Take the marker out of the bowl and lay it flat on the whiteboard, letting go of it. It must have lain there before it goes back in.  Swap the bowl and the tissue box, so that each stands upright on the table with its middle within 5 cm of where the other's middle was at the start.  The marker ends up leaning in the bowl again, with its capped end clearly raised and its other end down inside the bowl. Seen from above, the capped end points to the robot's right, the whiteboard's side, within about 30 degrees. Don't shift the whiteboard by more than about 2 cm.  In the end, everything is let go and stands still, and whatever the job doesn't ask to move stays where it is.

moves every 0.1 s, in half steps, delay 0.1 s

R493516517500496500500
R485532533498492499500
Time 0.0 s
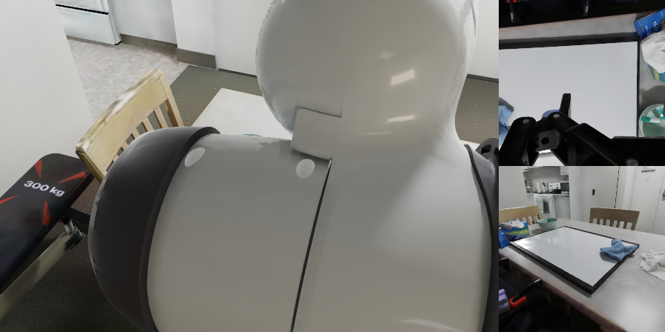C545 R534610383484598492413490549088e508548276

R473560565498482499500
R462582589496474498500
R454604609495462497500
R451616623493454496500
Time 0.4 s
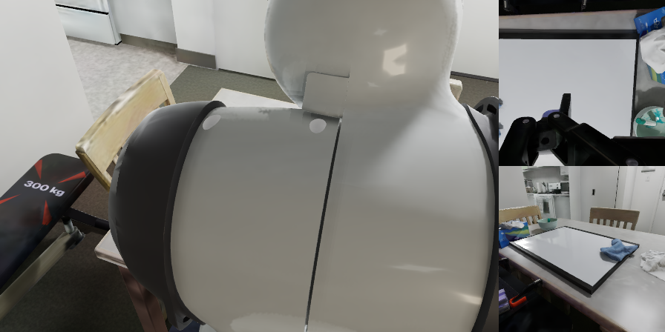C545 R530618391486599491410491542088e510546282

R450620632492446494460
R454616639492440494460
R454614643492436494461
R455612646492434494472
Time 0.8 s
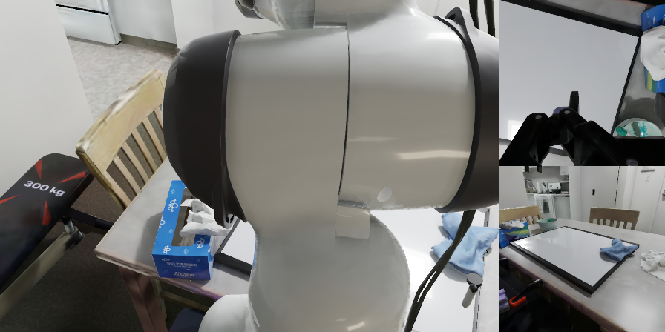C545 R521637408492598485402494517070e514546302

R455614648492432494482
R455614650490432493493
R454616652489432494500
R452616655491434495500
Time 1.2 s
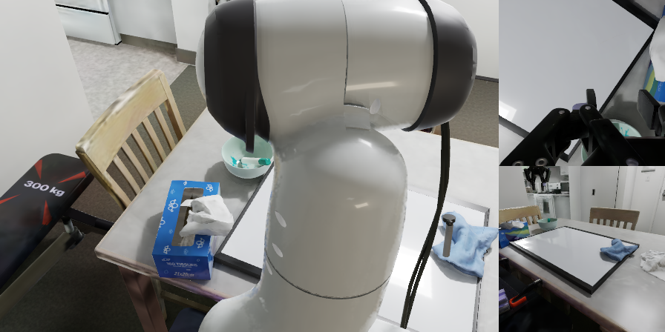C545 R513655426502598479401498484046e516552326

R451618657493438496500
R451620657493442496500
R455612650493452496500
R457604640495458497500
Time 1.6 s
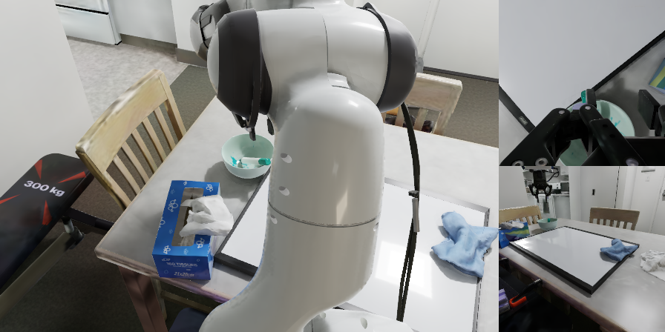C545 R505673446511597478411500454046e515566348

R466584616495468497500
R477564594495476497500
R489534564495486497500
R499512540496492498500
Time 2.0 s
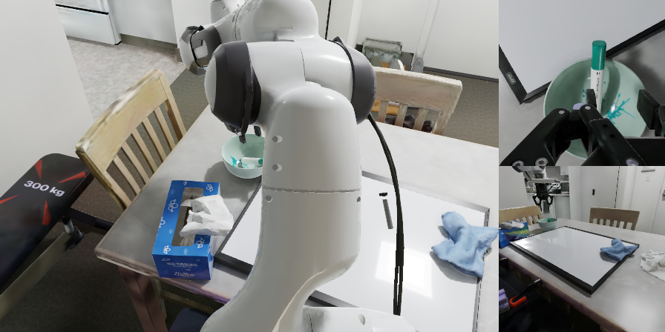C545 R499687461515597479419500441046e512582363

R505496525496496498500
R509490514
R507490508
R506494506
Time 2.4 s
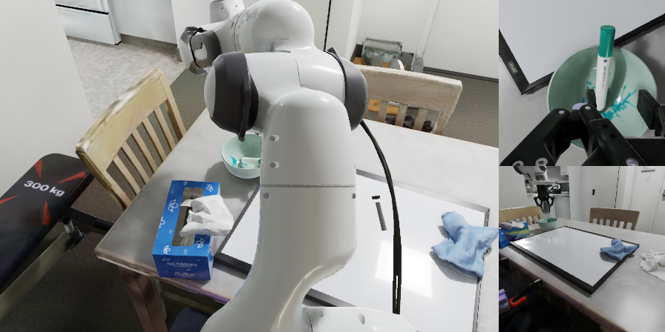C545 R499688464515596479420500440046e512587366

R504498505
R503500504
hold
hold
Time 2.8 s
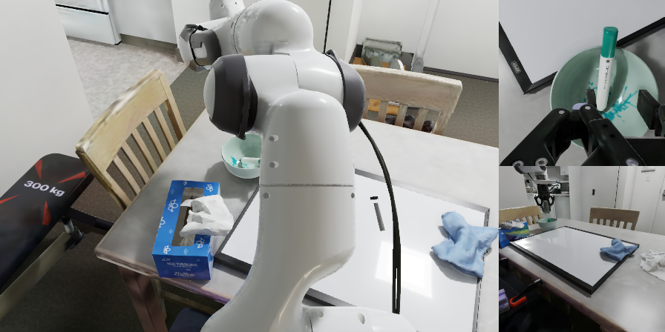C545 R499687465516596478421500439046e511588367

hold
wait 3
R502518496
R502538492
R505566487
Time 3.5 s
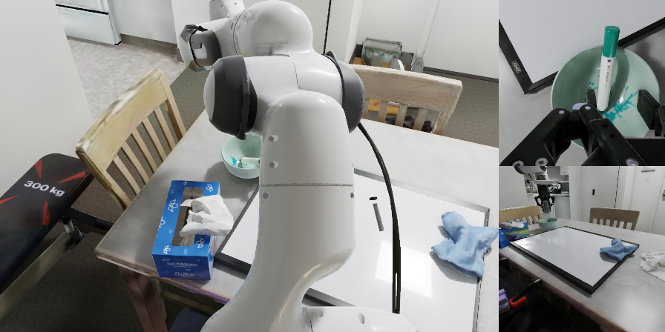C545 R499688465517596477421500439046e511589367

R507590486
R510592485
R510584485
R507564486
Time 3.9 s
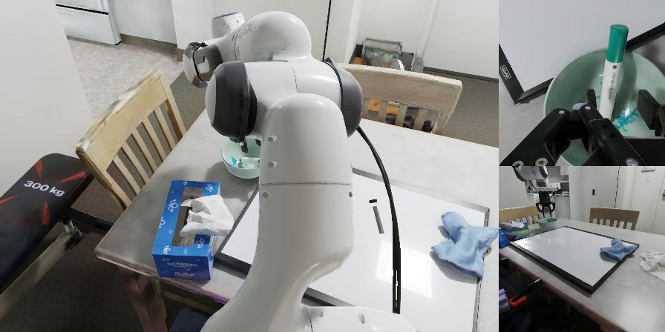C545 R501699463517596476421499439046e511592369

R507548488
R503532490
R502524492
R501516494505502503500
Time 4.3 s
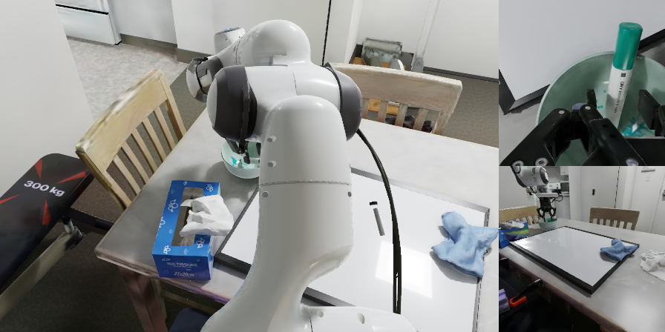C545 R502706462518595476422499438046e512594370

R500512496505504503500
R500508496505504503500
R500506496
R500506496
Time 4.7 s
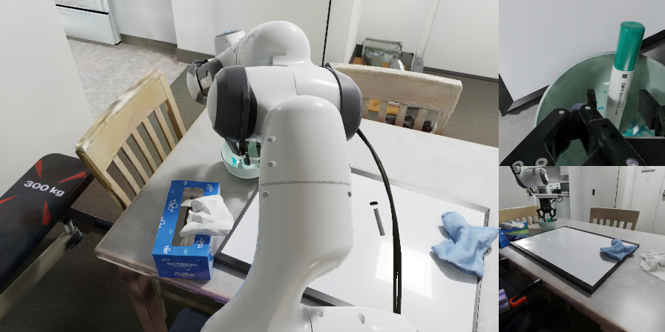C545 R502707462518596476422499438046e512594370

R500506496
R501504494504504502460
R500498491502502501460
R497492492500502500460
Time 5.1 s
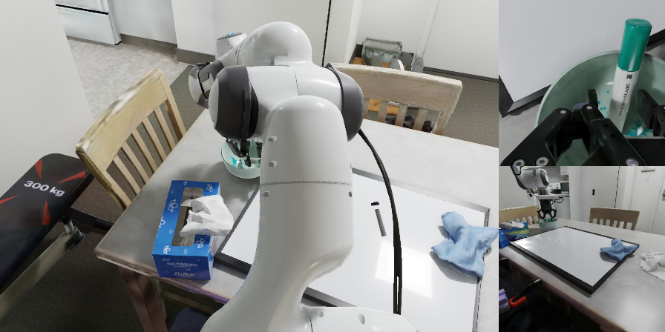C545 R502709462517596478421500439039e512594370

R497490494500500500467
R497490496500500500478
R499496497500500500482
R501500498500500500482
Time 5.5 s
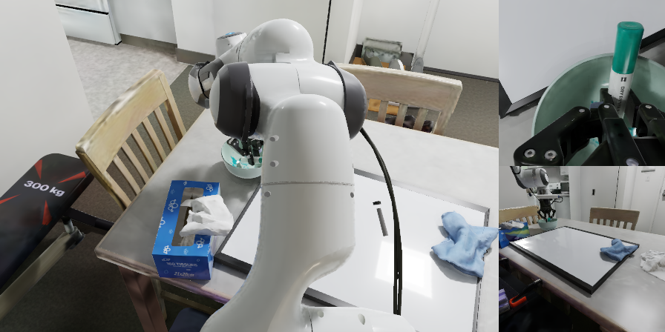C545 R502708461516596478421500439019e513593369

R502502501500500500482
hold
hold
hold
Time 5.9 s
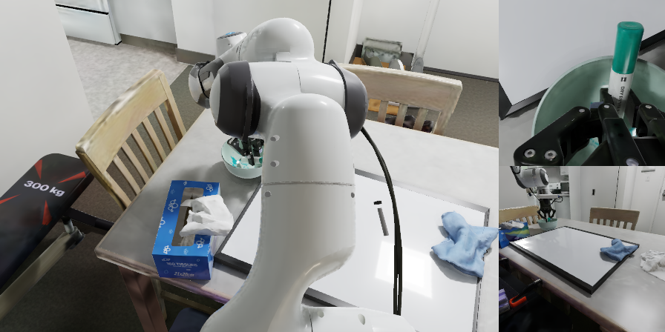C545 R502708461516596478421500439018e513592369

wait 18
R499478502
R500452500
R511424492503492506490
R524402476506486510490
R548400453509478516490
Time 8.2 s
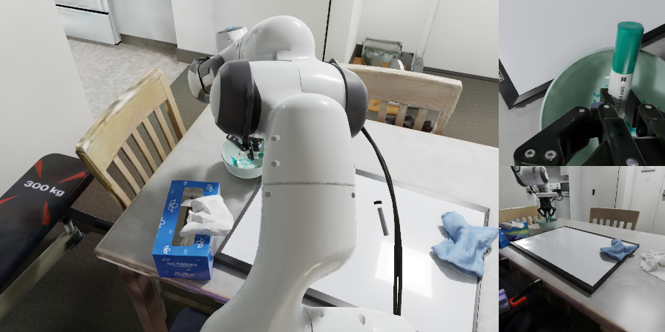C545 R502704463516597481421500438018e514590368

R567408429511472522490
R591434401516464529490
R607458380520458535490
R614484366522454539490
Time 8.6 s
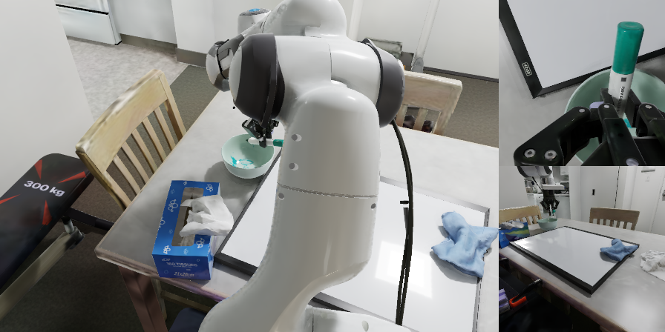C545 R511692462507599491432498427018e522577359

R618500359524452540490
R603520365524456535490
R590534378523460530490
R565554399520464526490
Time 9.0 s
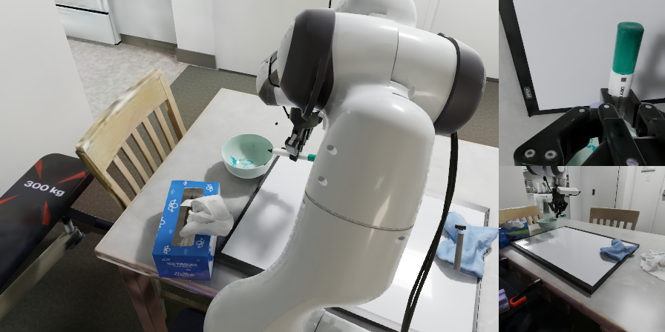C545 R530694448487599503451496413018e535567346

R546570418517468523490
R524580442513476518490
R509588462510484515490
R496580478508490511490
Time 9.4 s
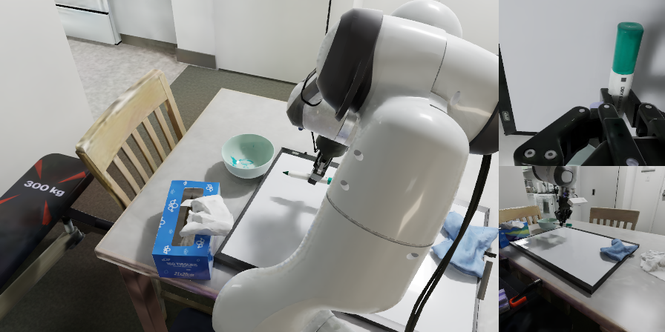C545 R539704438476597507465498406018e545567342

R491568484505494507490
R490548488503498504490
R496532491
R500516491
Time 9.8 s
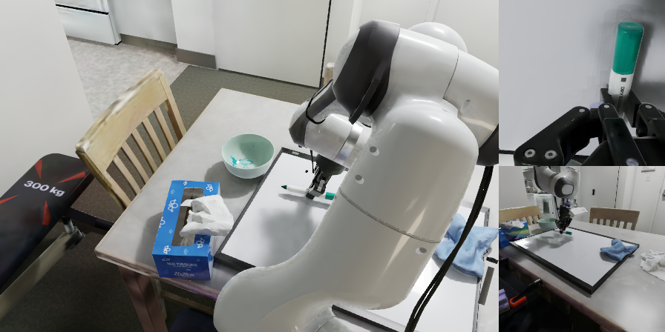C545 R538715436472596509468499405018e549573346

R504506493
R505502491
R505502491
R505502491
R505502491
R505502491
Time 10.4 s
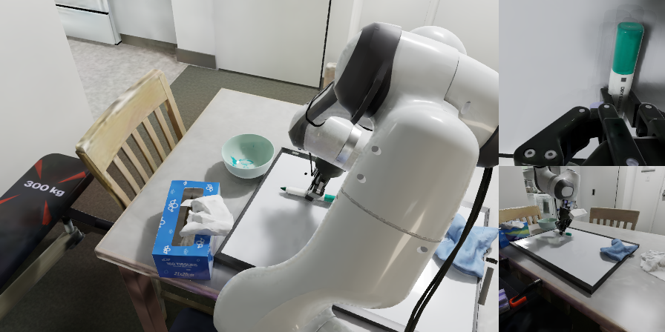C545 R538716436472596509468500405018e550574346

R505500491
R501500494
R498498495
R498496495
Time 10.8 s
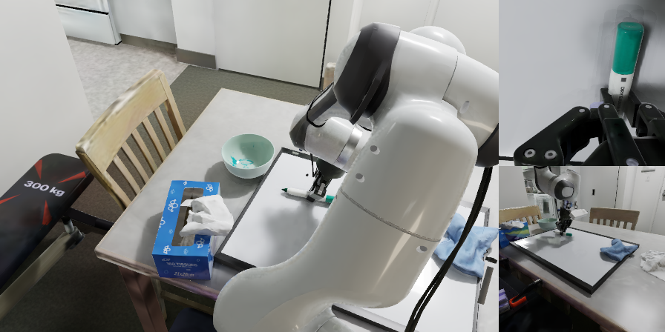C545 R539717436472596509468500405018e550574346

R498496495
R501496494
R501494494
R502494496
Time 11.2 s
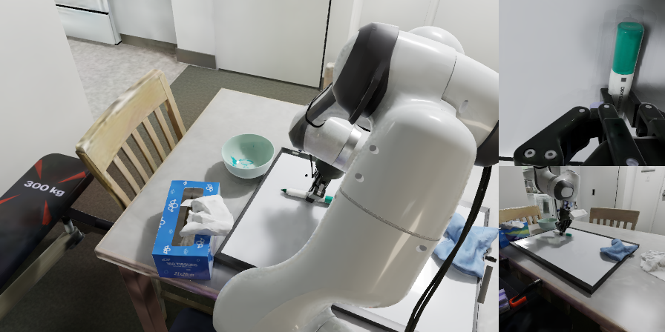C545 R538717436472596509468500405018e550574347

R501494498
R501496498
hold
hold
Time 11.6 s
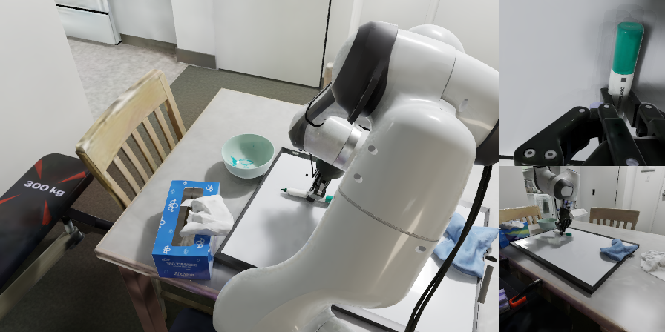C545 R538716435473596509468500405018e549573346

hold
R500502500499500502524
R500502500499500502524
R500500500499500502524
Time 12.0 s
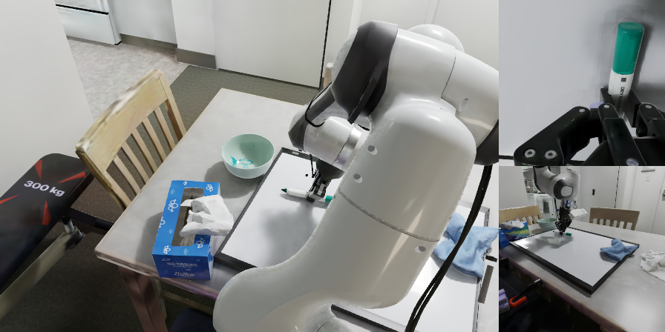C545 R538716435473596509468500405023e549573346

R500502500500500500515
R500502500500500500505
hold
hold
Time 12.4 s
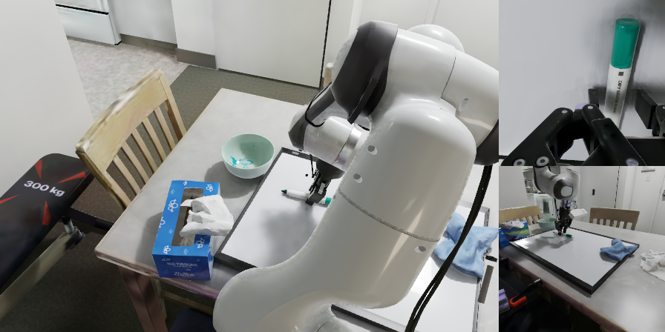C545 R538716435473596509468500405043e549573346

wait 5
R504484500
R510466498
R504448514497506501500
R495434527493510501500
R473424556487526500500
R455422585479540498500
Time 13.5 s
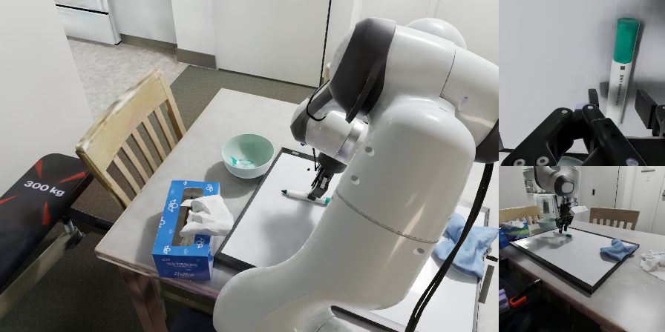C545 R539711437473596509465499406043e547571345

R437426611471556496500
R427430629464566495500
R429438639461574493500
R435448644460576490500
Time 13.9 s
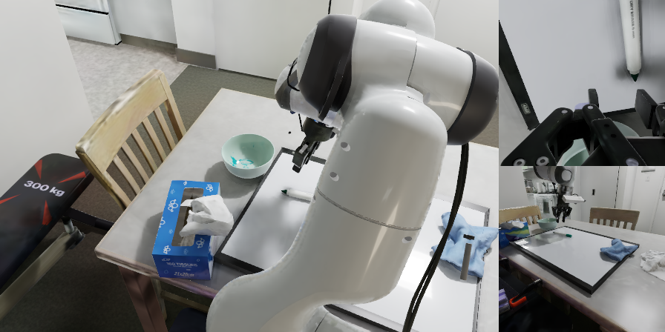C545 R529699451475597503442488420043e539571350

R448468637462568491500
R458482631466558491500
R472496612474544493500
R483504597481534492500
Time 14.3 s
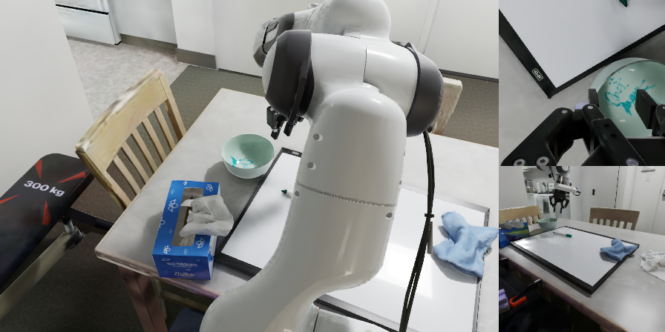C545 R518688468477597494420477445043e530579359

R498514569488522493500
R508518545490514493500
R513520527494508494500
R514518516495506493500
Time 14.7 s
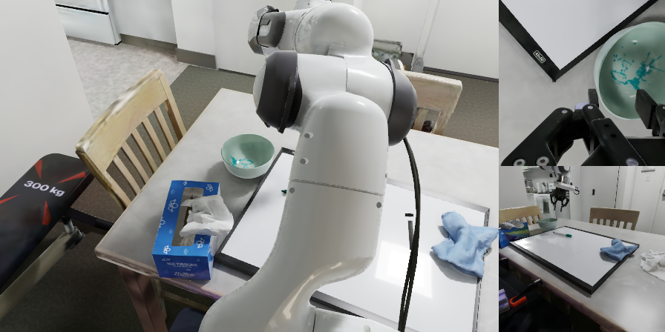C545 R515687476477597491415475454043e528589366

R512514511495506493500
R510514507495506493500
R506510510498504495500
R504506509
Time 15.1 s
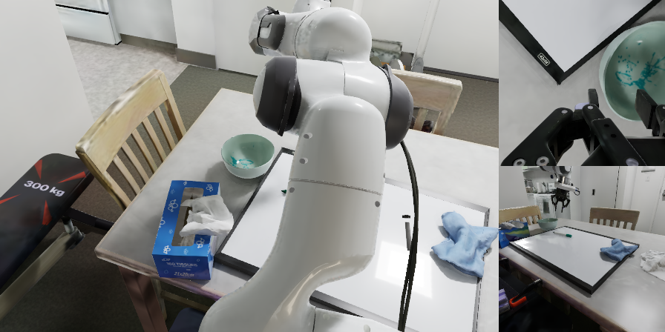C545 R516689477478597489413476456042e528592368

R503500506
R504498502
R502496501
hold
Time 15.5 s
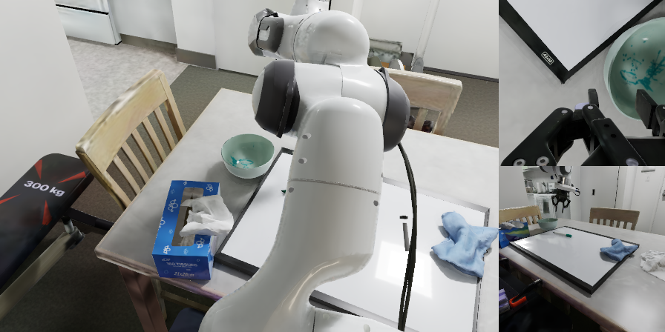C545 R517690478479597490413477457042e527594369

hold
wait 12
R494524494
R490548493
R484576492
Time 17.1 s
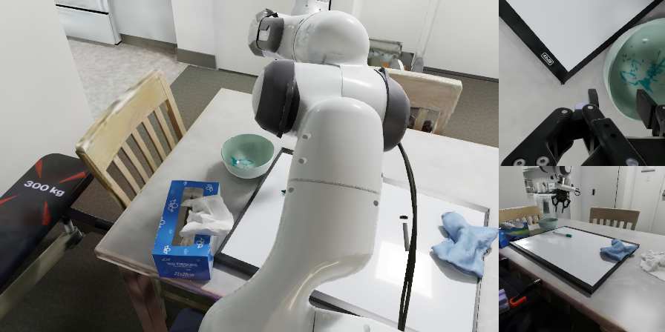C545 R517691477479597489413476457042e527594369

R481594497
R482590500
R486578504
R492556507
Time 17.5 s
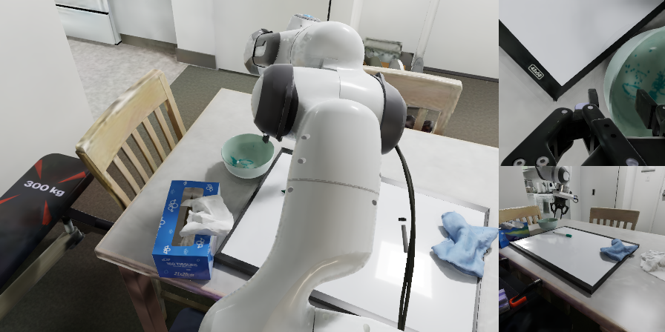C545 R513702475479597488413475457042e527596370

R497538510
R501522512
R504512514
R504508514
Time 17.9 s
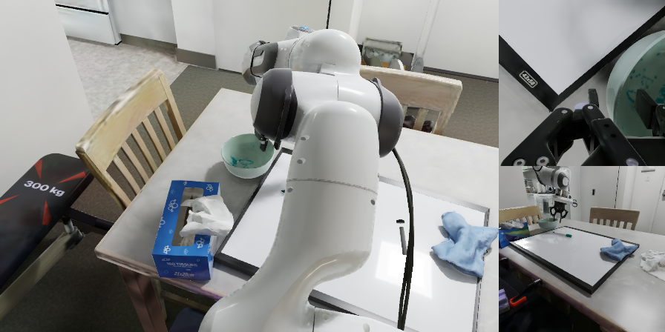C545 R512708474478597488413475457042e527599371

R504508514
R504508514
R504508514
R503508511503500499460
R503506506501500498460
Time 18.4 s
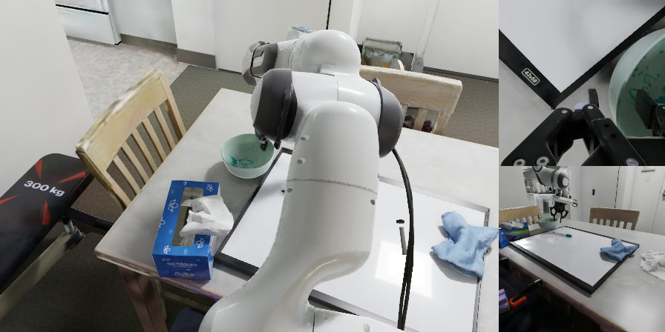C545 R512708475479597489413476457041e527599371

R502504505500500500461
R502500505500500500472
R500498504500500500482
R500498504500500500492
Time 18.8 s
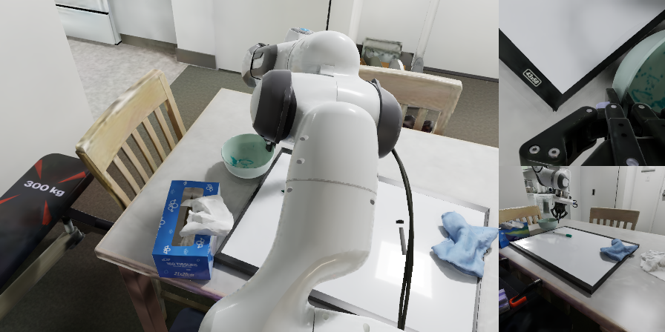C545 R513709475479597489413477457007e527599371

R500498504500500500495
R500498504500500500495
R499498502500500500495
hold
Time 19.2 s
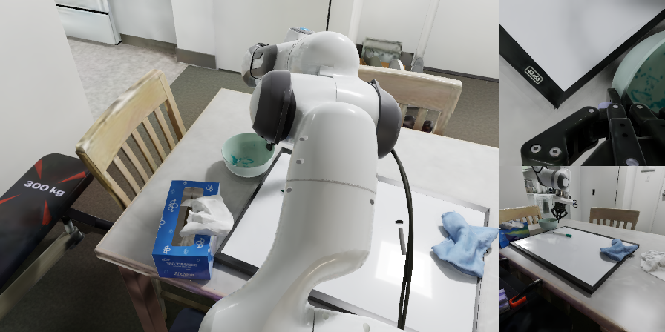C545 R513709476479597490413477457005e526600371

hold
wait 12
R502476496
R502454496
R508432484
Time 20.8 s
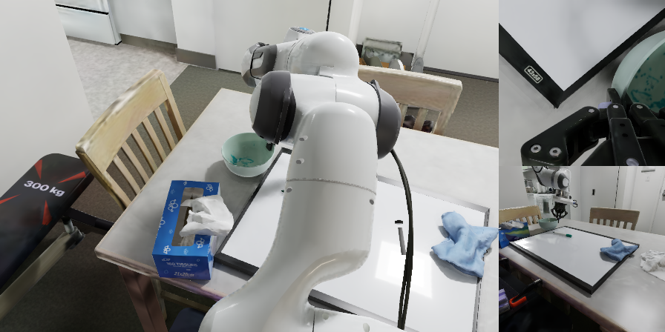C545 R513708476479597489413477457005e526599371

R514416469
R528422438
R542432407
R558454370
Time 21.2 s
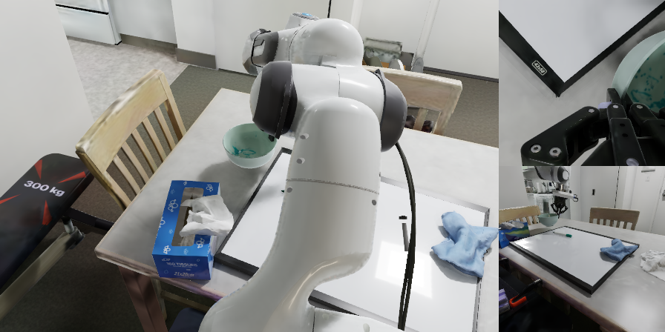C545 R515699475481598490413478457005e527593368

R565470347
R570484329502502505495
R569490319503502506495
R567492314506502506495
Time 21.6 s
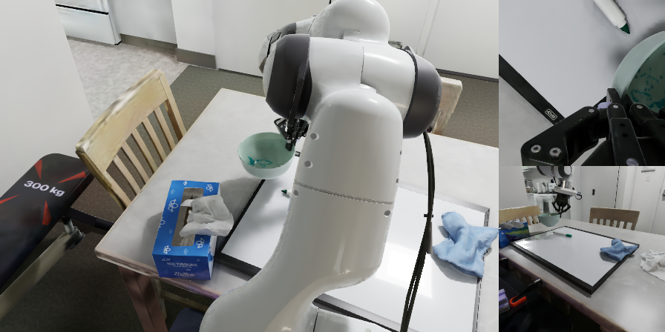C545 R527695457481597487412477458005e531578358

R564492314506502506495
R555496328507502504495
R549502343507502504495
R533512377508502502495
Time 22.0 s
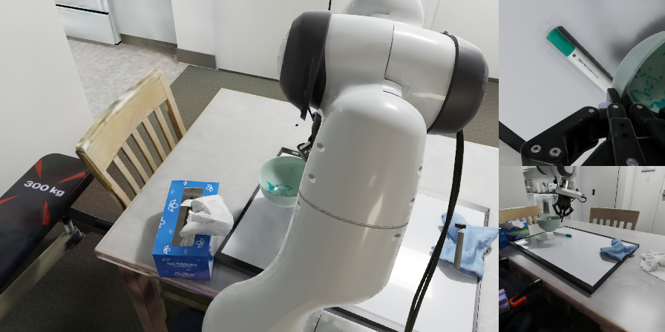C545 R538697434480597486412476459005e534566346

R522524407508502502495
R508530443509500500495
R499532468508500502495
R497526485508500502495
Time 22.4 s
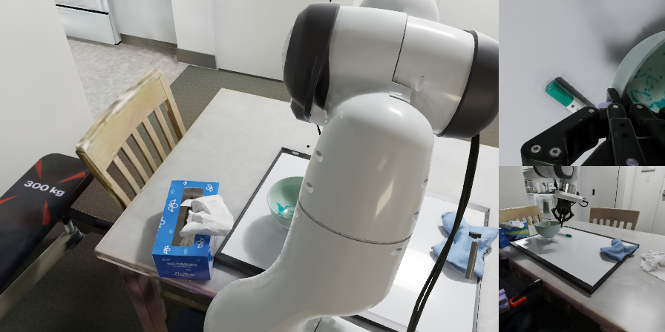C545 R543701421480597486412476459005e535562340

R497522492508502502495
R499516497508502502495
R500512500508502502495
R500508500508502502495
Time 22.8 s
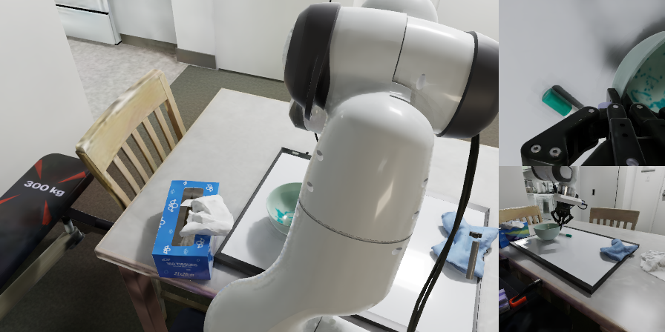C545 R542704420480597487412476459005e535562341

R500506500508502502495
R500504500507502504495
R498504499507502504495
hold
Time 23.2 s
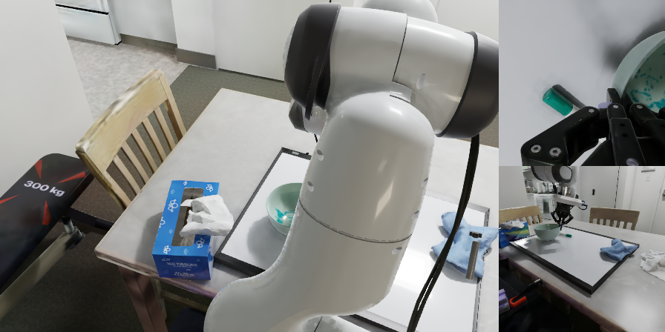C545 R542704420480597488412476459005e535562341

hold
hold
R498494499
R497494501
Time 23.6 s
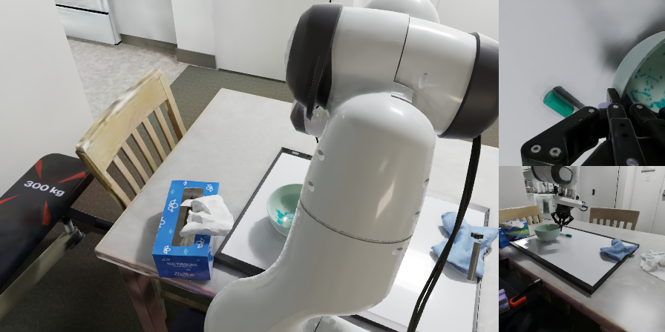C545 R543705420478597490412476459005e535562341

R496494500
R498494499
R499494497
R501496498
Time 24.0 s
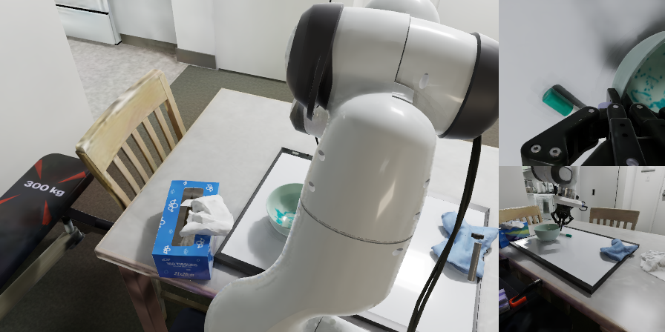C545 R542705420478597490412476458005e536562340

hold
hold
hold
hold
R498500499498500499537
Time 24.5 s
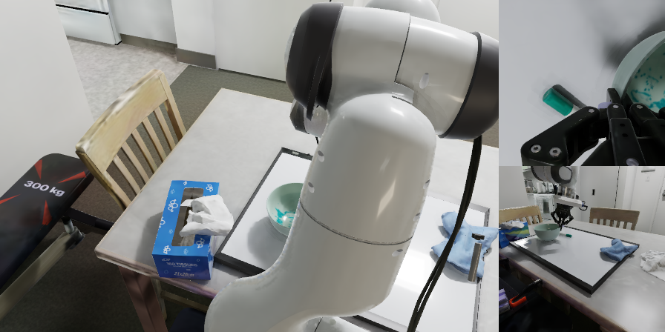C545 R543705420478597490412476458005e535562340

R500500500498500499537
R500500500498500499535
R498500499498500499525
R498502499498500499516
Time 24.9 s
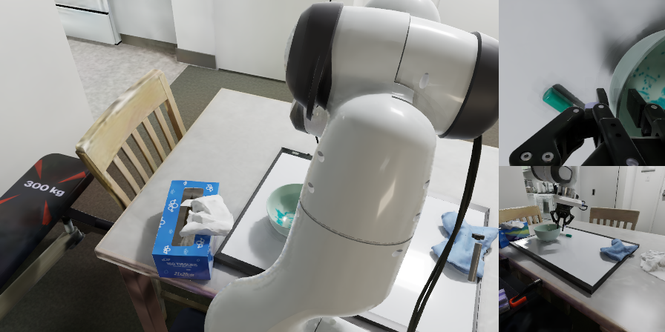C545 R543704420478597491412477458032e535562340

R499502497498500499506
hold
hold
hold
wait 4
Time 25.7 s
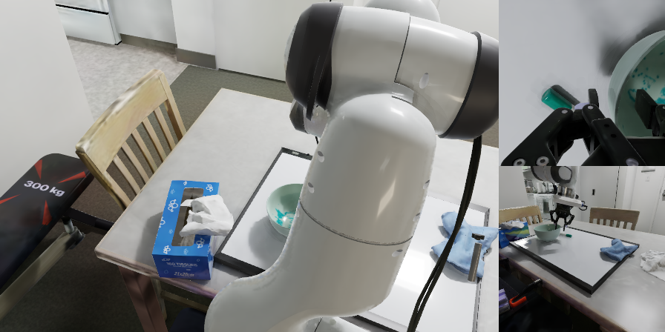C545 R542704420478597490412476459042e535562340

R507478504
R513456505
R509432509
R502416513501502498500
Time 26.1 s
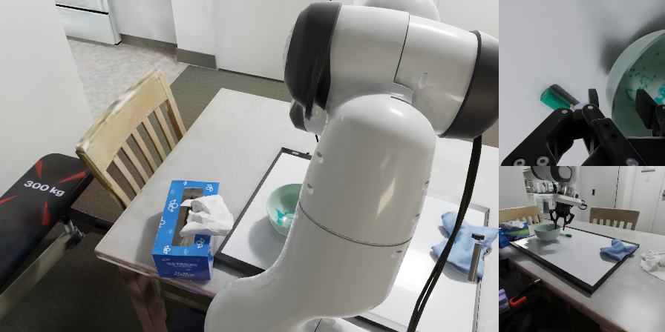C545 R542702420478597489412476459042e534561339

R468418513504506497500
R433426512505510496500
R383444508507516495518
R348458501508522493518
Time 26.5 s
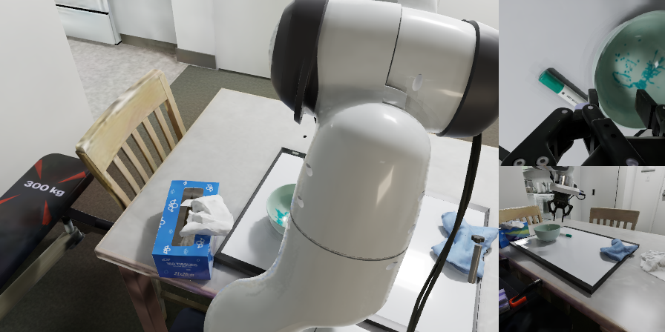C545 R538691422480598491410478461044e530556334

R329468498512528490515
R325474498515532488505
R327476497517534489500
R332476497518536487500
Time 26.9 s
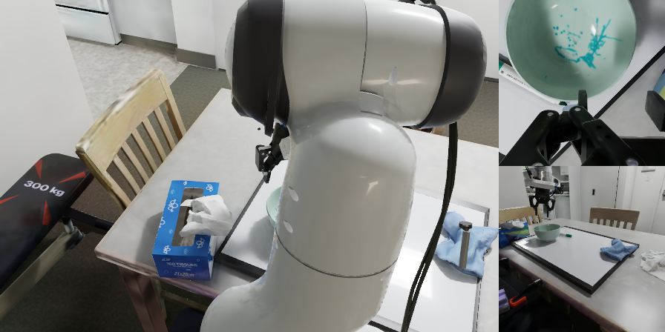C545 R511687422485599496405484472061e521553329

R337478500518536487500
R340478504519536485500
R339478505518534487500
R338480507517532489500
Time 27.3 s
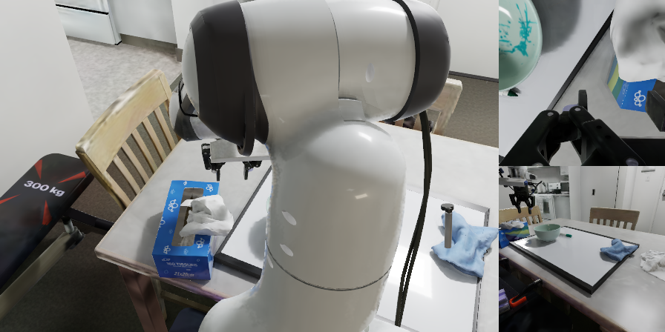C545 R484684422493600505401494489061e512551325

R348484510514528491500
R356488516512524495500
R384504522508518497500
R408522524504512500500
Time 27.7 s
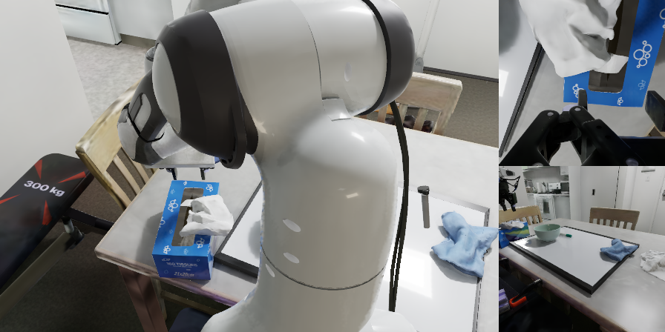C545 R461681420501599513400500502061e507551324

R446526526500508500500
R473524526
R489516526
R494510524
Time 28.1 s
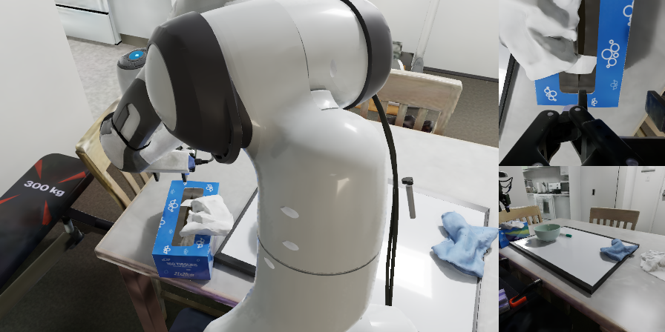C545 R453683420502599514400501506061e505553328

R494506520
R492504516
R493506512
R494506508
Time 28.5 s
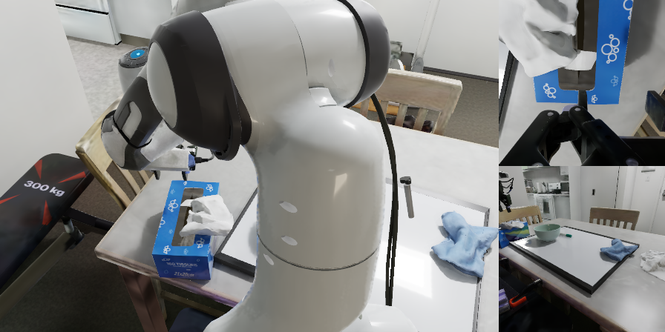C545 R453683422501599514400501507061e504553329

R495504504
hold
hold
hold
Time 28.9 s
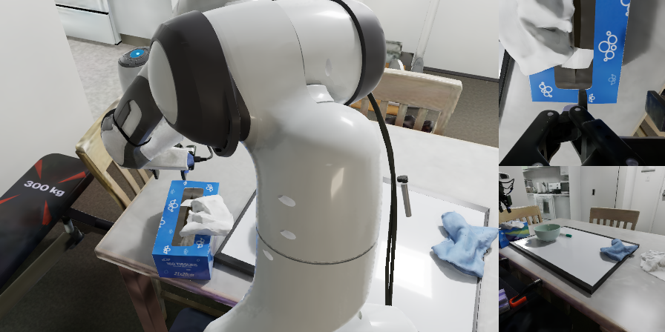C545 R452684423501599514400500506061e504554331

R503498499
R504498497
R504498497
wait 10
R502516483
R500532470
R497558451
R492578439
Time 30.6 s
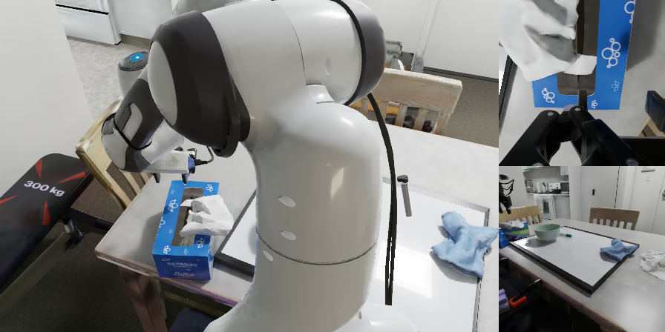C545 R453686420503599513400502506061e504554331

R489582440
R488582446502500505500
R487568461501500507500
R485556472501500507500
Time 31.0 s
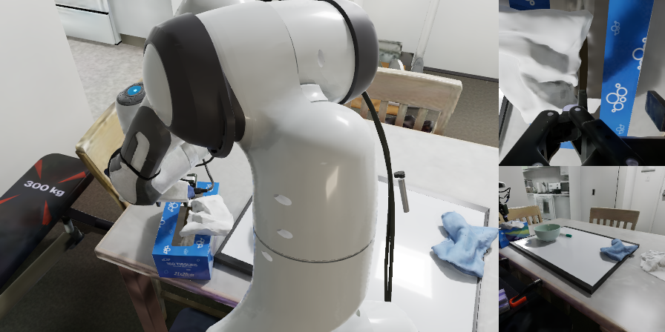C545 R453696411504599513400503506061e503555332

R486544484502500505500
R490538485
R493534487
R496532491
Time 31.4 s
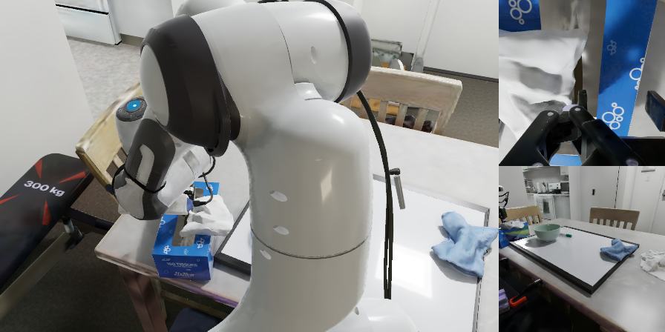C545 R452700408503599515400502505061e502556333

R497528494
R497524496
R499524497
R499524497
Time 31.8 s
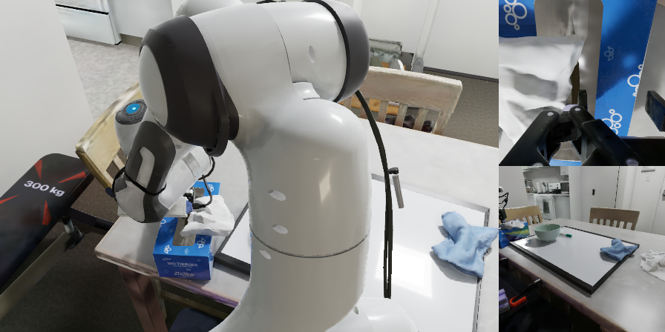C545 R451701407503599515400502505061e501556333

R499522497498502504460
R498516499498502504460
R495504504501500503460
R494494506502500501460
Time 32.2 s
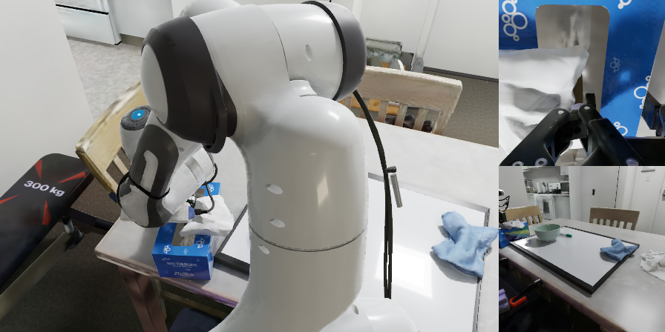C545 R452704406501599513400501506042e501557335

R496490507502500501464
R496490507502500501471
R497490505502500501471
R497490505502500501471
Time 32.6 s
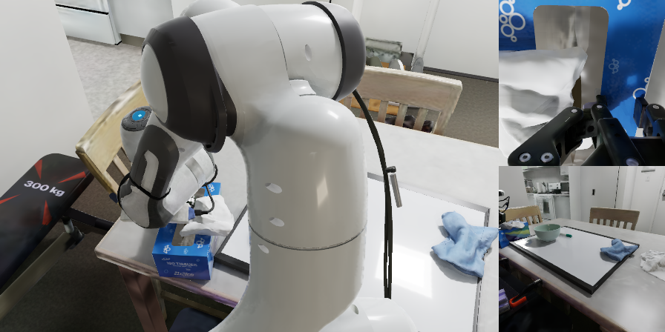C545 R452705406501599513400500506029e501557336

R497492505
R497492505
R497492505
R498494504
R500494500
R501496498
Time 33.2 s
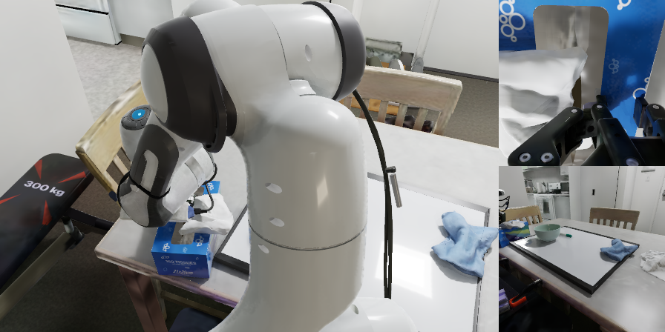C545 R451704407501599514400500506029e501557336

R501496498
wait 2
R502500496
R502500496
R502500496
R502500496
R502500496
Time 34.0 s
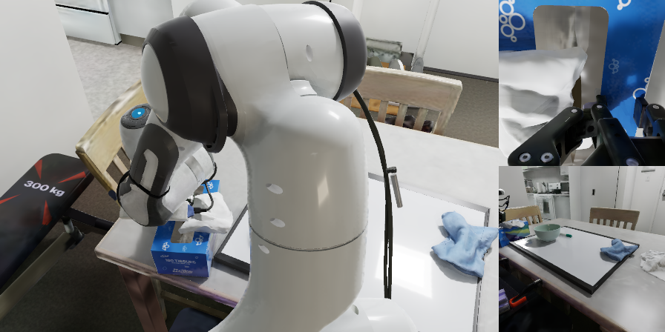C545 R451704407500599514400500506029e501557335

R502502496
R502502496
R502500496
R502500496
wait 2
R503476499
R500454500
R503438506
R508430511
R523442537500502500490
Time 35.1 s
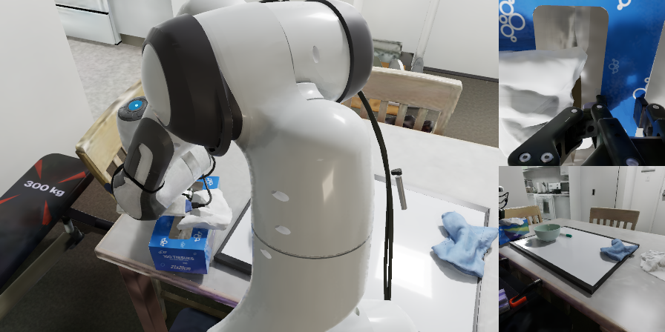C545 R451698408501599514400500507029e502555332

R534456563500504500490
R549476600498510499490
R554490633497516501490
R559504658497520501490
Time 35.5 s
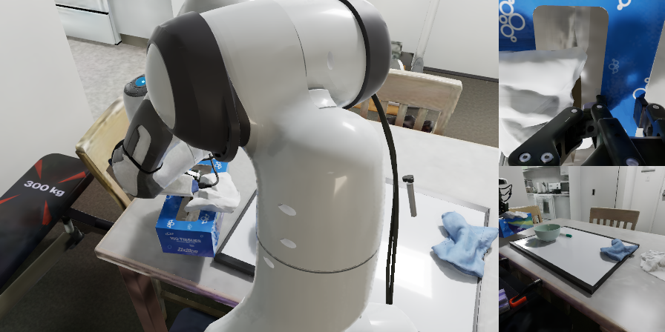C545 R457690416503599515401501512029e505553329

R558518673498524504490
R557530679495526504490
R557538684495526504490
R556540686495526504490
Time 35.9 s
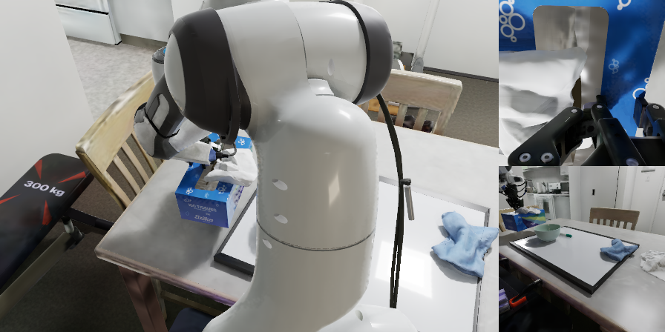C545 R469688437505599515403501526029e507558338

R555542687496524503490
R551548674496520503490
R546554662496516503490
R531566630496510503490
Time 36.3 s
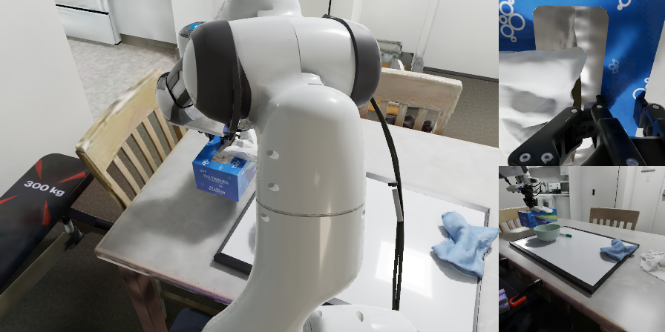C545 R479689460507599514408501539029e509568351

R521574606
R507580572
R500580547
R496570529
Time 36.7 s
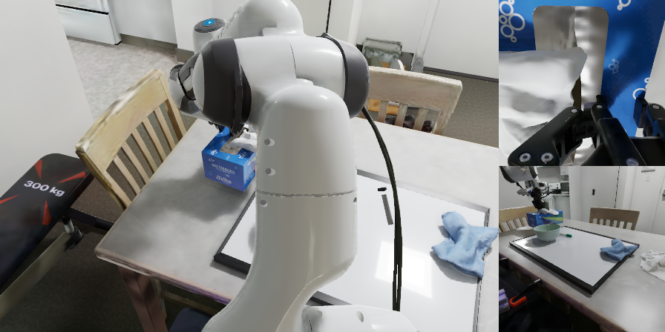C545 R484695473506599513410500543029e509578360

R495560522
R496546520
R496536520
R497532519
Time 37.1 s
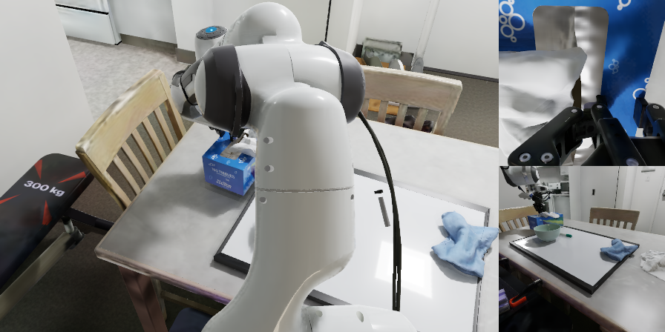C545 R484699473506599512410500544029e509582363

R497530519
R496528516
R495522513
R495512509
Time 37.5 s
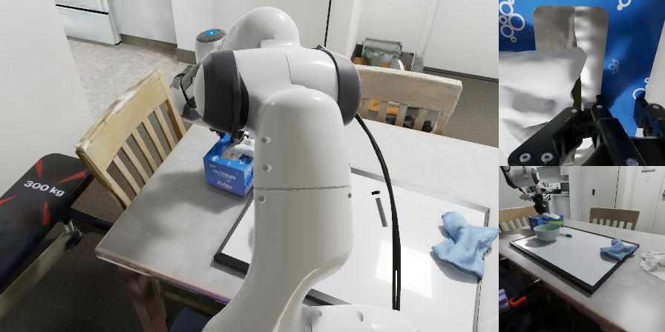C545 R483702475506599512409501542029e509584364

R499502506
R501496503
R503494499
R502496496
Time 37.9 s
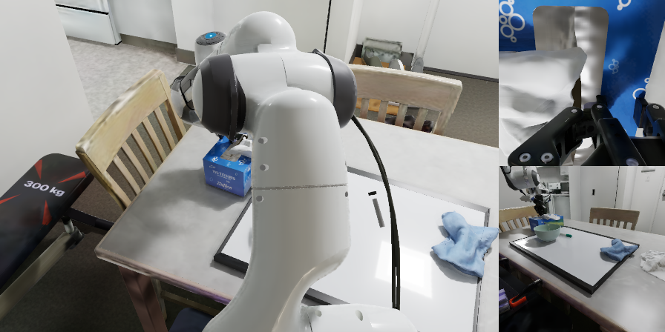C545 R483704476506599512409500542029e508586365

R501498494
R501498494
R501498494
R501498494
R501498494
R501498494
R501498494
R501498494
R501498494
R501496494
R502496496
R502496496
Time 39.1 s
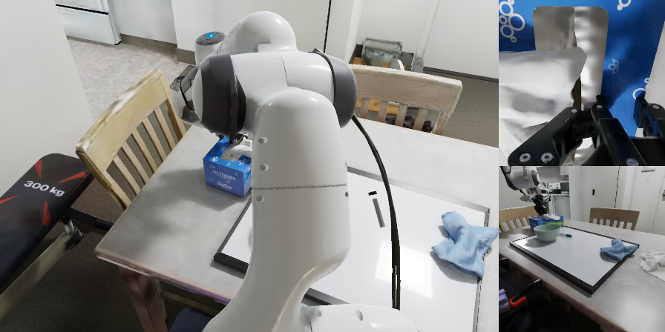C545 R483704476506599512409500542029e508586365

hold
hold
hold
hold
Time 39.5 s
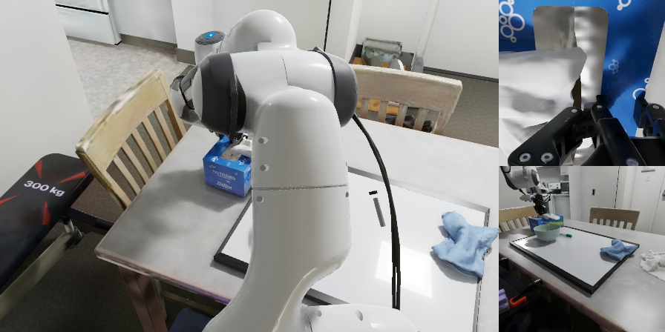C545 R483703476506599512409500542029e508585365

hold
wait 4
R497500501500500500523
R497500501500500500523
R499500502500500500523
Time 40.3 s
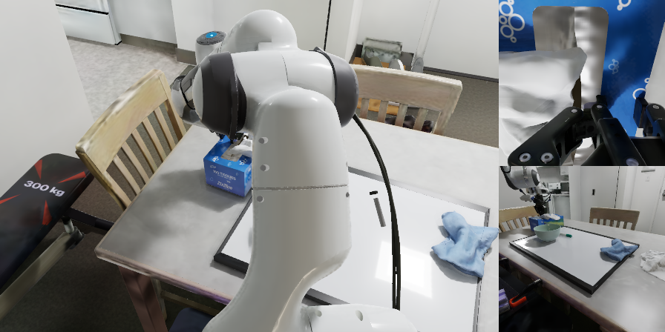C545 R483703476506599512409500542033e508585365

R499500502500500500515
R497502501500500500505
hold
hold
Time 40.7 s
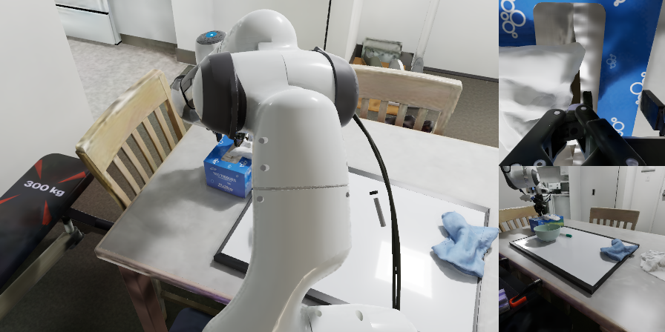C545 R483703476506599512409500542052e508585365

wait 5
R499480497
R498458495
R499424488500498500500
R501394480497496501500
R512384464495492502500
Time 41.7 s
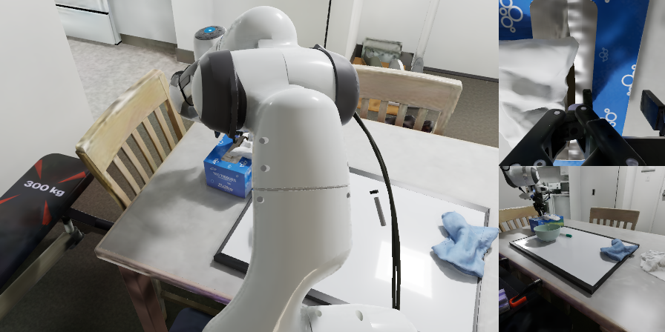C545 R482698477505599514409499541052e508583363

R524384450494486503500
R544406433493482505492
R560426421493478505492
R577452410492476507494
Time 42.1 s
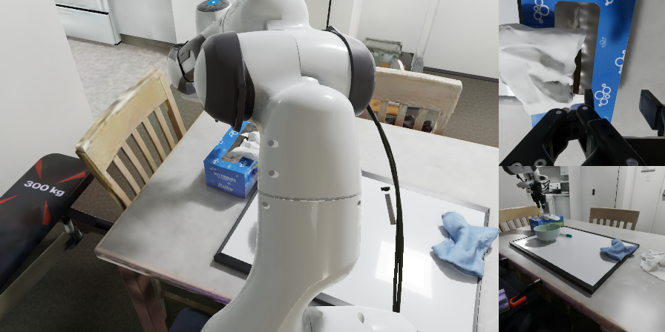C545 R484682473502599514407497537047e511574357

R588470402492472507500
R604488392493466510500
R614500386493462512500
R627508379494456515500
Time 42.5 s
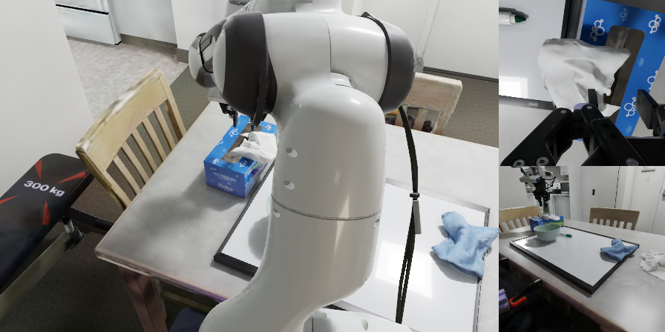C545 R497679462497600509403495524044e518565348

R631510377494454515500
R633508376496452516500
R630508379497452514500
R627506379497454514500
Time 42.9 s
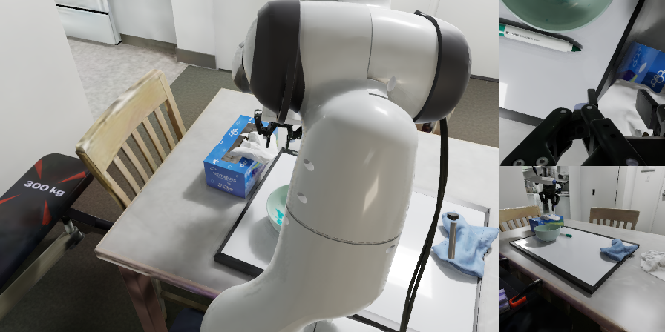C545 R518682445487599502401487503044e526559339

R624506380497456514500
R611502389496464512500
R602498398497468510500
R580494418498476508500
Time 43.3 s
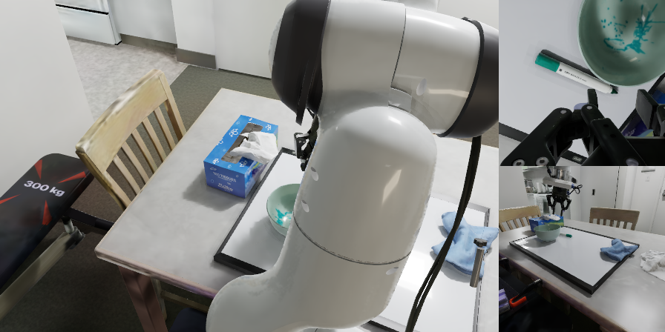C545 R538686429480598497403480484044e531556333

R564492434499482506500
R536488458500488504500
R518486475501492503500
R505484487
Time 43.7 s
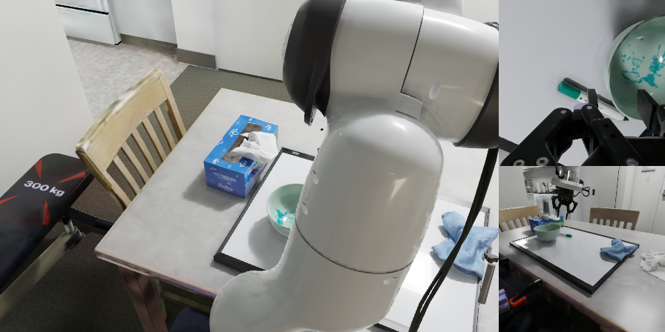C545 R548687420478597494406477476044e534555330

R500482491
R501482494
R501482494
R503484495
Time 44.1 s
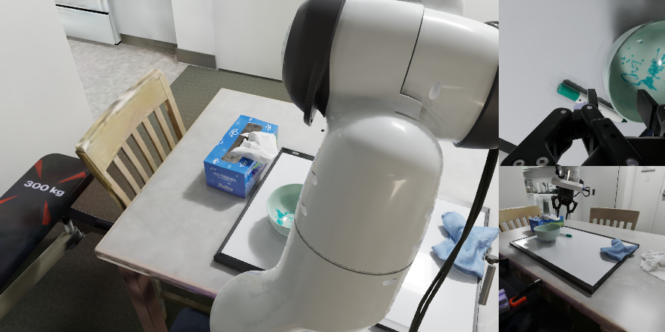C545 R548687419477597494406477475044e533555329

R503490495
R503496495
hold
hold
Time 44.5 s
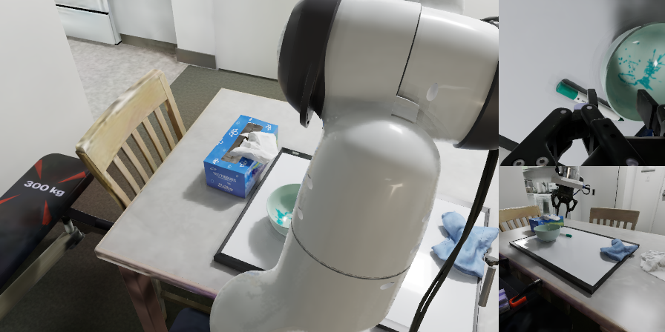C545 R548685418477597494406477474044e532554328

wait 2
R500502504
R500502504
R500502504
R500502504
R500502504
R500502504
R500502504
R500502504
R500502504
R500502504
R500502504
R500502504
R496526507
R493552510
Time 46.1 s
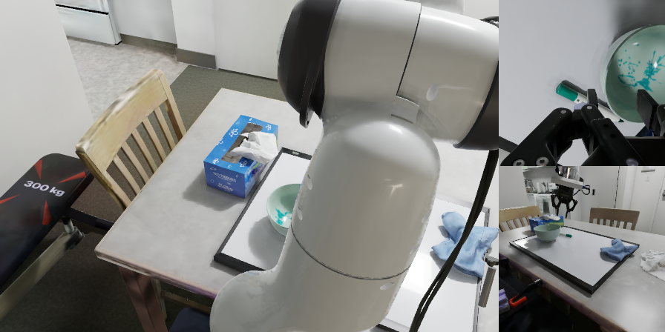C545 R548685418477597494406476474044e533554328

R486578509
R481598506
R481592501
R486580497
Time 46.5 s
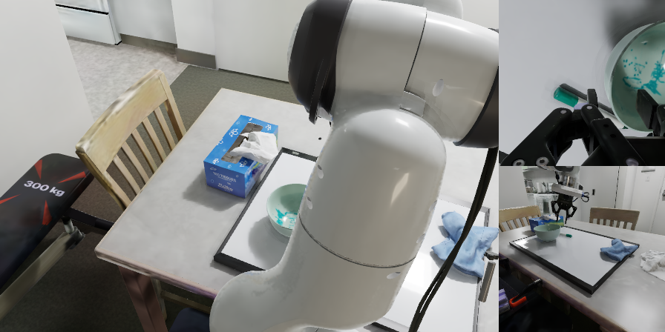C545 R546695419476597494407475474044e536557332

R493558496
R498540495499500493500
R503522495499498493500
R505512496499498493500
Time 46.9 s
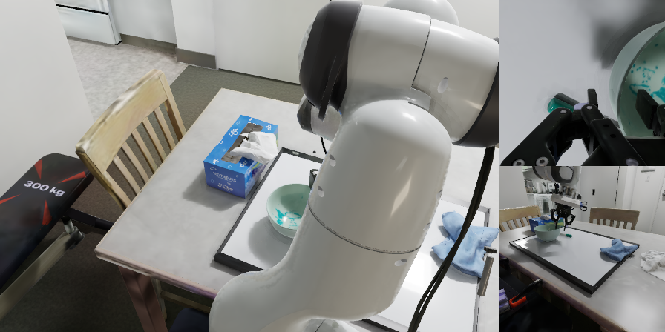C545 R543704419474596494407474475044e539561337

R506506494499500493500
R507504495499500493500
R507504495499500493500
R507504495499500493500
R505504496501500494460
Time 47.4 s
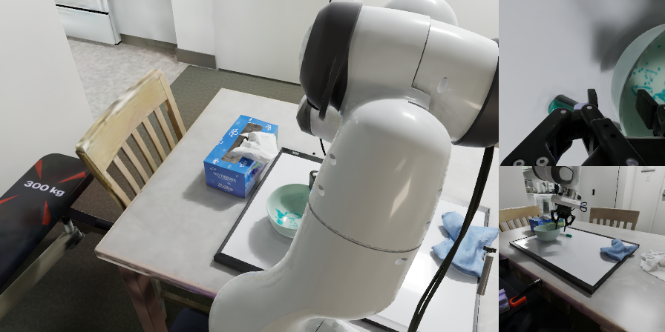C545 R544704419475597494407475474044e539561338

R500502496500500496460
R500500496499500497460
R500498496498500499470
R501496498500500500480
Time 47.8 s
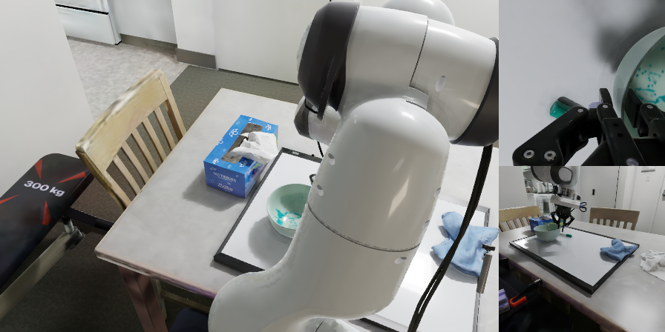C545 R544705419477597494406477474015e538561338

R501496498500500500491
R501496498500500500495
R501496498
R501496498
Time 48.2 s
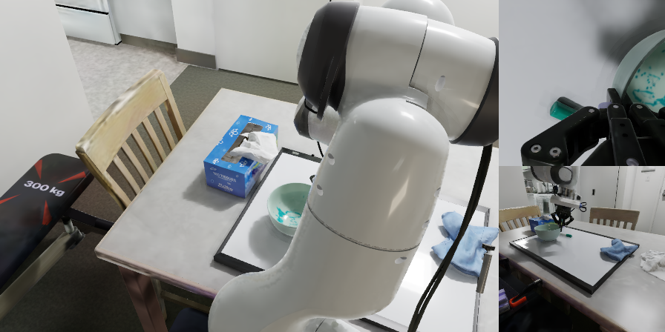C545 R544705419478597494406477474005e538561338

R501496498
R501496498
R501496498
R499496497
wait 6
R496482500
R491462500
R461452497
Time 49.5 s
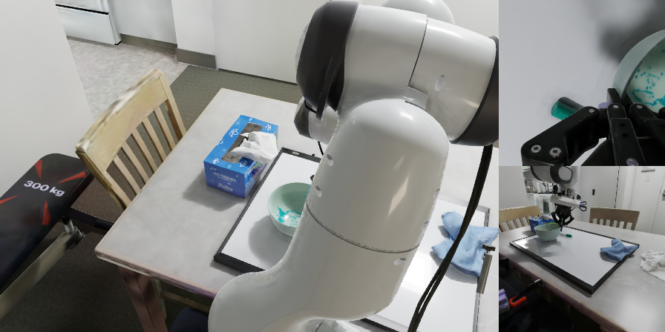C545 R544704418478597494406477474005e537560337

R430448492
R381458485
R348468479
R323478475
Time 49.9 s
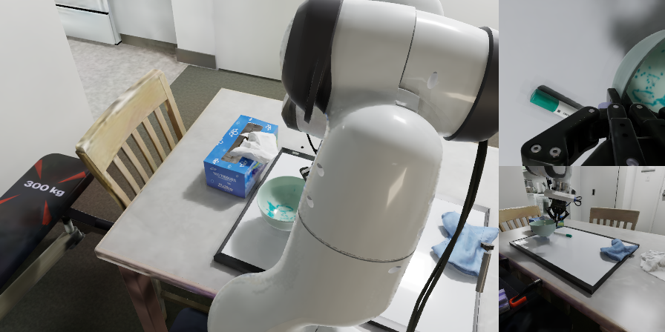C545 R535698418478597494406477473005e533557334

R314484476
R314488479
R318490481504506502496
R332502484504506502496
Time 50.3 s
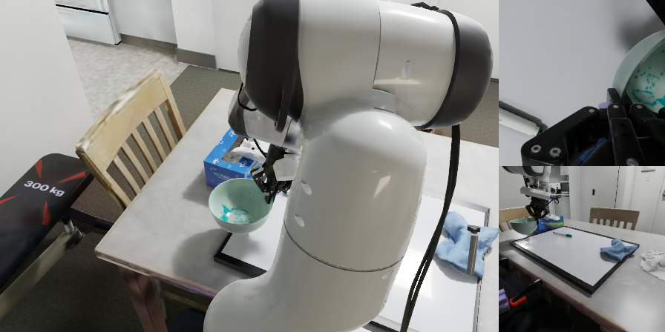C545 R506696414478597492407477472005e523554331

R346512487504506502496
R383532495
R412550499
R449562507
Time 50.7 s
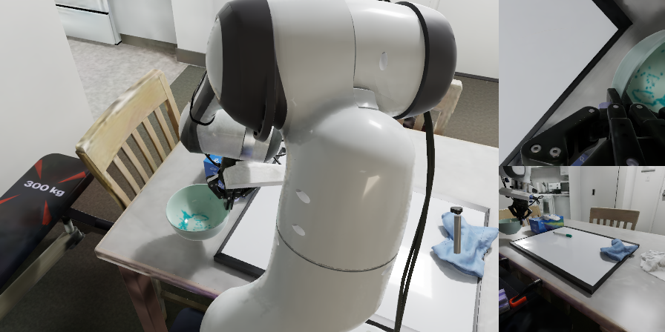C545 R484697410479598493406478473005e517554331

R473568513
R489560517
R495552518
R494534520
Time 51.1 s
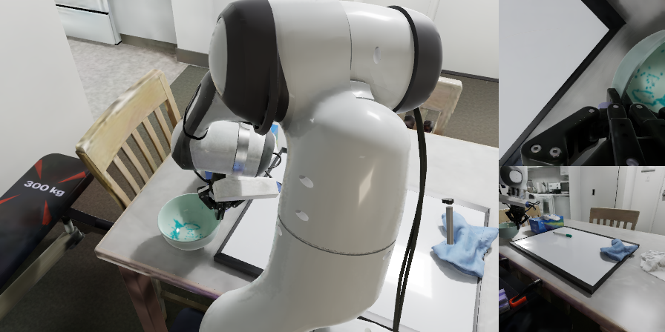C545 R480705409478597493406477474005e517556336

R491522520
R489512521
R490508524
R490508524
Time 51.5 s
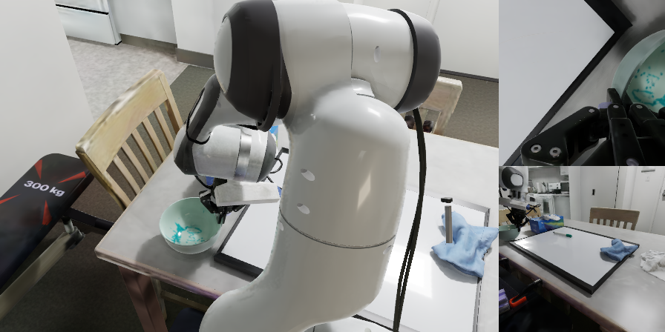C545 R480707409478597493406477474005e518558339

R491508522
R491510518
R493510512
R496508507
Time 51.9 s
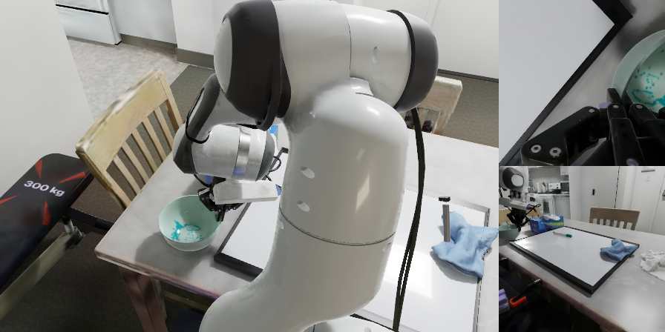C545 R479708411478597494406477474005e518559340

R498504504
hold
hold
R501496498
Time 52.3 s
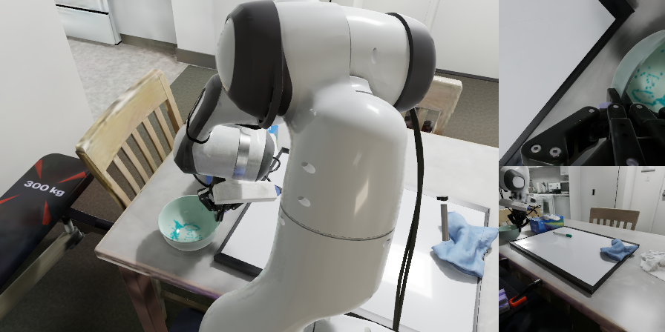C545 R479709412477597494406476475005e519560341

R501496498
R501496498
R501496498
R501496498
R501496498
R502496496
R502496496
R502496496
R502496496
R502496496
R502498496
R502498496
R501500494
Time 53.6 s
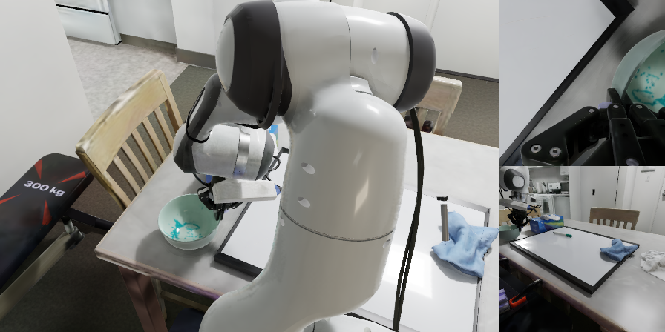C545 R479708412477597494406476474005e518560341

R501500494498500499538
R501500494498500499538
R500500496498500499536
R500500496498498499525
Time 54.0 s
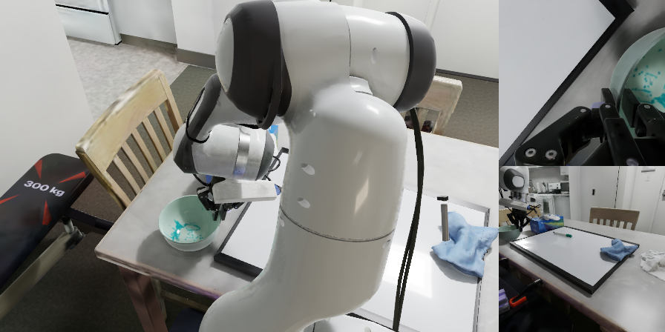C545 R479708412477597494406477475022e518559341

R502502496498498499516
R501502498498500499506
hold
hold
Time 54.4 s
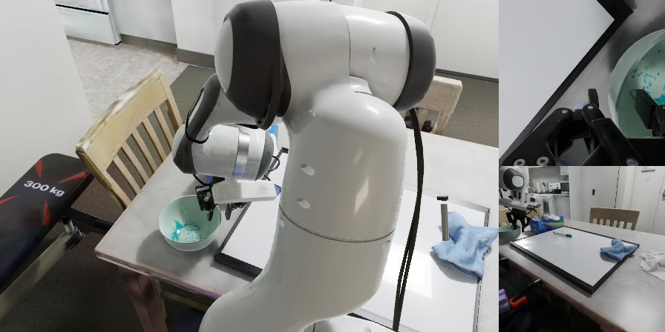C545 R479708412478597494406477474042e518559341

hold
hold
hold
hold
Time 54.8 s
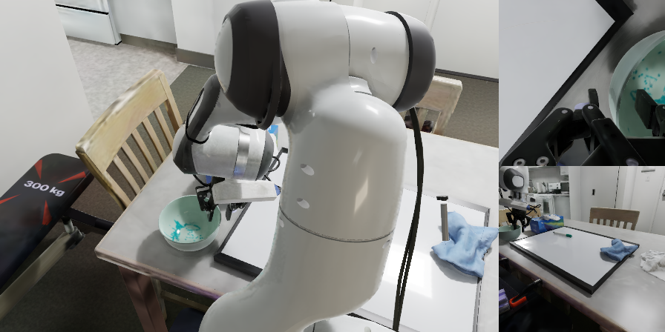C545 R479708411478597494406477475042e518559340

hold
R504478505
R509458505
R520442509502496501500
R532436512504496502500
R559444522507484504500
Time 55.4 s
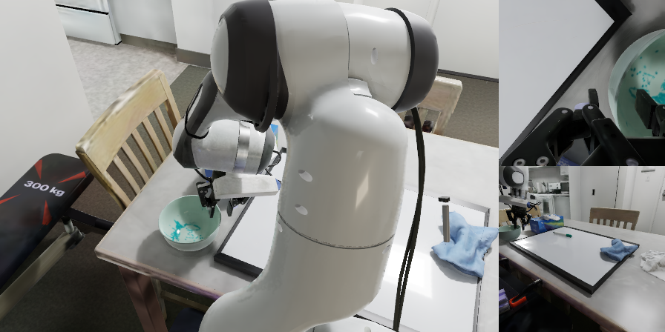C545 R481704412479598493406478474042e518557338

R582454530509472505500
R613470539515452506500
R634482550520438504500
R651492557525424504510
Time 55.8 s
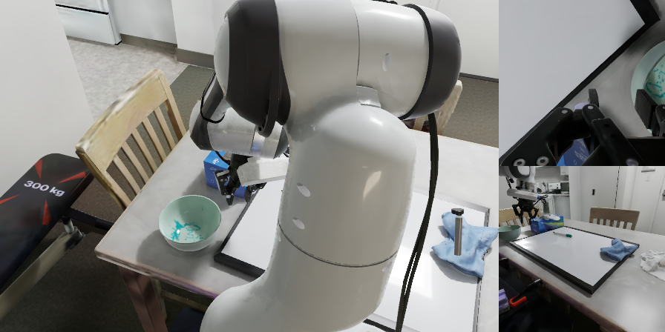C545 R494697416481598496411481459042e520554332

R656498560526416502510
R656502564529412502507
R651508569528412503500
R637512566523422503500
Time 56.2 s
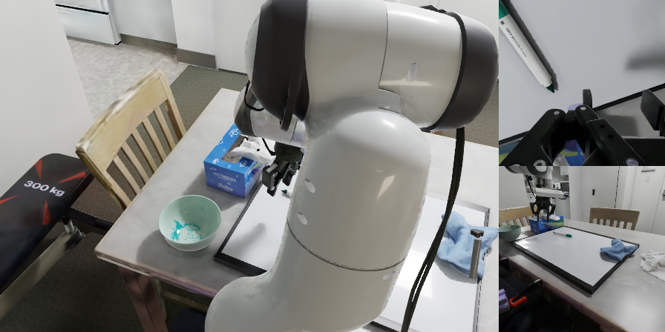C545 R519694423483599502434490426053e527555332

R626516566520432504500
R598516559515448506500
R577516552512462507500
R545516539508476506500
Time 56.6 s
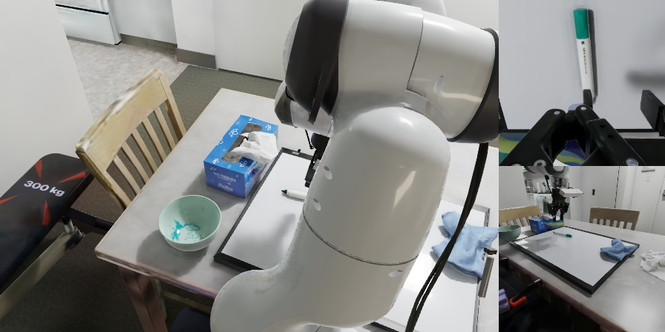C545 R538694430484599505460498408052e535558334

R520516531506484506500
R504516522503490506500
R498514517503492506500
R498514517503492506500
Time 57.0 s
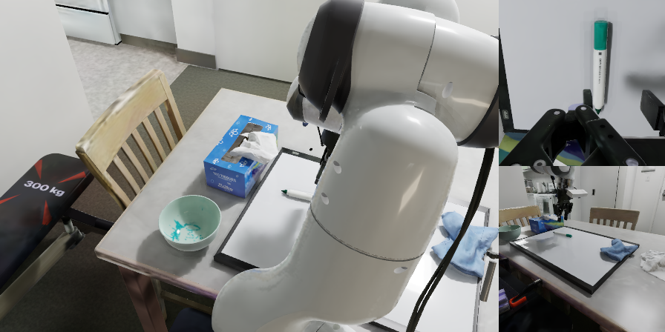C545 R543694432483598506465499406052e538559335

R499512515503494506500
R497512514502496505500
R499510511
R499506506
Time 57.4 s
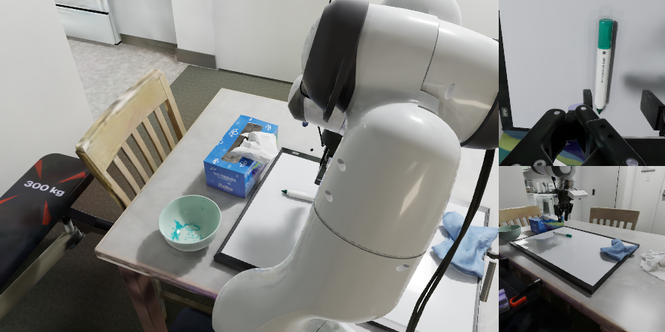C545 R542695434481598506468500405052e539561336

hold
hold
R498496499
R496496498
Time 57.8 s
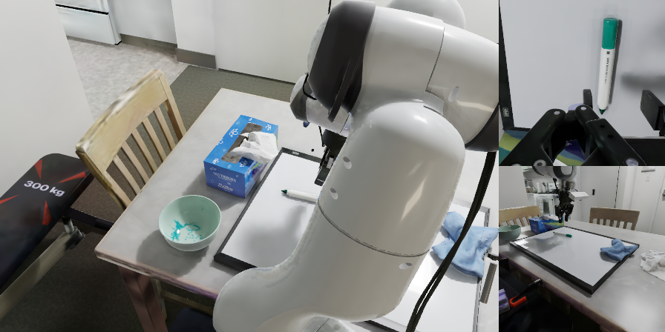C545 R543696434480598506468499405052e541562337

R497496496
R499496497
R500496496
R500496496
R500496496
R500496496
R500496496
R500496496
R500496496
R499498497
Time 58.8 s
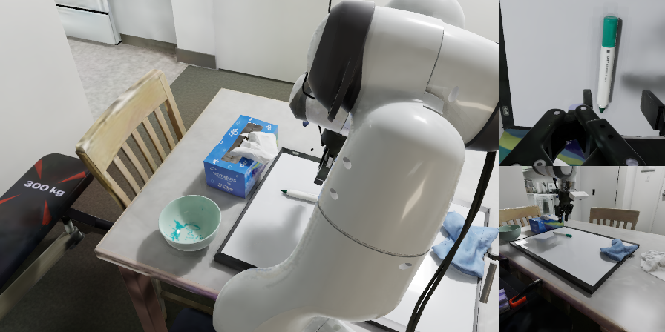C545 R542696435480598506468499405052e541562337

hold
hold
R500502496
hold
hold
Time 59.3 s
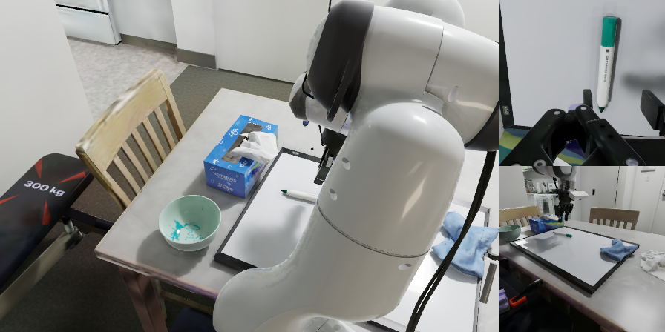C545 R542696434480598506468499405052e540561337

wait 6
R502528501
R505554498
R501584503
R493610510
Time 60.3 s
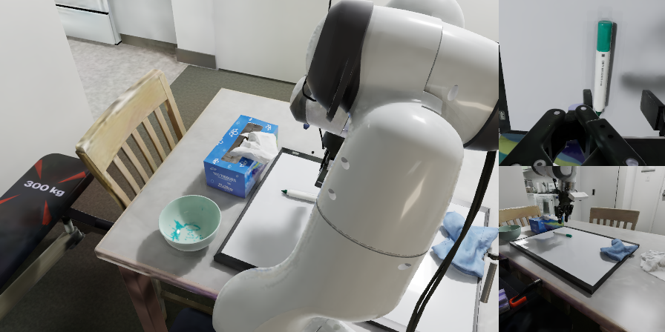C545 R543698433480598505467499405052e541562337

R489608517
R487598520
R491576522
R496556525
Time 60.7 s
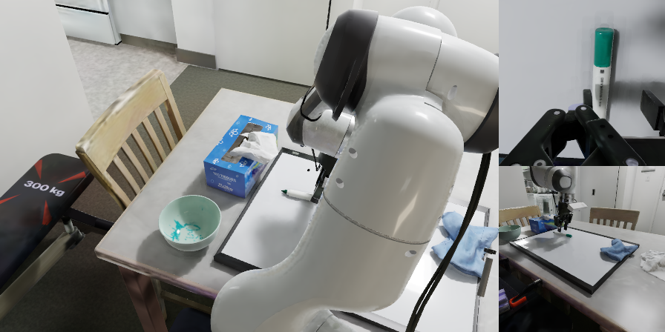C545 R541711431480598505467498406052e544567343

R502536526
R505524525
R505518525
R504518522
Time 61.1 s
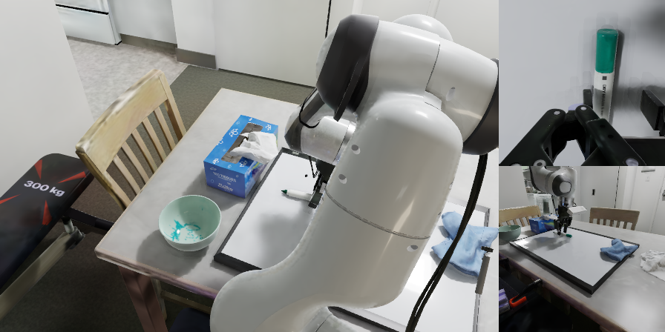C545 R540714432479598505467498406052e545570345

R502518522
R501518519
R501514512503500499460
R501510507502500501460
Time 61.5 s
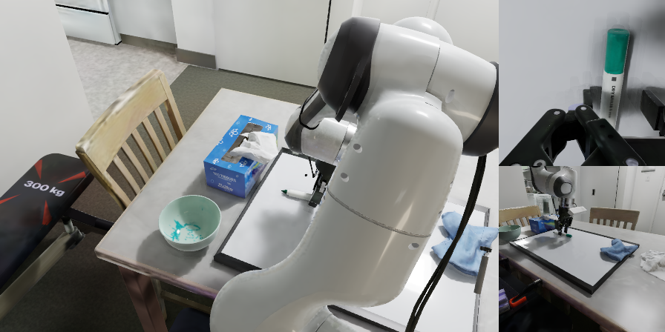C545 R541716434480598506468499405051e545571346

R501502503500500500460
R500498500500500500462
R501494498500500500472
R500494496500500500482
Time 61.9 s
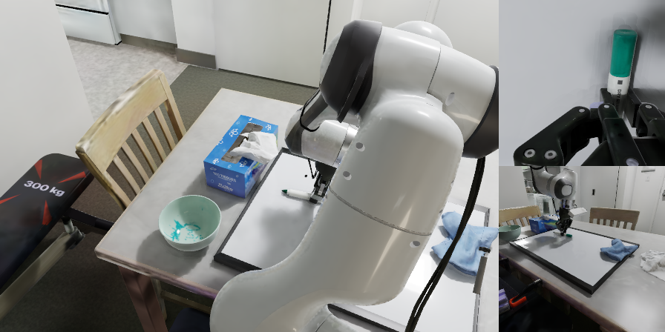C545 R541717435480598507468500405018e546572347

R500496496500500500482
R500496496500500500482
R500496496
R500496496
R500496496
R500496496
R500496496
R500496496
R500496496
R500496496
R498496495
R498498495
R498498495
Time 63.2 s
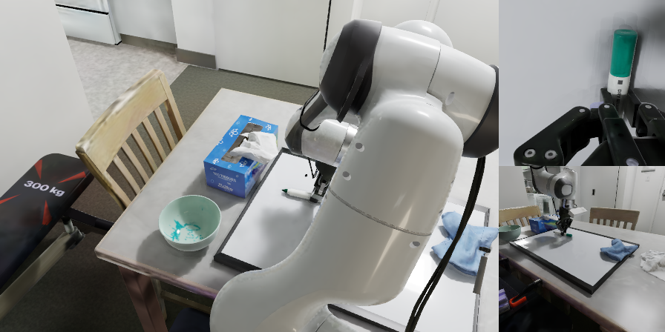C545 R541717435480598507468500405018e546572347

hold
hold
hold
hold
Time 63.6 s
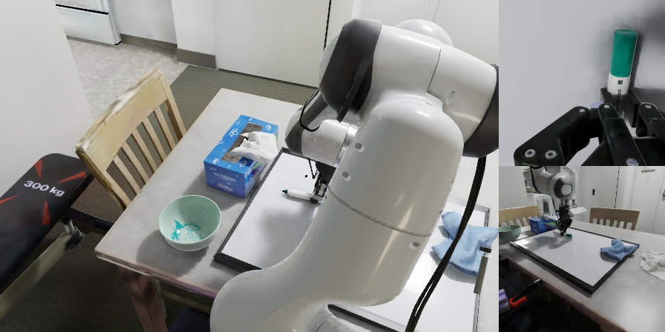C545 R541717434480598506468500405018e546571347

hold
R496478503
R496458500
R478434491497500496490
R458420478495502493490
R420414458491502484490
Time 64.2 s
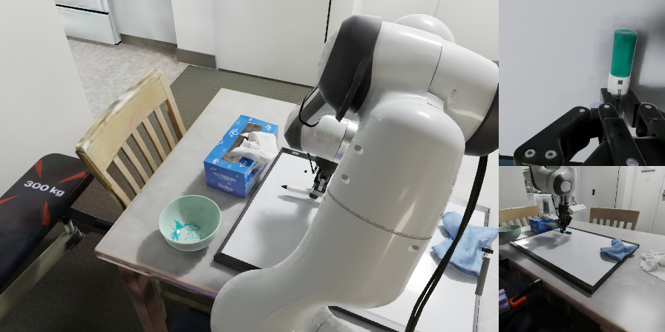C545 R540712435481598507468501405018e544569344

R392414443489502478490
R369422431486502470490
R361428424486502463490
R363432421486504459490
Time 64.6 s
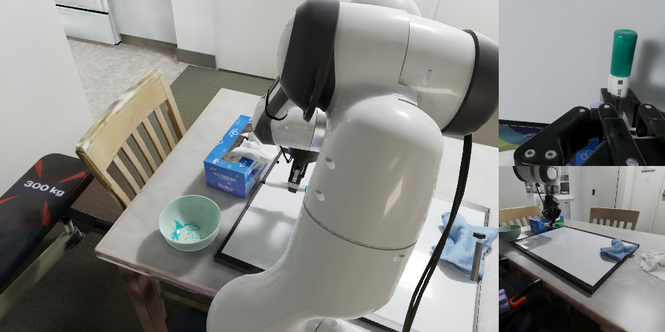C545 R523701429489599503467499406018e532560338

R368434424487504457490
R374434426487504457490
R377436433488506458490
R376440439489506460490
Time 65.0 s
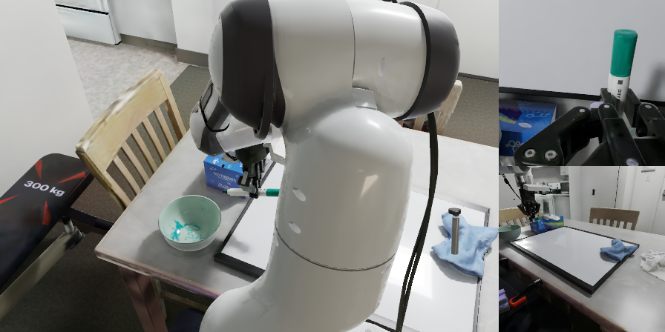C545 R499692416509599494466498406018e517553330

R374442447492504464490
R384456459494502469490
R395472472495502475490
R425498488496502482490
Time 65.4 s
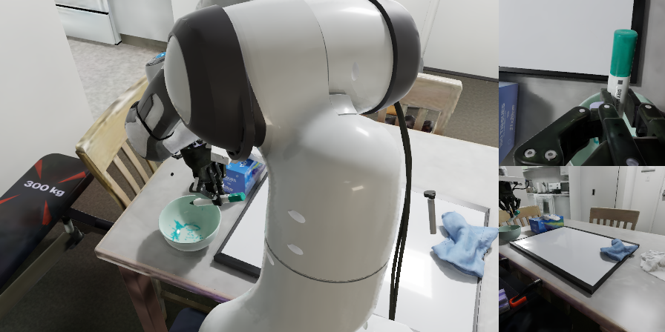C545 R480685405526596489464499407018e509552326

R447522501498502487490
R470528514497502492490
R483524520
R488514523
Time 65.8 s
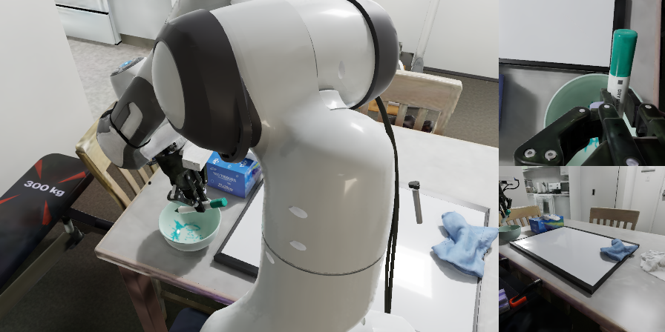C545 R473686401532594488464500407018e506552328

R490506524
R491502522
R490502519
R491502513
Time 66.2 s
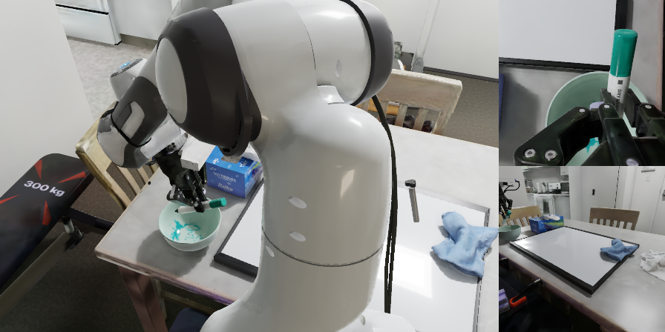C545 R472687402532594487463500407018e506554331

R494504506
hold
hold
hold
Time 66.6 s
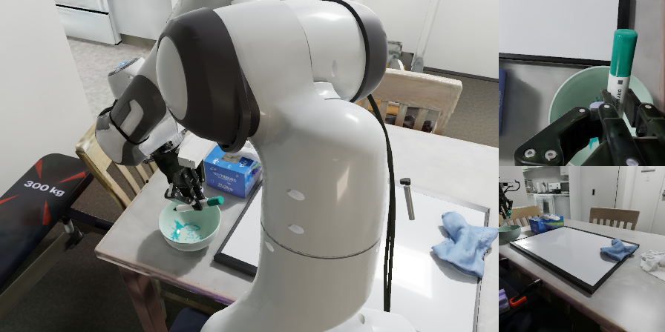C545 R471687404533594487463500407018e506555333

R503496499
R503496499
R503496499
R503496499
R503496499
R503496499
R501496498
R501496498
R501496498
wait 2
R502500496
R502502496
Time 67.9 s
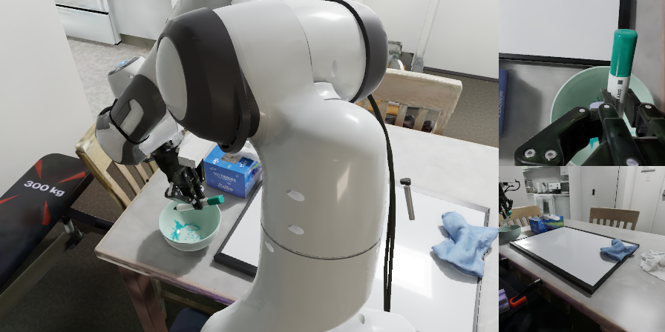C545 R471687404533594487463500407018e506555333

R502502496
R502502496
R503526499
R503550504
R501576507
R494600511
R490600511
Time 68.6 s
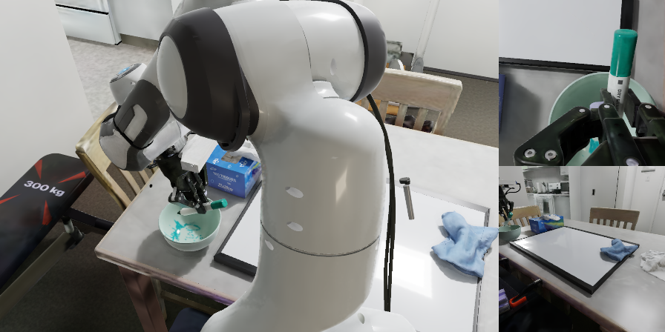C545 R473691403535593487464501407018e505556334

R485592510500502504490
R485572510500502504490
R484554514502502505490
R483536516502502505490
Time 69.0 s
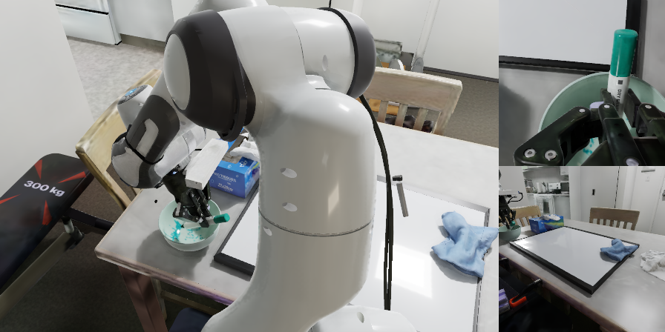C545 R474702403535593486464499407018e505560341

R483526518503502504490
R483520518
R483518518
R484518517
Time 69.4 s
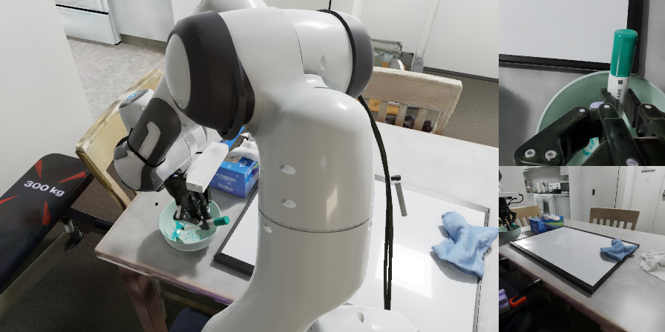C545 R474703403534593486464499407018e505561342

R485518515
R486518513
R491514509
R494508506
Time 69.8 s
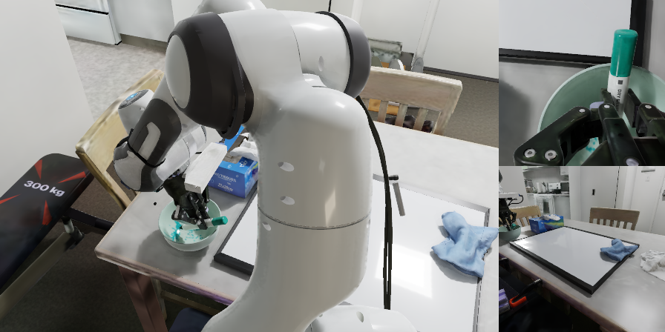C545 R472705404533593487464500407018e505562344

R498502504
hold
R501496498
R501496498
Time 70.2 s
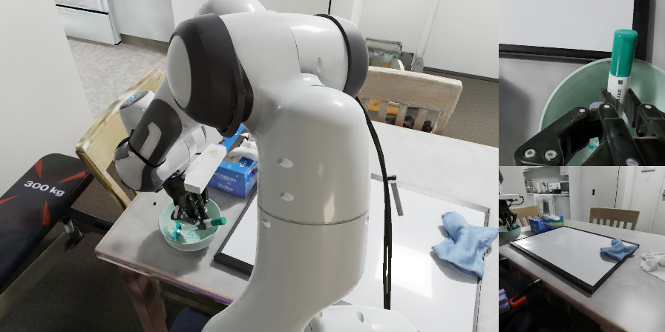C545 R471706405533594487463500407018e505563345

R502496496
R502496496
R502496496
R502496496
R502496496
R504496497
R504496497
R504496497
R504496497
R504496497
R502498496
R502498496
R502500496
hold
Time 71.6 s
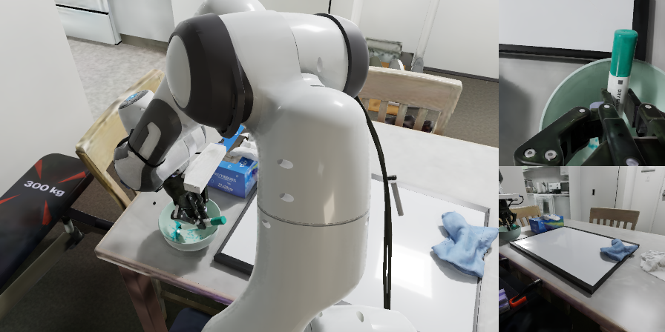C545 R471706405533594487463500407018e505563345

R501500498499500502523
R500500500499500502523
R500500500499500502523
R500500500499500502513
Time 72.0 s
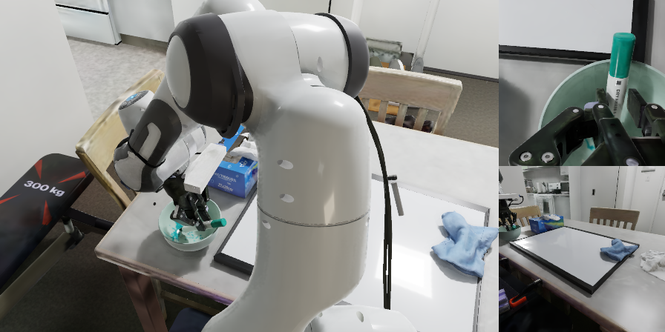C545 R472706405533593487463500407032e505563345

hold
hold
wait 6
R490480502
R482460504
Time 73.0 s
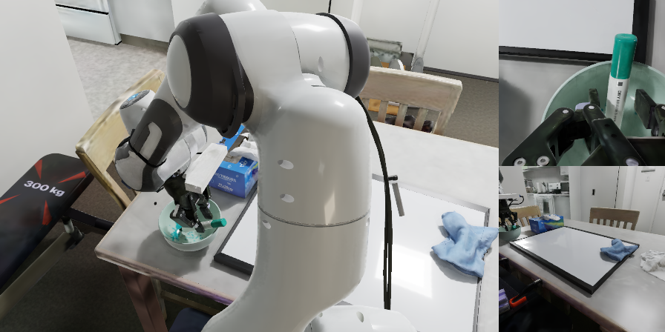C545 R472706405533594487463500407041e505562344

R473424508
R468394513
R470374514
R475366514
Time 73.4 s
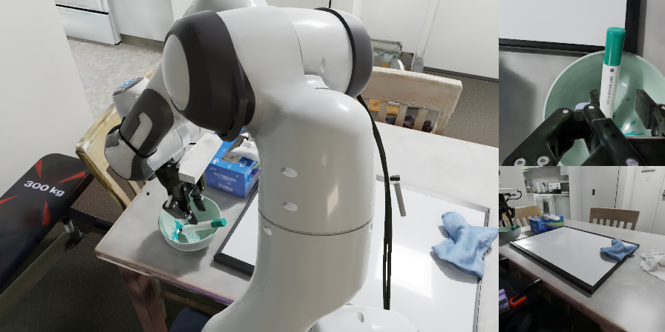C545 R468697406531594487463500407041e505559340

R484382509498500495540
R490402506497502496540
R495440502497502496540
R497468501496502498535
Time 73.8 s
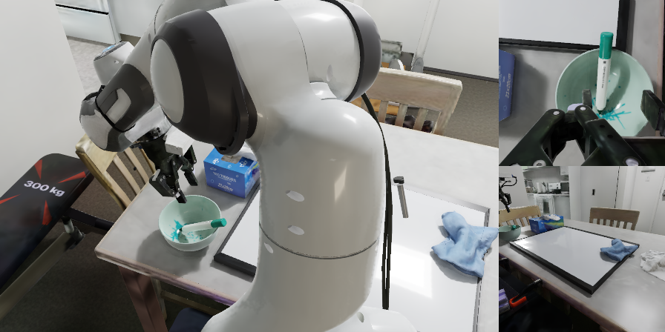C545 R465680407532594489464501407058e504555332

R500488500495500497525
R500496500495500497515
R499496502495502497505
R499496502
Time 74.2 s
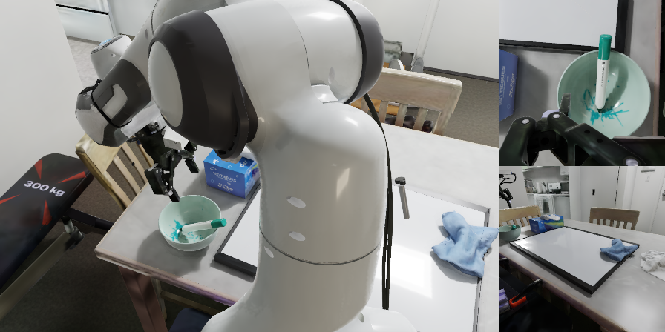C545 R465678407532594489464501407088e504554330

R496496503
R495500504
R493502505
R495506504
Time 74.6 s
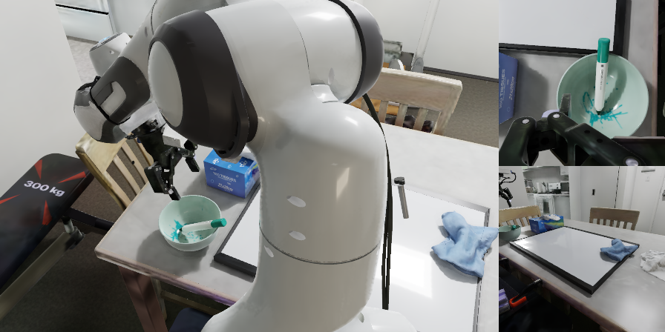C545 R465676407533594487463501407088e504554331

R496506503
hold
hold
hold
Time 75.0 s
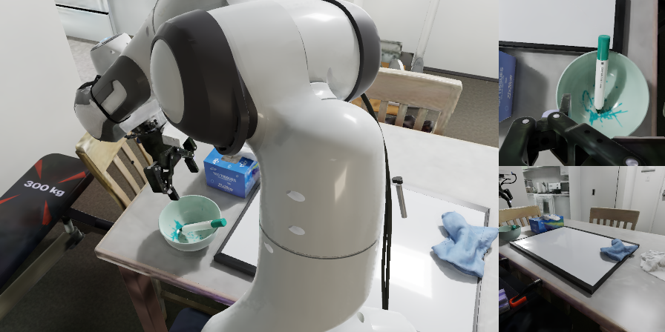C545 R464677408533594486463499407088e504555332

hold
hold
R503496499
R503496499
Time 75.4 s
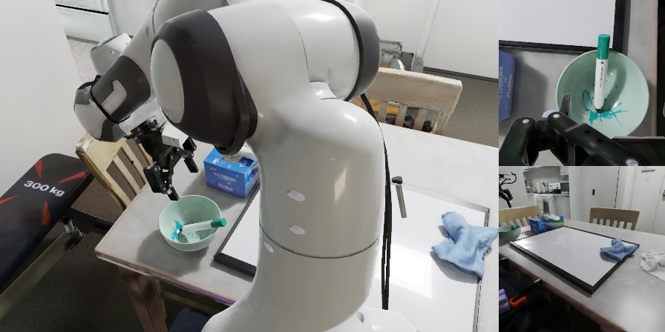C545 R464677408533594486463499407088e504555332

R503498499
hold
hold
hold
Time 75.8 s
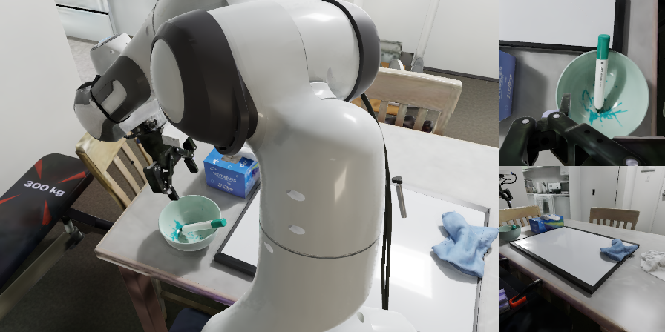C545 R464677408533594486463499407088e504555332

hold
hold
hold
hold
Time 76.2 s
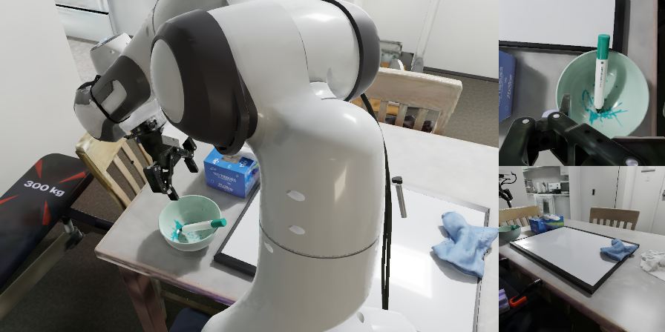C545 R464677408533594486463499407088e504555332

done
